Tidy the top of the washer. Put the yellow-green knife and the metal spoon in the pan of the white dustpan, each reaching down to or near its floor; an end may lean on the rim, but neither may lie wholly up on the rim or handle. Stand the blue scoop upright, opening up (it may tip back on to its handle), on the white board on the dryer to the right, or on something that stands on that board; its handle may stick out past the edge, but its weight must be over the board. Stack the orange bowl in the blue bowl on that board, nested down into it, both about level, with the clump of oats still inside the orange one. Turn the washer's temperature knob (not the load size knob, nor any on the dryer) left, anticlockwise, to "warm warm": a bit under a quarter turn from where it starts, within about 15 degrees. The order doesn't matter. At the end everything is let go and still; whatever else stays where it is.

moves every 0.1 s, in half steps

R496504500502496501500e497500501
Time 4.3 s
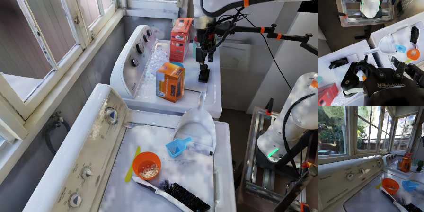C549 R555633423516595472441486420087e637544371

R480518496506488501500e492500502
R456536490511472504500e480500503
R428560481519454506500e468502505
R404582468527434508500e456504506
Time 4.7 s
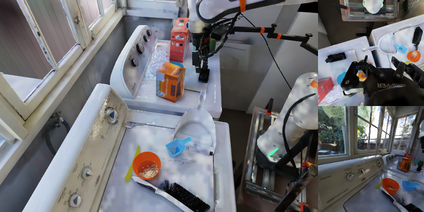C549 R548638422516596479452489413087e634544371

R382600449531418510500e448504504
R366608425534402514500e440506502
R354612396533390515500e437508495
R351612364531380519500e433510489
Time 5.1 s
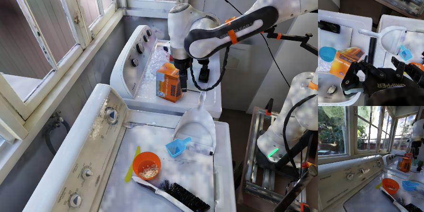C549 R527653409514599503499503400087e625545371

R355608330527372522500e434512483
R370604300522368523500e437514477
R391596274517368523500e442514473
R419588260511372522500e448516470
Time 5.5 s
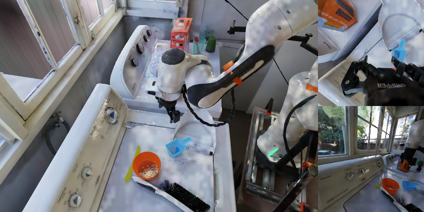C549 R507669376495598517559516421087e615548367

R447578257507378520500e454516468
R473566269503390520500e461514467
R493552298502404517500e471512470
R505538344500424513500e478510477
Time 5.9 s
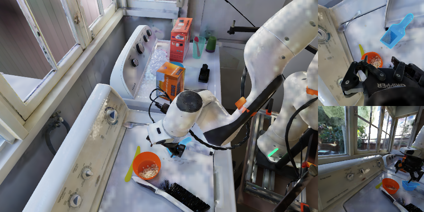C549 R502679340478597510590524463087e608550363

R510524398499448511500e487506486
R504510450501468507500e497502494
R500502487502482505500
R499498502500490504500
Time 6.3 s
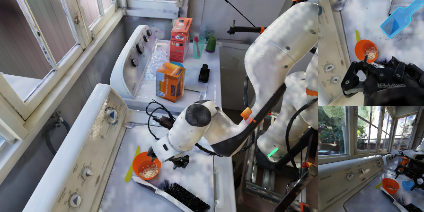C549 R503681330475597506594526477087e607551361

R498498504500494504500
R500498504501494503500
R502500505
R502500505
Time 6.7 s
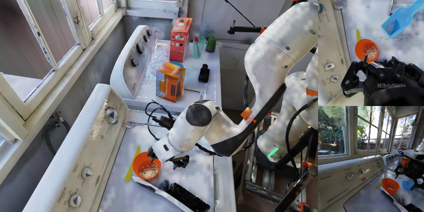C549 R503681330474596506594527479087e607551361

R502500505
R502498505
R501496503
R502496501
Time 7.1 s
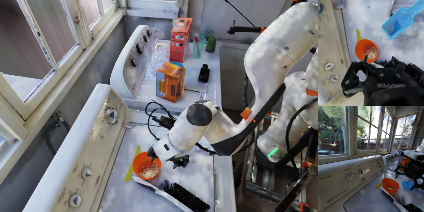C549 R503682330473596506594527480087e607551361

R502496501
R502496501
R502496501
hold
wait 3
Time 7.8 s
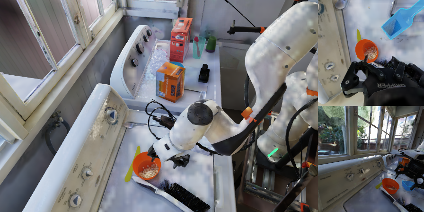C549 R503681330473596506594528480087e607551361

hold
hold
R495518502500502500460
R490532501500502500460
R488542500500502500460
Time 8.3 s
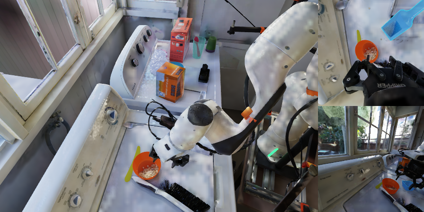C549 R503682331473596507594528482070e607551361

R486548497497504501460
R483546493496504500468
R482542490496504500478
R481536489497504501488
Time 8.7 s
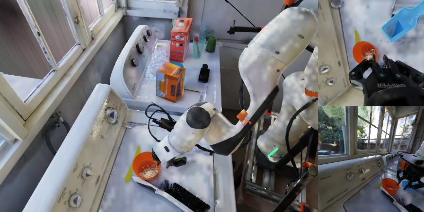C549 R503687332473596506594527482035e603552361

R478532490
R478530490
R476530489
R477524488
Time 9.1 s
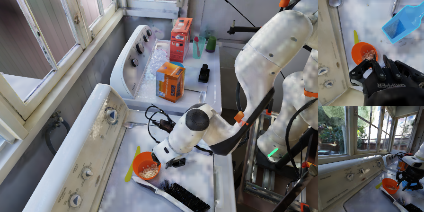C549 R502690333473596506594528482033e601553361

R480518487
R481514485
R483512486
R483512486
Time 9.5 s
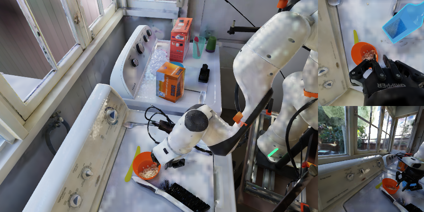C549 R502691332473596506594528482033e600554361

R483512489
R485512490
R489510492
R493506496
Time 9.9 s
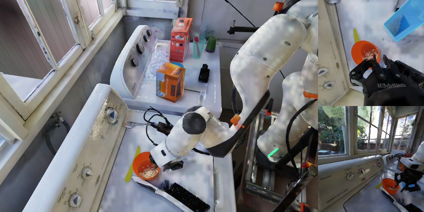C549 R500692331473596506594528480033e598555361

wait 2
R504496502
R504496502
R504496502
R504496502
R504496502
R504496502
R504496502
R504496502
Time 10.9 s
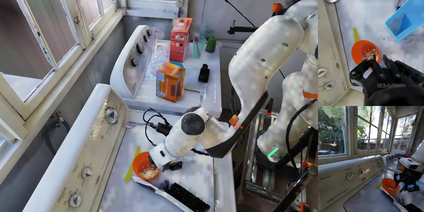C549 R499692331473596506594528480033e597556360

R504496502500500500466
R504496502500500500466
R506498501500500500469
R506500501501500498479
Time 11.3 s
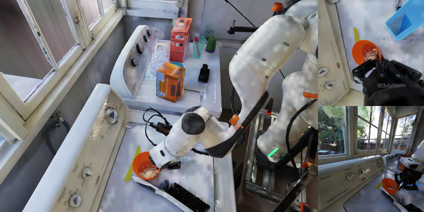C549 R499692331473596506594528480007e597555360

R506500501501500498489
R504500500
hold
hold
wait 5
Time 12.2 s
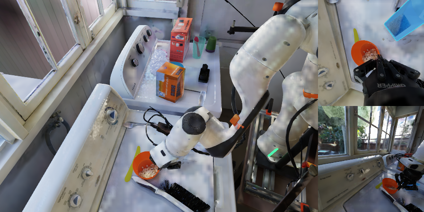C549 R500692331473596506594528480003e598555361

hold
hold
hold
R513460509
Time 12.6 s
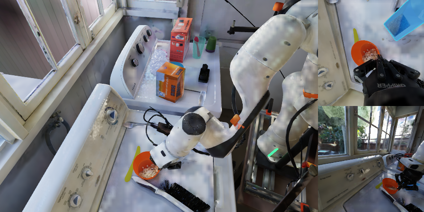C549 R500692331473596506594528480003e599555361

R529420518
R544382528
R555360537
R564352542
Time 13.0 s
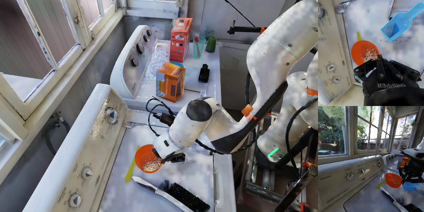C549 R504677333474596506594527479003e611549361

R567354543
R568358542
R565362540
R546404528
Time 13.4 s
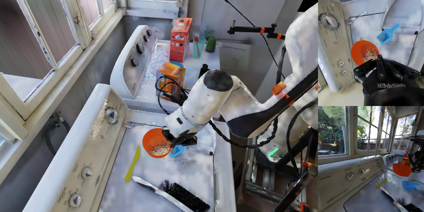C549 R513656339474596507594527479003e632544362

R529446518
R513482509
R503504504
R496508500
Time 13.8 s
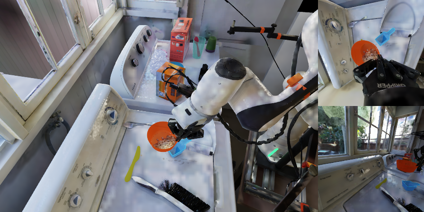C549 R517651340473596508594528479003e641544362

R491506500
R489502499
R489502496
R489502494
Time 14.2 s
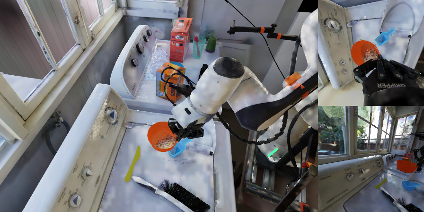C549 R517651341474596507594527480003e641544363

R489500494
R491500495
R492498498
R494498499
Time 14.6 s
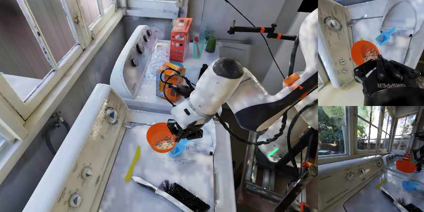C549 R516652340473596506594527480003e640544363

R496498500
hold
hold
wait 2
R488494530500504500497e497500501
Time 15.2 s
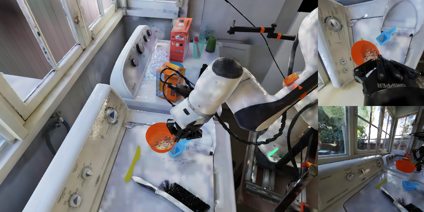C549 R515651340473596506594528480003e639544363

R460480611498516499497e486500508
R435462733496534498497e471500516
R443466713496530498497e472500514
R454456810497542496497e462500525
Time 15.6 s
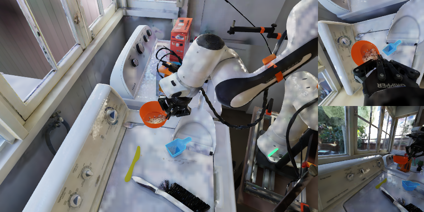C549 R507646368472596508590529467003e637544365

R479472714498530495497e470502518
R509458814498544495497e466502529
R516470725498532495497e474502522
R566454832500544496497e472504535
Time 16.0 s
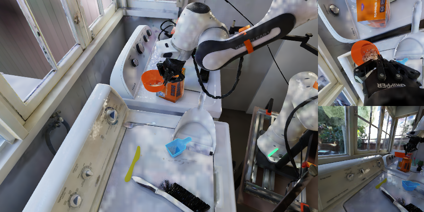C549 R506641406474596512582529451003e634544369

R559468735498532495497e479502525
R619456813500542496497e480504537
R592470712498530495497e485504528
R645462756500536496497e487504536
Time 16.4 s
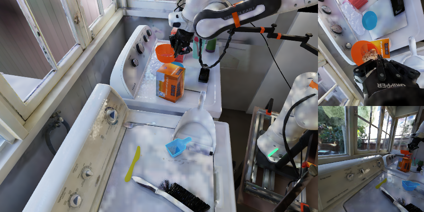C549 R523635454478596519570529435003e632545374

R670462745500538496497e490506535
R633470679498528495497e490504527
R607478626498520495497e493504521
R547490553496510495497e492502511
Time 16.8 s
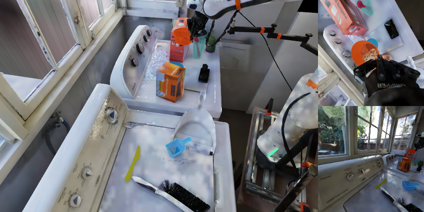C549 R545630484481595523559530425003e632545378

R511498513496504495497
R498500495
R498502492
R499500490
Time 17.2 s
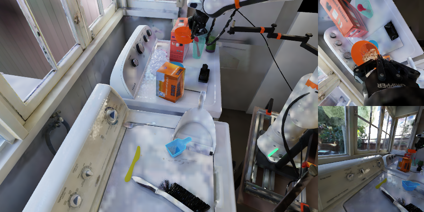C549 R545630486482596523559529425003e631545379

R499500490
R499498493
R500498496
hold
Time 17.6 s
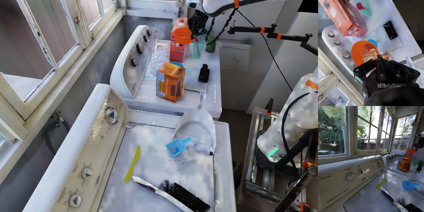C549 R545630484483596522560527425003e630545379

hold
hold
hold
hold
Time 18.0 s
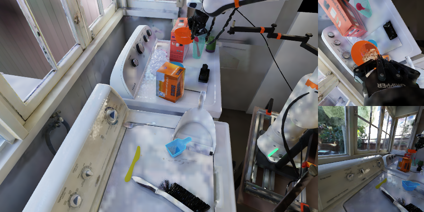C549 R545630484484596521560527424003e630545379

hold
hold
R490522506e487502507
R470584522503500499497e453512532
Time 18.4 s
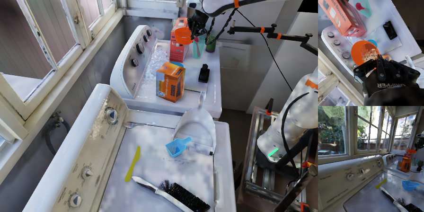C549 R545630484484596521559527424003e630545379

R447670539505498498497e410530565
R436756551e374554602
R453720540e396548587
R465742531500498500497e397564601
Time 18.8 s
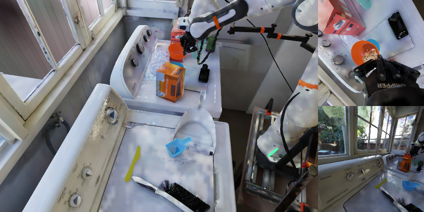C549 R537661489485597522559526424003e615552390

R478718520e416570596
R484672512502498505497e440560577
R492608507502496505497e465538547
R495546504504496505497
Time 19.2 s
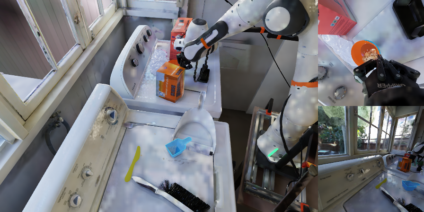C549 R535688490485597520557525422003e605560402

R495500504505494503497
R497492501505492503497
R497492501505492503497
R497492501505492503497
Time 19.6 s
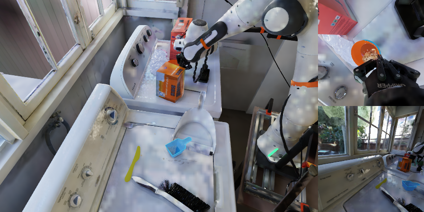C549 R535688491484596521558526423003e605561402

R500494500504494502497
R504496497
R505498496
R506498494
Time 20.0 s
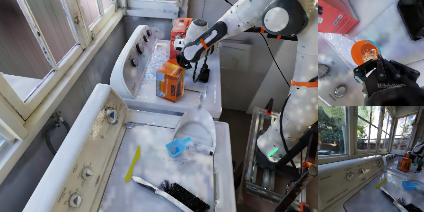C549 R534688491483596522559528424003e605561402

R506498494
R505496496
R502496496
R501496498
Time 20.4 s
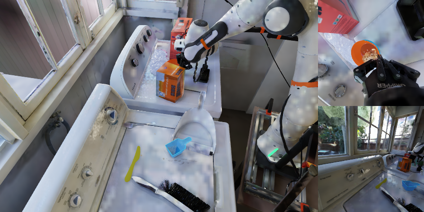C549 R535688491483596522559528424003e605560402

hold
hold
hold
hold
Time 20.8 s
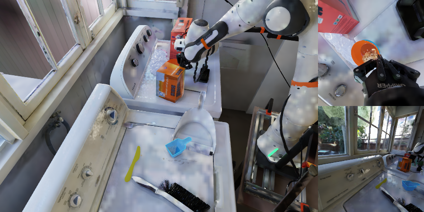C549 R535687491483596522559528424003e605560402

R500502500500500500528
R500500500500500500528
R500500500500500500526
R500500500500500500517
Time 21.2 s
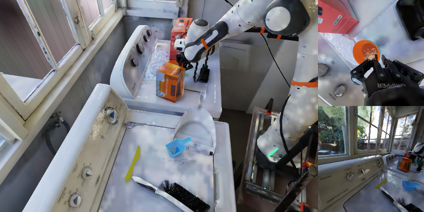C549 R535687491483596522559528424027e605560402

R500500500500500500508
hold
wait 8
R502460488
R505422478
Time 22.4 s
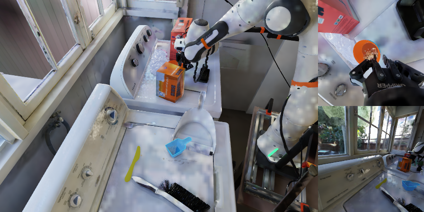C549 R535686491482596522559529424031e606559401

R500386462
R497366446
R491360436
R491364433498502495500
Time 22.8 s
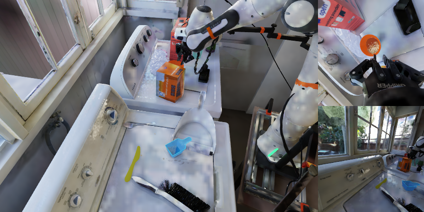C549 R532667485480596521560529425031e613553392

R491370436499504493500
R492376439499506493500
R492378443501506494500
R487378448501506494500
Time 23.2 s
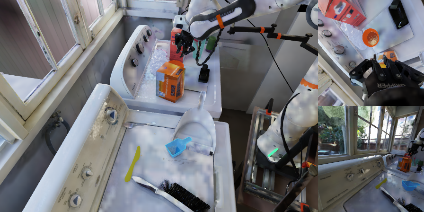C549 R529648476480596521560529426031e621548382

R492414468501506494500
R498450487501506494500
R504484502501506494500
R506502510502508492500
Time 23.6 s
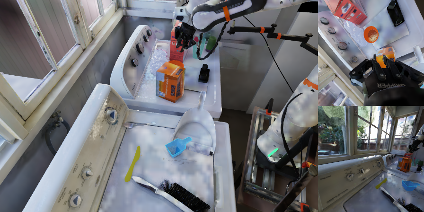C549 R528638471479596521560529426031e625546378

R505506512502508492500
R503506511501506494500
R499504511500506496500
R497502510
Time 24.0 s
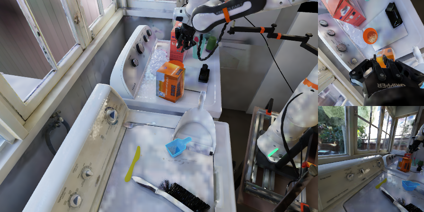C549 R529639472482596522559528425031e625546378

R495500509
R496498507
R498498504
hold
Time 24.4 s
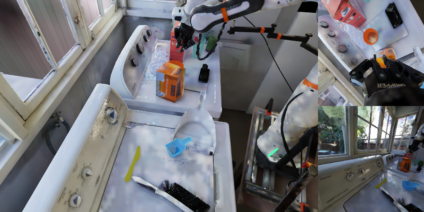C549 R528639473483596522559528424031e624546379

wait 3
R496500495501498498500e498500499
R476504489504494497500e490502501
R445508475510490494500e478506506
R408514457515486492500e460510510
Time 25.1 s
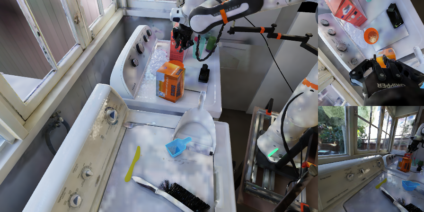C549 R525639471485596524562528426031e622547379

R366520436522482494500e443516512
R331526413528476495500e427522513
R302530388533470498500e412528507
R278534359536464501500e399536497
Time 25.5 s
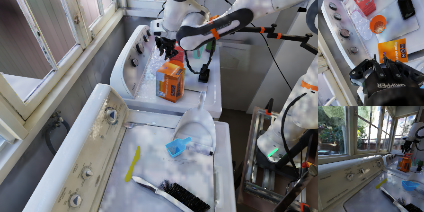C549 R502642456486592536572535440031e614549380

R265536325536458508500e391542486
R329526375525468509500e417534489
R328530347525466513500e417538477
R322528312529460518500e414544465
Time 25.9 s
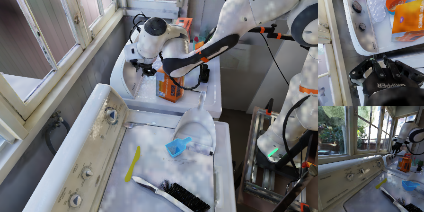C549 R477646433477586545580543458031e602554377

R362522352523468517500e434534471
R352534290519460519500e427542454
R351540242517452523500e423550440
R388530300512462520500e442540452
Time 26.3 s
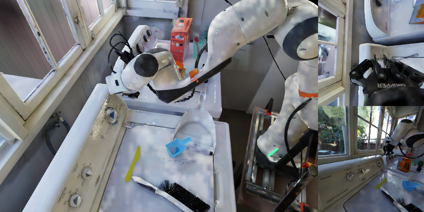C549 R453650397457576549582556485031e591560369

R394540251511458522500e439548437
R406546217510450524500e443554426
R430534285506460519500e455542444
R447546250503458520500e458548431
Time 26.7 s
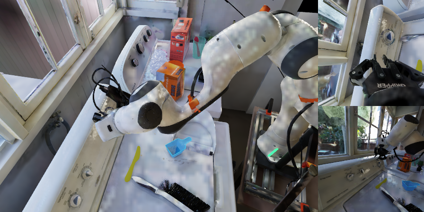C549 R442655357440567543576564506031e584566358

R463548234500454521500e462552427
R472536300499464515500e472540446
R490544283497462514500e476544439
R501544284495460513500e481544439
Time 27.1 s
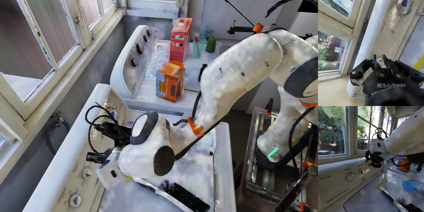C549 R439660322427561531568570522031e581571348

R512544286495460513500e482542440
R520544313495466509500e487538448
R515536367495476504500e491530463
R507524429495484502500e491520484
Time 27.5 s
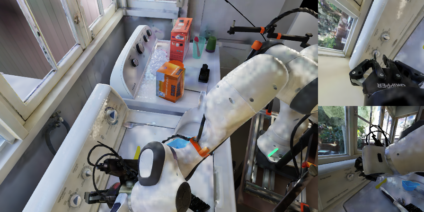C549 R442665297420557519560574532031e580576340

R498514474494492499500
R495508497494494499500
R496508500492496498500
R498510499493496496500
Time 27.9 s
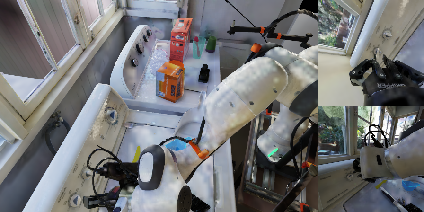C549 R442665294419556517558574533031e579577339

R501512498493496496500
R501512498495496497500
R503508499
R503504499
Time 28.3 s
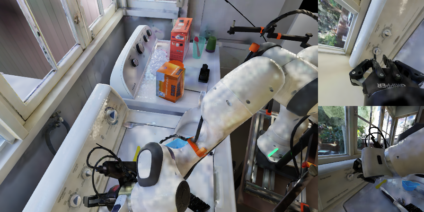C549 R441667294419557515558575532031e579577340

R504502497
R504500497
R504500497
hold
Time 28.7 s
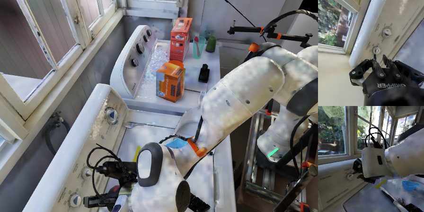C549 R441667293419557514558575532031e578577340

hold
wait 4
R482510504e488516498
R443536508e461558497
R407564516e436600497
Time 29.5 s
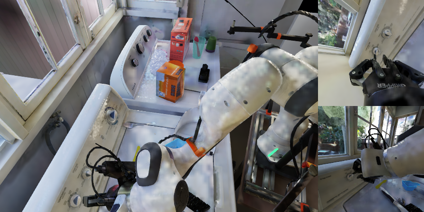C549 R439668295419557515558575532031e577579340

R398572515e430614498
R417560505e445596497
R447538492
R468512483
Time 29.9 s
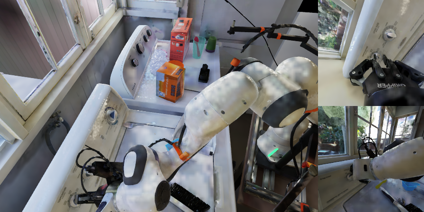C549 R430677298419556516558575531031e570590340

R484502480
R489498483
R492498486
R494502490
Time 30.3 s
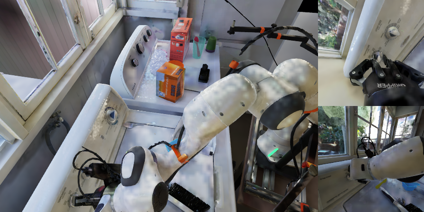C549 R428676296419557515558575531031e569591340

R497504494
R499504497
hold
hold
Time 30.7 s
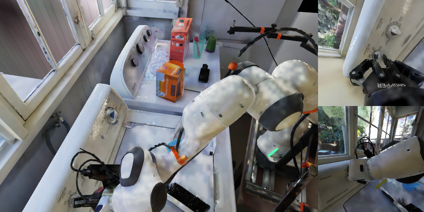C549 R428677296419557514559574532031e569592340

hold
hold
hold
R501498503502500501469
R501498503502500501469
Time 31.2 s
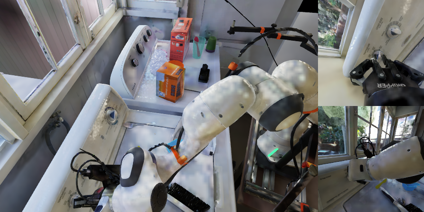C549 R428677295419557514558574532023e569592340

R501498503502500501472
R502498501500500500482
R502500501501500498487
R502500501501500498487
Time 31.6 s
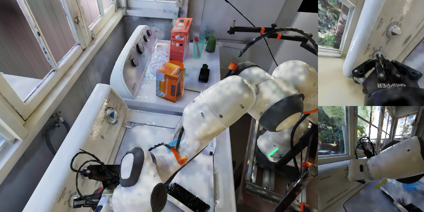C549 R428677295419557514558574533013e569592339

R502500501518488496487
R502500501533478493490
R502500501558460490490
R502500501576446486490
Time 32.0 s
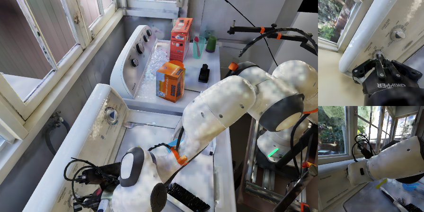C549 R428677295419557514556567548013e569592339

R502500501591436483490
R502500501601430482490
R502500501604428481490
R502500501604428481490
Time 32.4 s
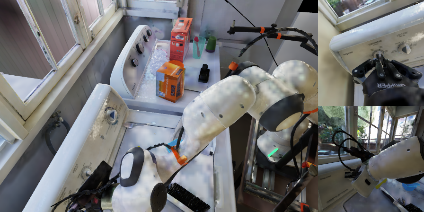C549 R428677295419557514532522592013e569592339

R502500501594434483490
R502500501586440483490
R502500501566454488490
R502500501549466490490
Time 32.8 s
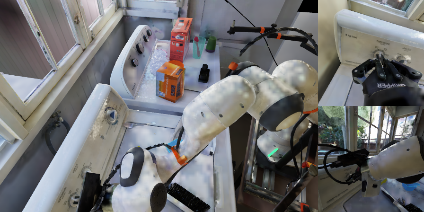C549 R428677295419557514505483598013e569592340

R502500501528482495490
R502500501515490497490
R502500501508496498490
hold
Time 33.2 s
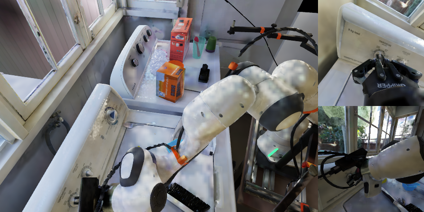C549 R428677295419557514496471596013e569592340

hold
hold
hold
hold
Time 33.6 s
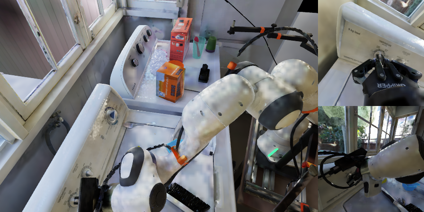C549 R428677295420558514496471596013e569592340

hold
hold
hold
hold
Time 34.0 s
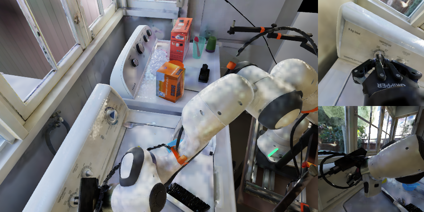C549 R428677295420558514496470595013e569592341

R502500501499500502522
R502500501499500502522
R502500501499502502522
R501500503499502502513
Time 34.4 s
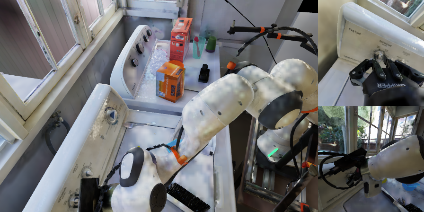C549 R428677295419557514496470595033e569592341

hold
hold
hold
hold
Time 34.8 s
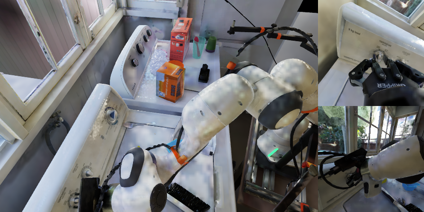C549 R428677295419557515496471595035e569592341

hold
hold
hold
hold
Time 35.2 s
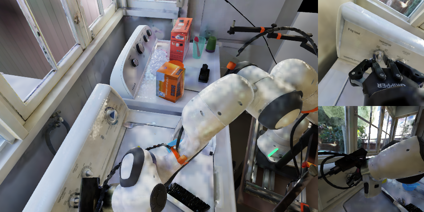C549 R428677295419557515497471596035e569592341

hold
hold
R539472491
R577444485
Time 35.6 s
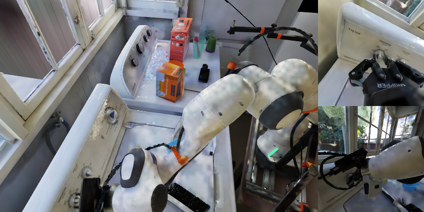C549 R428677295419557515497471595035e569592340

R575446488
R560454498
R538472509
R522492514
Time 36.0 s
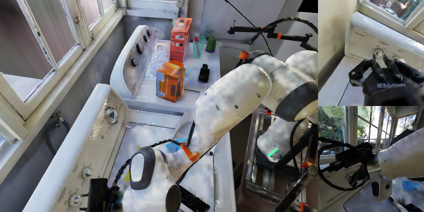C549 R436670293419556514497471596035e574583340

R511500513
R506500506
hold
R498494495
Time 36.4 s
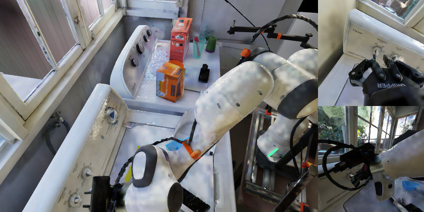C549 R438670294419557515497470595035e575581340

R497496496
R497498496
R497500496
R498500495
R497500496
R497500496
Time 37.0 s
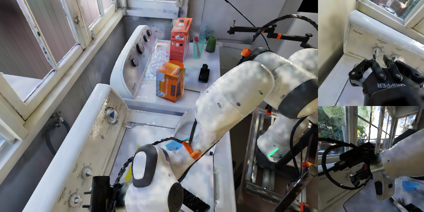C549 R438670294419557515497470595035e575581340

hold
hold
hold
hold
R498500504498502499500e499500502
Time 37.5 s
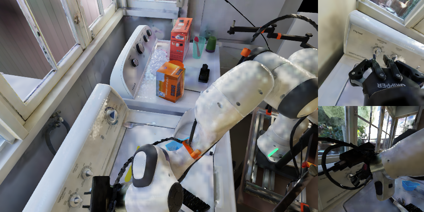C549 R438670294419557515497471596035e575581341

R504502514492508498500e502496505
R511504531482520495500e506486510
R524506552471532491500e512474516
R541508575461546488500e523462521
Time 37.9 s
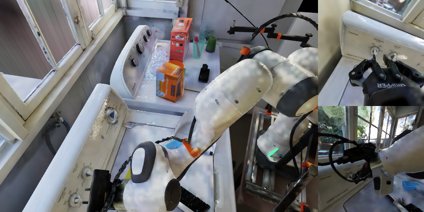C549 R438670298421559517505479598035e575580342

R560510594452560483500e530448528
R578512613445572484500e540436531
R594512624439584483500e549430536
R613516632436594483500e559424539
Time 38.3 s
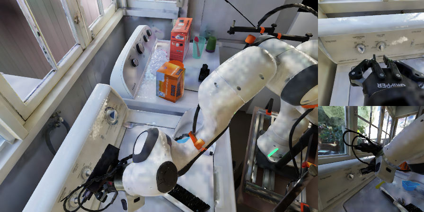C549 R443672311431569523533501594035e578575346

R629518636434602483500e565422540
R645520636432610483500e573420542
R658520632431616485500e579420543
R668520626432620486500e585422544
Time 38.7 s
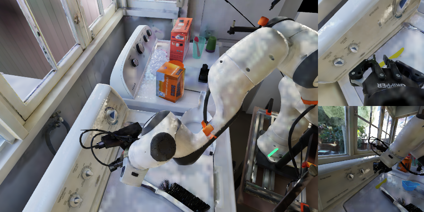C549 R462676333455584529581526552035e586565353

R679518615437624486500e590426544
R684518602441624486500e593430542
R682516588443624487500e594436540
R677514571448620487500e594444537
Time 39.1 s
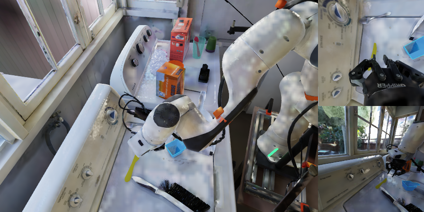C549 R483680347475594524596527495035e595557358

R669510558452616488500e591450534
R656508544458608489500e587456529
R641504533463598489500e581462526
R623502521467586489500e574470522
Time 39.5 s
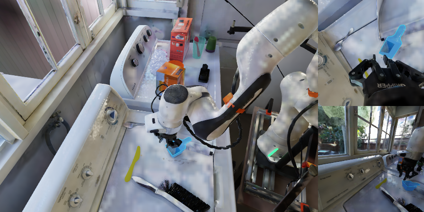C549 R508684355494599511576511436035e607551363

R602500514473574492500e565476519
R578496508479560493500e554480513
R553492504484542496500e540486510
R530490498489526499500e528490506
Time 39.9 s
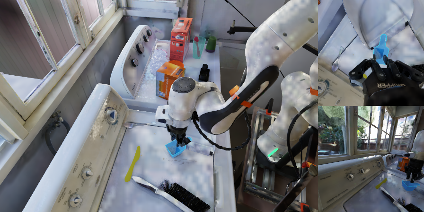C549 R519685357500600503556502417035e613548365

R514490496493514501500
R505490496495510502500
R500490496495506502500
R500490496495506502500
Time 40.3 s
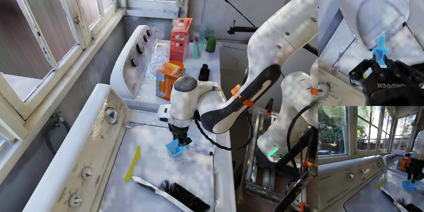C549 R520685357500600502553502415035e614548365

R500490496495506502500
R499492497495504502500
R500494500
hold
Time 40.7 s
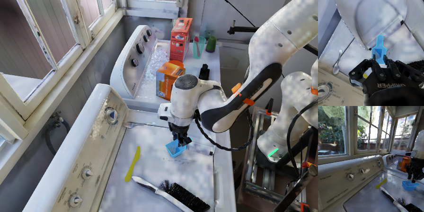C549 R520684357500600500551500414035e615548365

hold
hold
hold
hold
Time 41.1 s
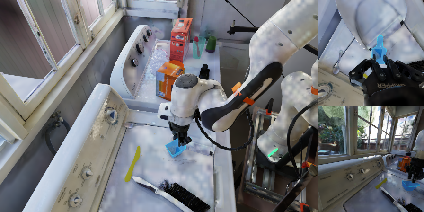C549 R521684357500600500551500414035e615547365

hold
hold
hold
hold
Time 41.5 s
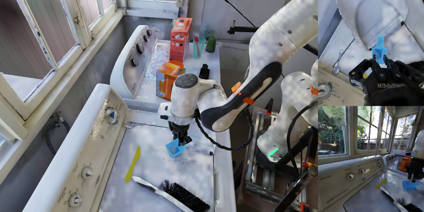C549 R521684357500600500551500414035e615548365

R499510493500500500540
R501520489500500500540
R500536491500500500540
R496548491500500500535
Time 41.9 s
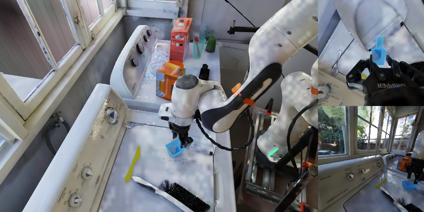C549 R521685357500600500552500414056e615548365

R493552492502500501526
R490550493502500501516
R490544493502500501507
R489536494
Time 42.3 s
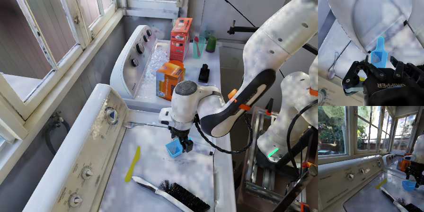C549 R522691357501600500552499414081e610549364

R489532494
R488530493
R489530494
R489526494
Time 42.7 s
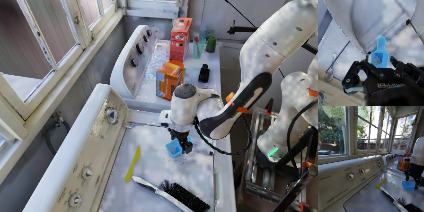C549 R522694357501600500552500414081e608550364

R489520494
R490514493
R490512493
R488510493
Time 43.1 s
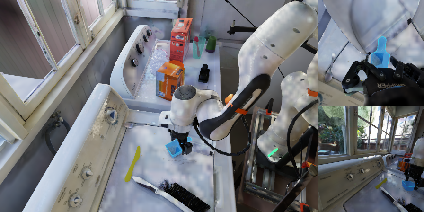C549 R522695357501600500552500415081e607551364

R490510493
R494508494
R495504497
R494500499
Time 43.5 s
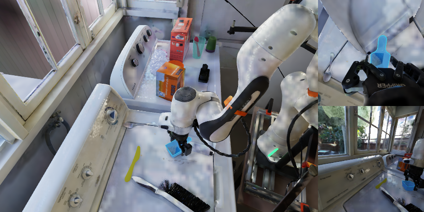C549 R521697356500600500552500415081e606551363

R494498499
R496498498
R500498500
hold
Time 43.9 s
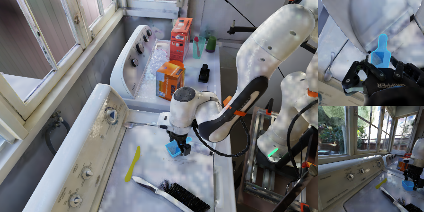C549 R520696356500600500552500414081e605551363

hold
hold
hold
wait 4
R504500502500500500460
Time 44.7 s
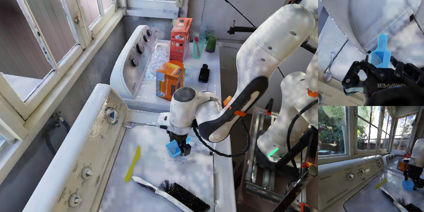C549 R520696356500600500551500414081e605551363

R504498502500500500460
R504498502500500500460
R504498502500500500460
R506456515500502500460
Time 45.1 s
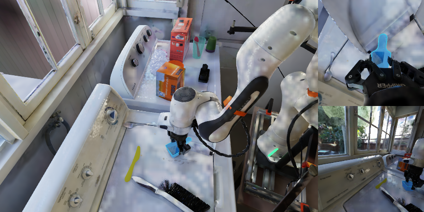C549 R520696356500600500551500414060e605551363

R510414528500502500460
R515382556500508500460
R520362581499512502490
R529364602501518503490
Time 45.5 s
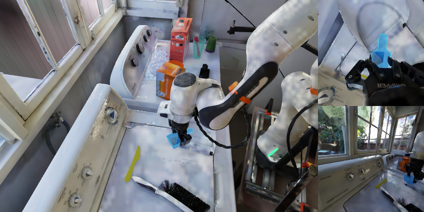C549 R521683363501600500547500412060e616547366

R538376614501520503490
R545406606499518502490
R549432595498516504490
R549450586498514504490
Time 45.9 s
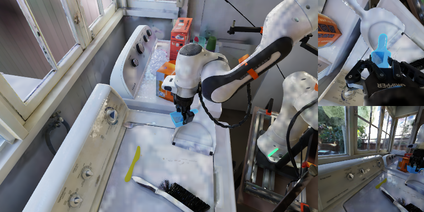C549 R526668379501600501537501407060e629545370

R537470557499508502490
R537474557499506502490
R540476560497506501490
R544474574497508501490
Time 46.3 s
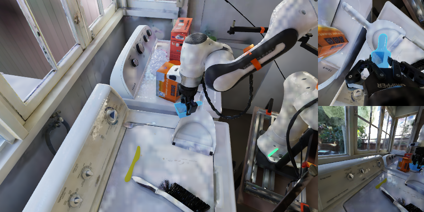C549 R531665389501600501530501405060e635544371

R537478561498506504490
R539478562498506504490
R543480564498506504490
R548480574498506504490
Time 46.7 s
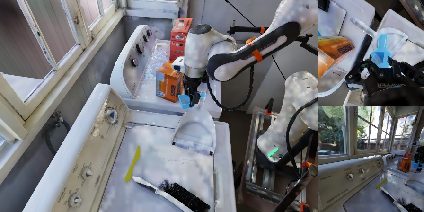C549 R536662399501600501523501403060e640544371

R539484558
R542484561498504504490
R543486564496504503490
R547486573496506503490
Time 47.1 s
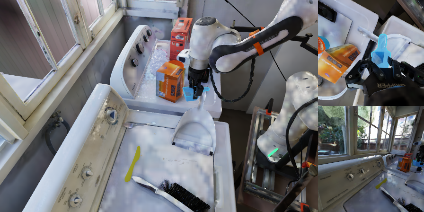C549 R542660409501600501517501402060e643544372

R537488557
R539488562498504504490
R540488565498506504490
R546488575499508502490
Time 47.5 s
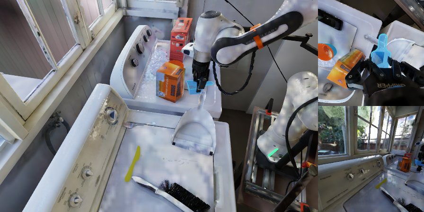C549 R547659419501600501511501401060e646545372

R536490559
R535490562498504504490
R532490567498504504490
R536490581498506504490
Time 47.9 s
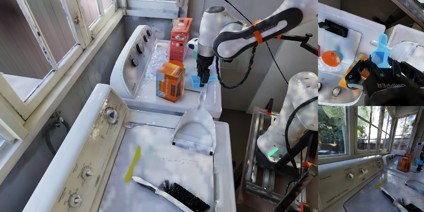C549 R553659429501600500505500400060e647545373

R527490567
R526494573499504502490
R523496579500504500490
R526500591500506500490
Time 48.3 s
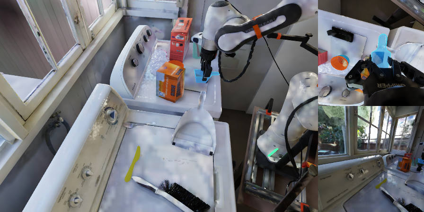C549 R558658439500600500499500400060e647545373

R518502576
R512508582500504500490
R506514585500506500490
R504520598500508500490
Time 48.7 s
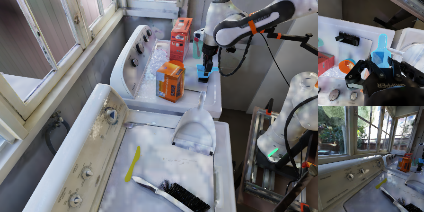C549 R562659449501600501494501400059e643545375

R497518580
R478530579498506504490
R460540578499508506490
R450550587499510506490
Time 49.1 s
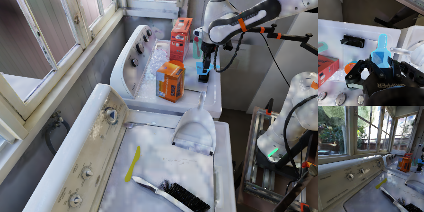C549 R562662458501600500487500401059e635545379

R443562588501510503490
R439570587501510503490
R434574585504510502490
R448558567504506502490
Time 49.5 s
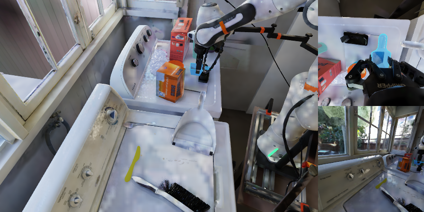C549 R556671467502600499480499402059e619549384

R460566558
R466572545
R473562538502498505490
R479564530502498505490
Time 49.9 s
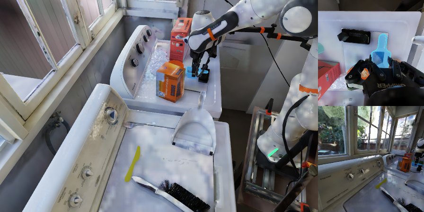C549 R553679471503600499478500403059e609552387

R481560526503496506490
R481556522503496506490
R483540518502496508490
R483534518502496508490
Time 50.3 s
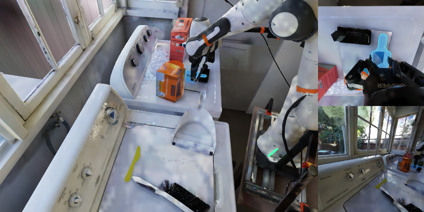C549 R553688472503600499477500403059e604556390

R483528518502496508490
R484526516502496508490
R484524516503496506490
R486524517503496506490
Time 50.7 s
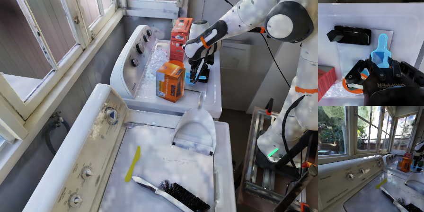C549 R552691472503600499477499403059e602557391

R486524517503496506490
R486524517502496508490
R486522517502496508490
R486516517503496506490
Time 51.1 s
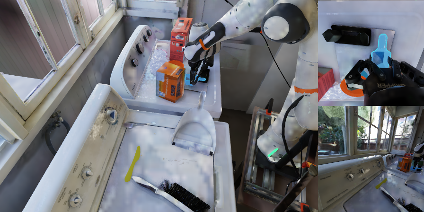C549 R552694472503600499477499403059e600558391

R486510517503496506490
R484504516503496506490
R484502516503496506490
R484502516503496506490
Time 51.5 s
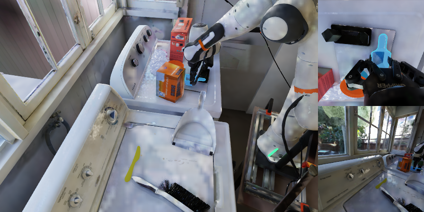C549 R552695472503600499477500403059e599559392

R487502516503496506490
R489504512503496506490
R493504510
R497504505
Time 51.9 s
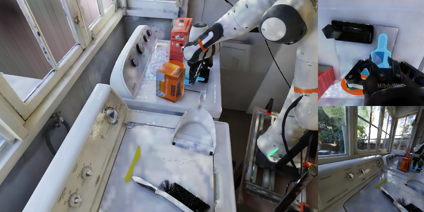C549 R551695474501600500479500402059e599559392

hold
hold
hold
hold
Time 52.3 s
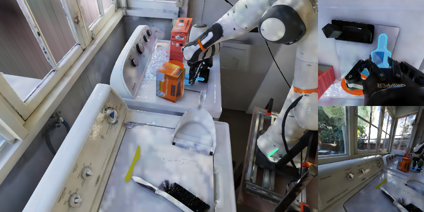C549 R551696474500600500479501402059e599559392

R499498497500500500522
R501498498500500500522
R501498498500500500522
R501498498500500500516
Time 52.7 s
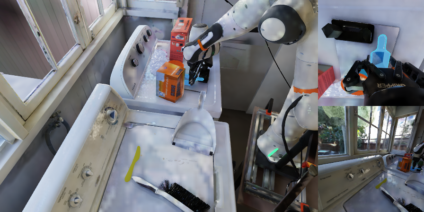C549 R551696474500600500479501402078e599559392

R504456493500500500507
R504416489
R513378473
R524356456
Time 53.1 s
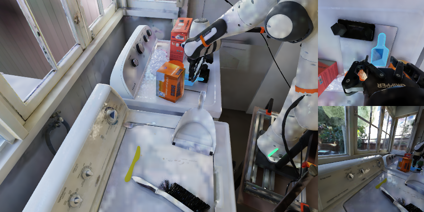C549 R549689475499600502481501402082e602557391

R533348439
R540352426495504497500
R547360418495504497500
R549368418496506498500
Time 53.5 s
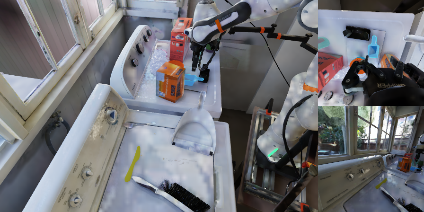C549 R551665469499600501481501402082e620548384

R550372420497506496500
R550374420497506496500
R541412438497504496500
R533450456
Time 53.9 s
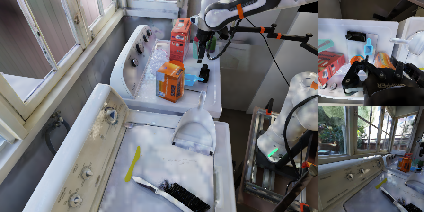C549 R555647461497600500481499402082e636545378

R527486471501504494500
R524508481500506491500
R519512485500506491500
R513508489501504494500
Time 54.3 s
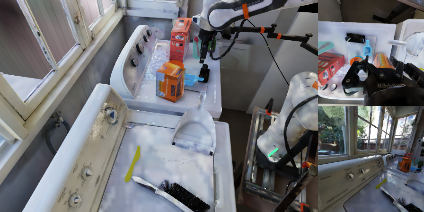C549 R557646458498600500480499402082e639545377

R510500494
R505496498
R504494500
R504494502
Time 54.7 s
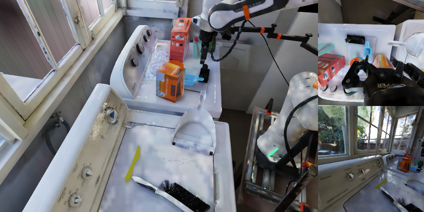C549 R558647458500600500479500402082e640545377

R502496501
hold
hold
hold
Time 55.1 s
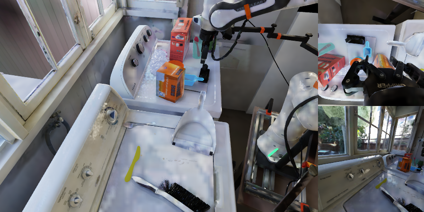C549 R558646457500600500479500402082e641545377

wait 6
R483502498500494500500e487500502
R440500481502478501500e467500502
R373502449504454502500e433502502
R298508406504426505500e393506501
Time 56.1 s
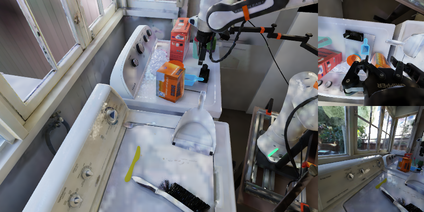C549 R554646454500600501487501401082e640545377

R230524351502402508500e353514498
R284530382501424507500e372514501
R267550342496414507500e356526497
R258568291490398510500e347538492
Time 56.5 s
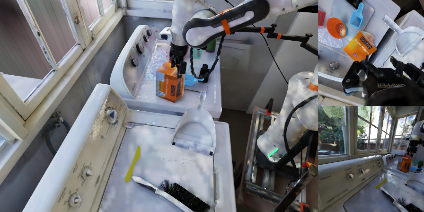C549 R521648431497600503529504404082e624546375

R312552334490420510500e380532494
R302566274486410513500e370544484
R367550348488438509500e407534491
R356560287481424515500e398544483
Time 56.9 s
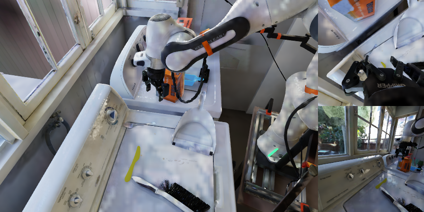C549 R493656396493600495570502428082e607551372

R361566240475416516500e393552476
R390554292477434513500e412544482
R403558277475436512500e412550477
R423550303475444512500e422548480
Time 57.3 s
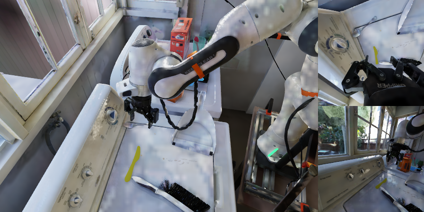C549 R480663361492598484590500457082e597556368

R437540343477454513500e437542486
R453528402483472511500e455530494
R466518454487486507500
R473508487488494505500
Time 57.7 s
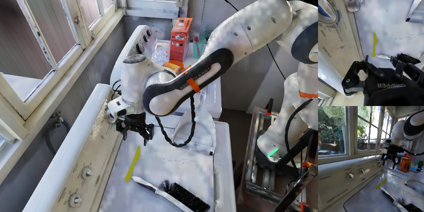C549 R475667346493597478596501471082e592559366

R477504497491498504500
R481504497491498504500
R483506493489498503500
R487508495492498502500
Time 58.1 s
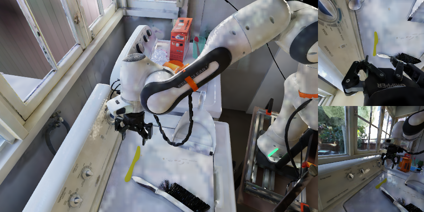C549 R474667346492597476596501472082e591559366

R489508496
R493506496
R496502495
R500498496
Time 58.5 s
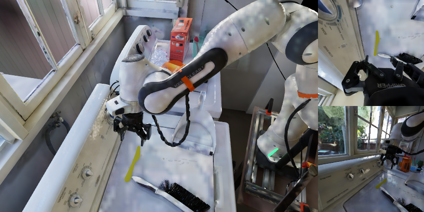C549 R472668346491596474596501473082e589561367

R501496498
R502496501
R504498502
R504498502
R504498502
R504498502
R504498502
R504498502
R504498502
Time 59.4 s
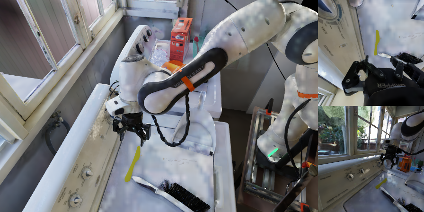C549 R472668345491596474596501473082e589561367

R501528494500502500460
R499556486500502500460
R495584477500502500460
R495578477500502500463
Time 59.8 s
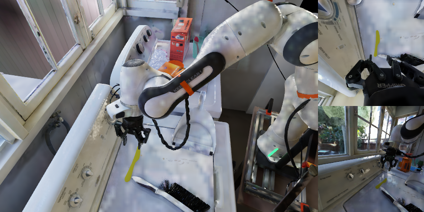C549 R472673344491596474596502472054e588562367

R492586473500502500473
R491588470500502500482
R489590469500502500492
R492576473
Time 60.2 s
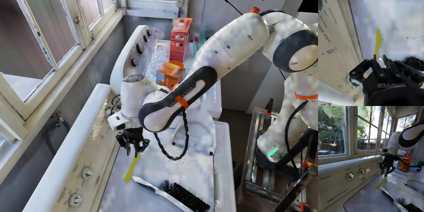C549 R472685341491596474596501472031e583566366

R491568475
R489558478
R488550480
R486544479
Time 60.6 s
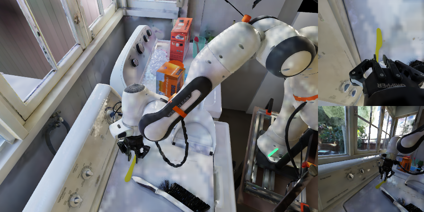C549 R472693339491596474596501472031e579570365

R485540481
R484534482
R486530483
R486528483
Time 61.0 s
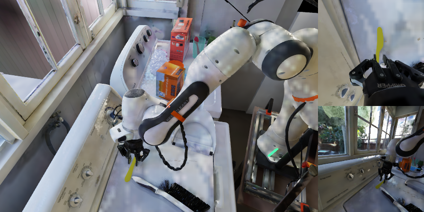C549 R471697338491596474596501472031e577572365

R488528484
R488528484
R488524484
R489518487
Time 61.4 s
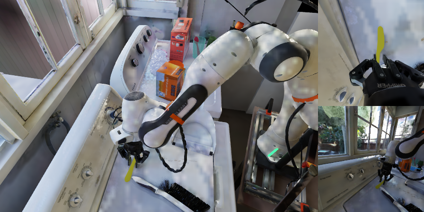C549 R471700337491596474596501472031e576573365

R489512487
R490510490
R490508490
R491510488
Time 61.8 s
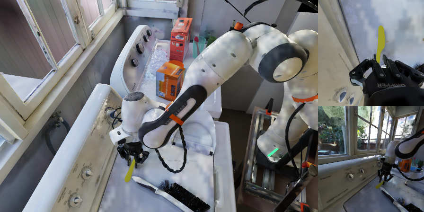C549 R470700337491596474596501472031e576574365

R491510491
R494508494
R496504498
R499504502
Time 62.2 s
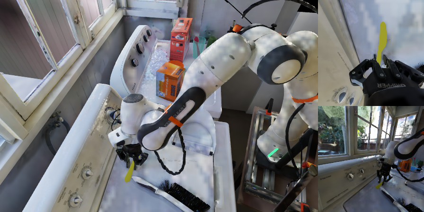C549 R469701336491596474596501472032e575575364

R501504503
R503504504
R503504504
R503504504
R503504504
R503504504
R503504504
R503504504
R503502504500500500468
R503500504500500500468
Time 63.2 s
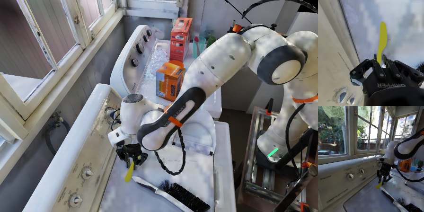C549 R469701336491596474596501471024e575575364

R503502504500500500471
R505496503500500500481
R505496503500500500484
R505496503500500500484
R505496503500500500484
R505496503
R506496501
R506496501
R506496501
R506496501
R506496501
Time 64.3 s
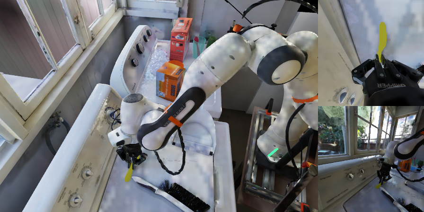C549 R469701336490596474596501471016e575575364

R506496501
R504496500
R504496500
R503496499
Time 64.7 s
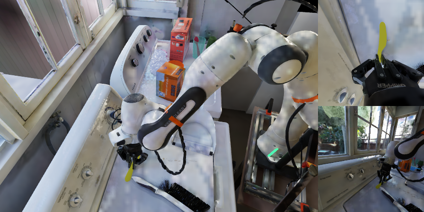C549 R470701336490596474596502471016e575574364

R503496499
R501496498
R500496500
R498496499
R498496499
R498496499
R498496499
R498496499
hold
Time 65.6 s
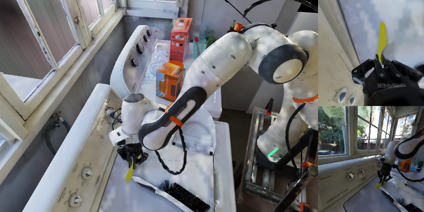C549 R470700336490596474596502471016e575574364

hold
hold
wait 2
R501454498
R503408499
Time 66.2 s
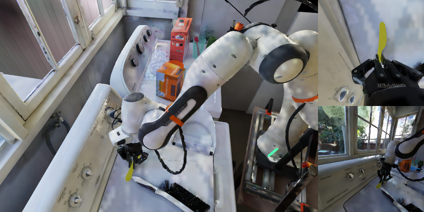C549 R470698336491596474596501471016e577573364

R519374508501514498490
R537356516501530498490
R564364528504544497490
R589380533504552497490
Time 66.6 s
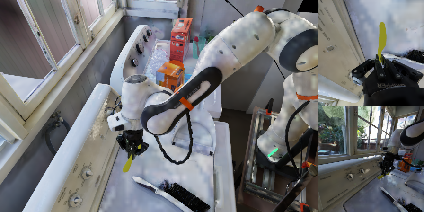C549 R471680337488596474592501462016e585564364

R608396536505554496490
R617404536504556497490
R613420539504552497490
R606434539504548500490
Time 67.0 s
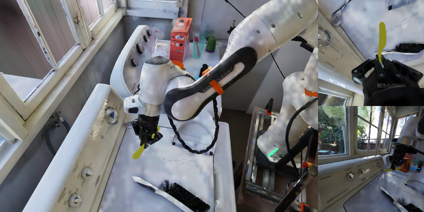C549 R487664342484596478578498437016e605552364

R595448538504542500490
R591462538506542501490
R590470540505542503490
R585476540505540503490
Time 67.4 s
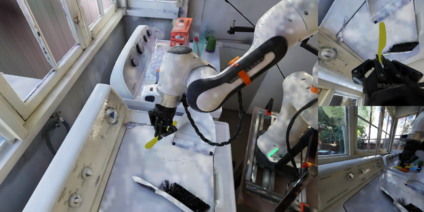C549 R501658347483597481564497423016e620546365

R587484541504540505490
R585490544506540506490
R583496545506538506490
R583504548506540506490
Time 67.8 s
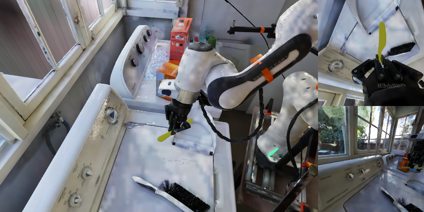C549 R514657353481597485549497413016e634544366

R582510549506540506490
R577514547506540506490
R571526545506540506490
R563534543508538507490
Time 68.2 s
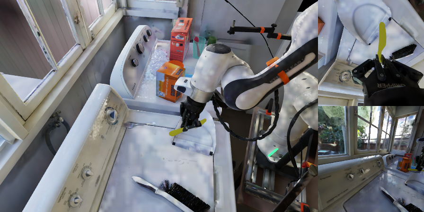C549 R525660358480597489534496406016e644544366

R543528535507530508490
R531532531507528508490
R520532527505526507490
R512532525506524506490
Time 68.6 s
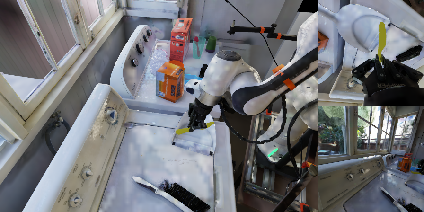C549 R534668363478597493519497402016e649545364

R503520520506516506490
R496516516506514506490
R489514512506510506490
R487516511506510506490
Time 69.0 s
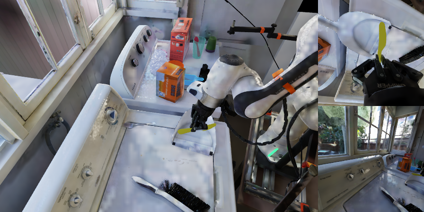C549 R536671365478597495513498401016e649545364

R485518510504508505490
R485518510504508505490
R484518509504508505490
R484518509504508505490
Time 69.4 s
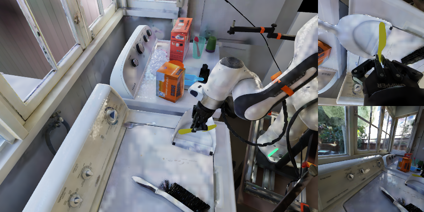C549 R537674366478597496510498400016e647545363

R483514507504508505490
R481510506504506505490
R480504503504504505490
R478500502503502506490
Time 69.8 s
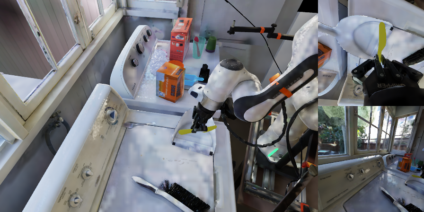C549 R538675367478598497508498400016e646544363

R478498502503502506490
R478498502504502505490
R484500500
R487500500
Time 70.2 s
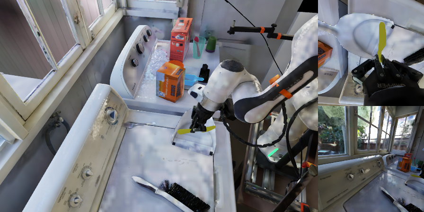C549 R536675367476597498507500400016e645544363

R488500500
R490498501
R493498501
R497498501
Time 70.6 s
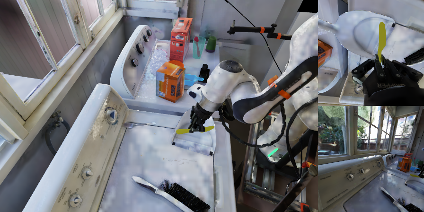C549 R535675367476597499507500400016e644544363

hold
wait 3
R501512498497498501490e489500503
R497544496495496502490e450498509
R497586501493494501490e400502516
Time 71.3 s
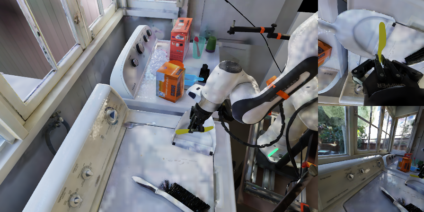C549 R534677367475597498507500400016e640544363

R504624514496492500490e358508518
R515640526501494498490e342516519
R519620533504494497490e362520516
R515580526504496497490e407516511
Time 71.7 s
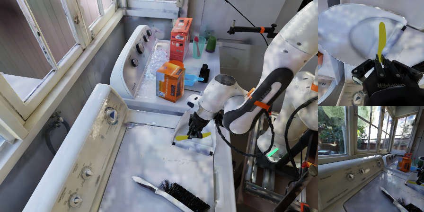C549 R536694370476597497508499400016e623546366

R508540515
R498510508
R494496503
R495494504
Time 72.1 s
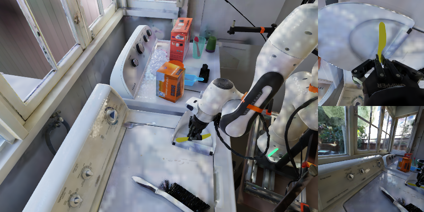C549 R537698371477597497509499400016e618547366

R500496504
R502496505
R503498504
hold
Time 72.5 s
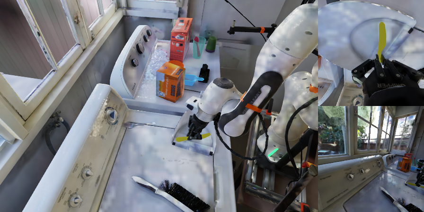C549 R536698371476597497510500400016e618547366

hold
hold
hold
hold
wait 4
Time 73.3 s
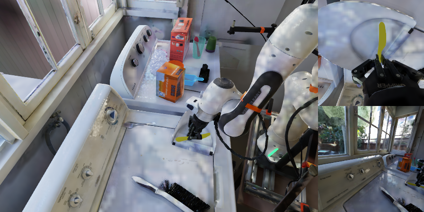C549 R536698371476597498510500401016e618547366

R503498499500500500514
R501498498500500500514
R501498498500500500514
R501498498500500500507
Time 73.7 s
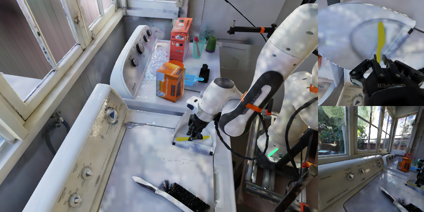C549 R537697371476597498510500401030e618547366

hold
hold
hold
hold
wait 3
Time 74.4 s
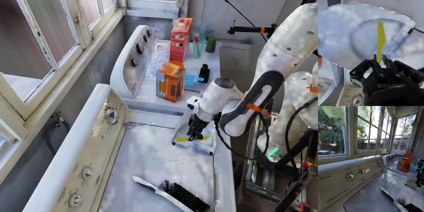C549 R537697371476597498510500401030e618547366

hold
hold
R504464502
R510426503
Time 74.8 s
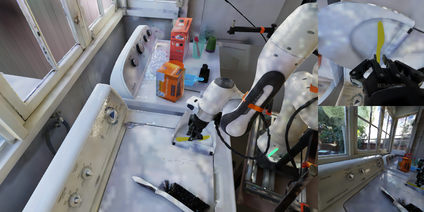C549 R536697371476597498511500401030e619547366

R499392511
R486370517
R489398517
R492434511
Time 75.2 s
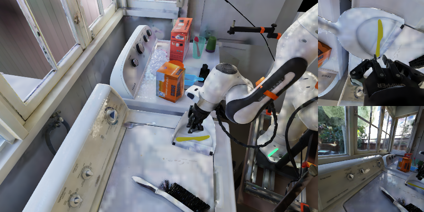C549 R535681372475597498510500401030e636544365

R497472505
R501496503
R501504503
R501504503
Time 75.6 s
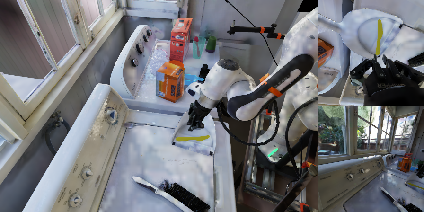C549 R535678373475597498510500401030e640544364

R497504501
R496502500
R494500499
R493500501
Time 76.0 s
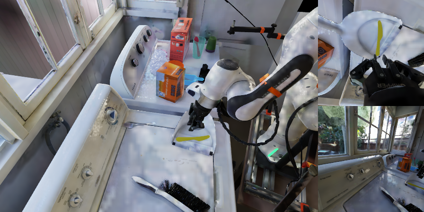C549 R535679373476597498510500401030e640544364

R493500501
R496500500
hold
hold
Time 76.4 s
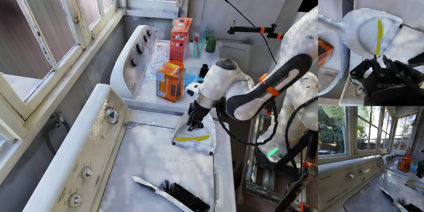C549 R534679373476597498510500400030e639544364

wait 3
R496498500e497500501
R479496500e484500505
R457494499499498497500e461500509
R431494501497498494500e436502513
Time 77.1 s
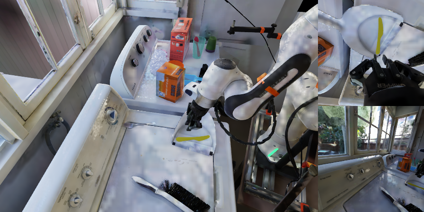C549 R532678372477597498511500401030e637544364

R403496507496496491500e407508520
R380500515495496488500e382514525
R362510523496496486500e361522529
R352520533497496485500e346534532
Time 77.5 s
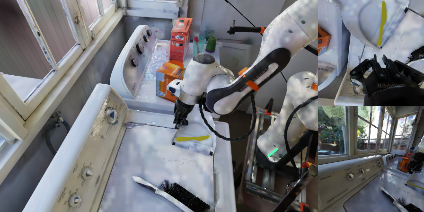C549 R517675374481598496513498401030e624546367

R346530541497496485500e338546535
R346540548500498484500e336560534
R350548555501498482500e339570533
R358556560502498483500e347580531
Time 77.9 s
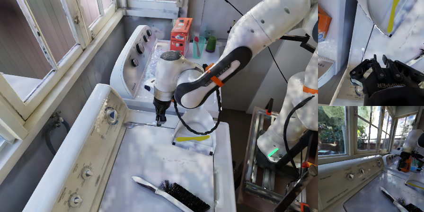C549 R497679380489599495514497401030e604552371

R368558563504498484500e358586527
R382560561506498485500e371588523
R399558556508498486500e389586519
R415552547507498488500e408578514
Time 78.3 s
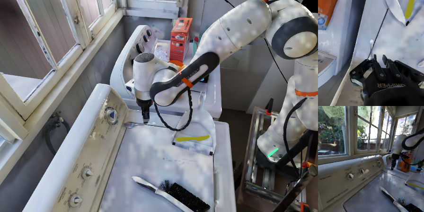C549 R482686390496600498515498401030e588563375

R433542536506498489500e427566508
R451530523504498493500e450550505
R468518512e469530499
R482510504
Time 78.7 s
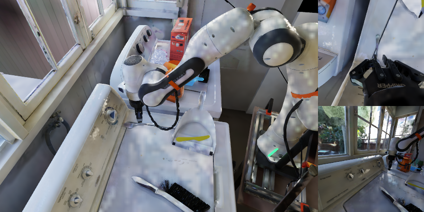C549 R475690394500600499515499401030e580569377

R491504500
R495502497
R497502496
R497502496
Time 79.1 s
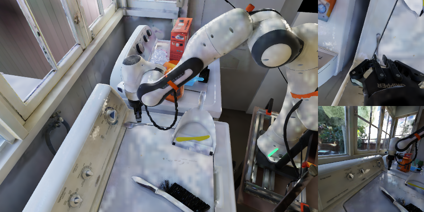C549 R475690394500600499515499401030e580570377

R500504496
R500504496
R499502497
hold
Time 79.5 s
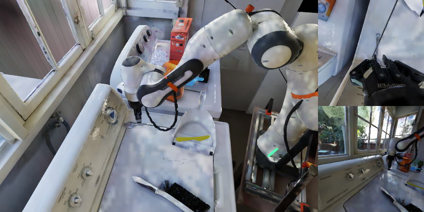C549 R475691393501600500516500401030e579570376

hold
hold
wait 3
R501518498
R500534500
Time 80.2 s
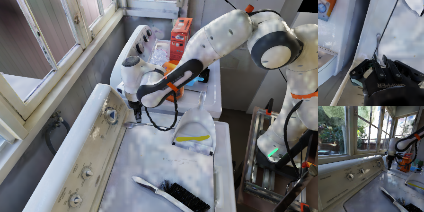C549 R475691394501600500516500401030e579571376

R500544500
R497546501
R492540502
R489530503
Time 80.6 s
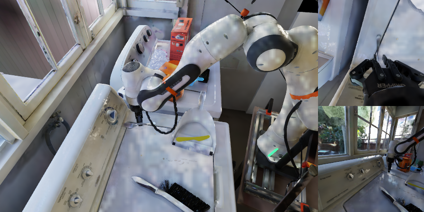C549 R476697394503600500516500401030e577573376

R489524503
R489520503499498506500
R489520503499498506500
R491522504
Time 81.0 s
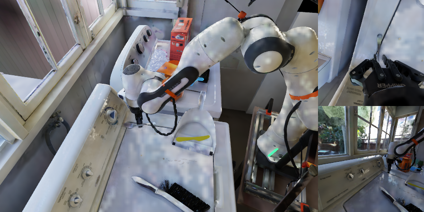C549 R475700394502600500516500401030e576575377

R492516502
R492510502
R492506502
R492502502
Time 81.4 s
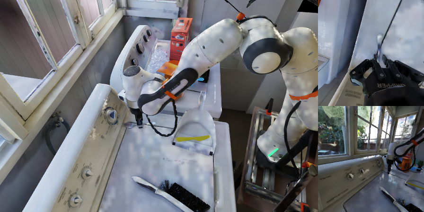C549 R475702394502600500516500401030e575575377

R492502502
R495502502
hold
hold
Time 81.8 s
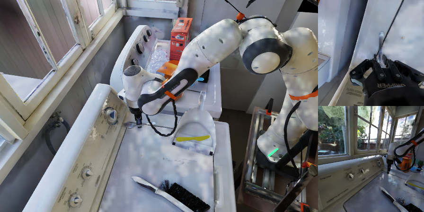C549 R474702395500600501517501401030e575576377

hold
R503500495
R503500495
R503500495
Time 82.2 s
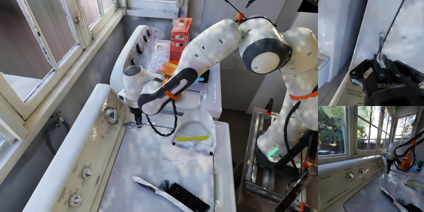C549 R474702395500600500516500401030e575576377

R503500495
R502500496
hold
hold
hold
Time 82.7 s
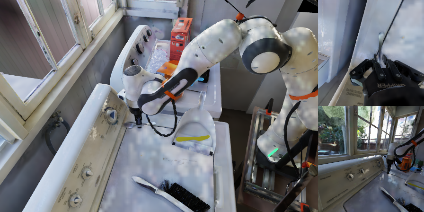C549 R474702394500600500516500401030e575576377

R503498499501500498470
R503498499501500498470
R503498499501500498473
R504500502501500498483
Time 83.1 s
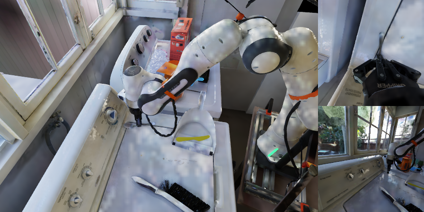C549 R474702394500600499517500401007e576575377

R517456498501500498493
R532412492501500498494
R563382480501502498494
R595364467501502498494
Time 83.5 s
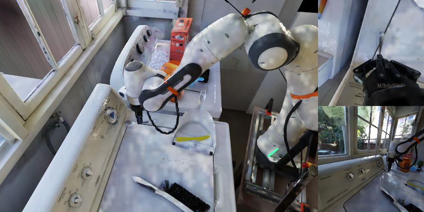C549 R475697393499600500517500401006e578572377

R588394468
R605404462
R619412458502506496494
R621424457502508496494
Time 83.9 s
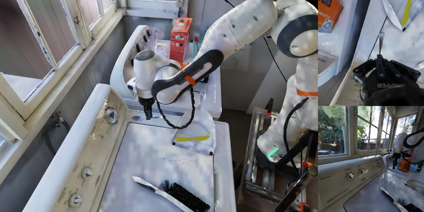C549 R489681388499600499517499402006e593559374

R620428456501510498494
R613434459501508498494
R587450470503508499494
R586460472503508499494
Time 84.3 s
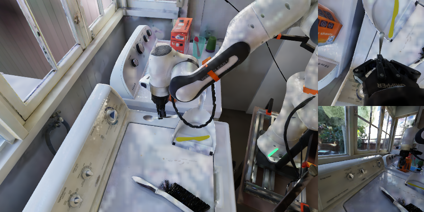C549 R502674384500600499516499401006e606551371

R589468471503508499494
R595472467503508499494
R576476473502508501494
R577480471503508504494
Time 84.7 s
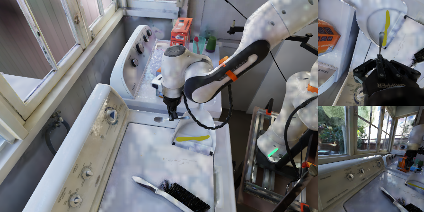C549 R515672379502600499515499401006e617547369

R579486472503508504494
R587492470503508504494
R569492474503508504494
R565504476502508505494
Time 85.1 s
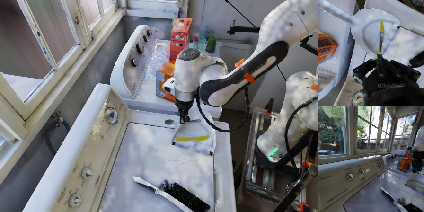C549 R527673376503600499513499401006e627545367

R564516478502508505494
R571528477502508505494
R553522481502508505494
R538534489501506507494
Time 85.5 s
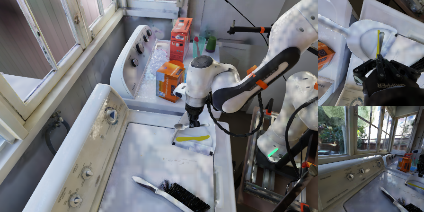C549 R538679374503600500512499401006e632544367

R522548498501506507494
R512548502502506505494
R502556508500506504494
R493554512501506503494
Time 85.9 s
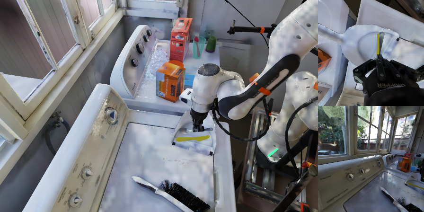C549 R542687374501600500512500401006e630545367

R487552516501506503494
R482536516
R481530515
R481524515
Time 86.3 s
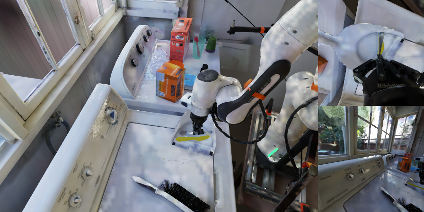C549 R543693374501600500511499401006e625545368

R481522515
R482520516
R482520516
R482518516
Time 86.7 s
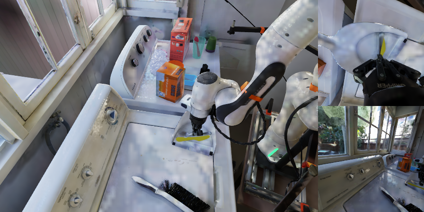C549 R543697375501600499510499401006e621546368

R482518516
R482516516
R483510514
R482504513
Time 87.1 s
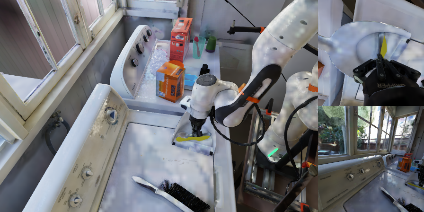C549 R543699376501600499509499400006e618547369

R483500511
R483498511
R483496511
R483496511
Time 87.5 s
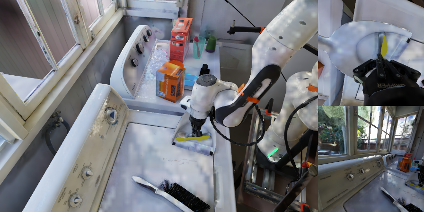C549 R543699376501600499509499400006e618547369

R483498511
R485498508
R488500505
R493500501
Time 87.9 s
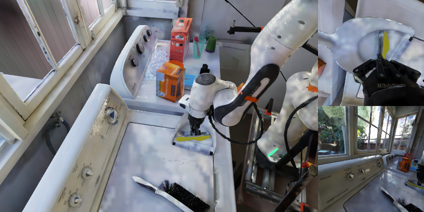C549 R541699377500600500510500400006e617547369

hold
hold
hold
hold
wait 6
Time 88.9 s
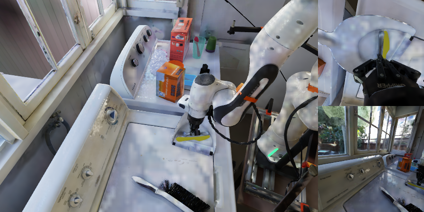C549 R541699377500600500510500401006e617547369

R501500498500502500516
R503498499500502500516
R503498499500502500515
R503498499500500500506
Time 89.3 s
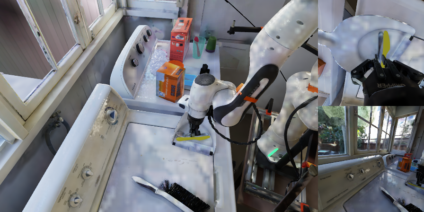C549 R541699377500600500510500400022e618547369

R503452499
R503404499
R502360501
R502330501
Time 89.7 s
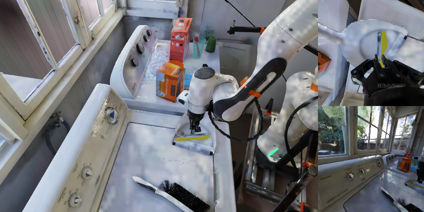C549 R540689377501600500510500400022e625545368

R505368498
R511416497
R512466495
R512496495
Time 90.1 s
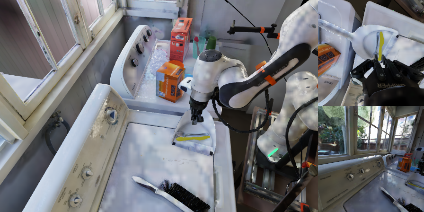C549 R540674378499600501510501400022e640544366

R512508495
R509508496
R506504497
hold
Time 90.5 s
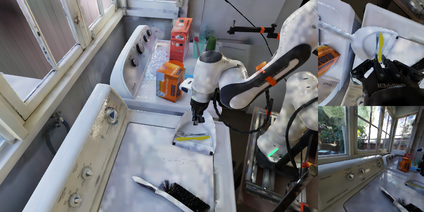C549 R541675377500600501510501400022e640544366

hold
hold
hold
hold
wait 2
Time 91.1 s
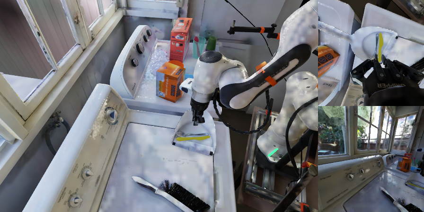C549 R541675377500600500509500400022e640544366

hold
hold
hold
hold
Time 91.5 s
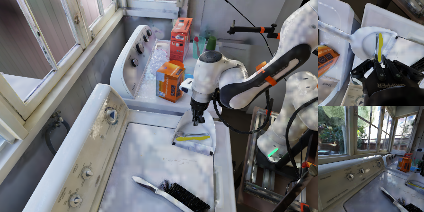C549 R541675377500600500510500400022e640544366

hold
hold
hold
hold
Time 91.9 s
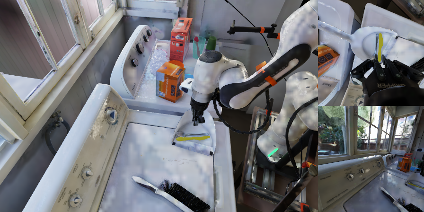C549 R541675377500600500510500400022e640544366

done
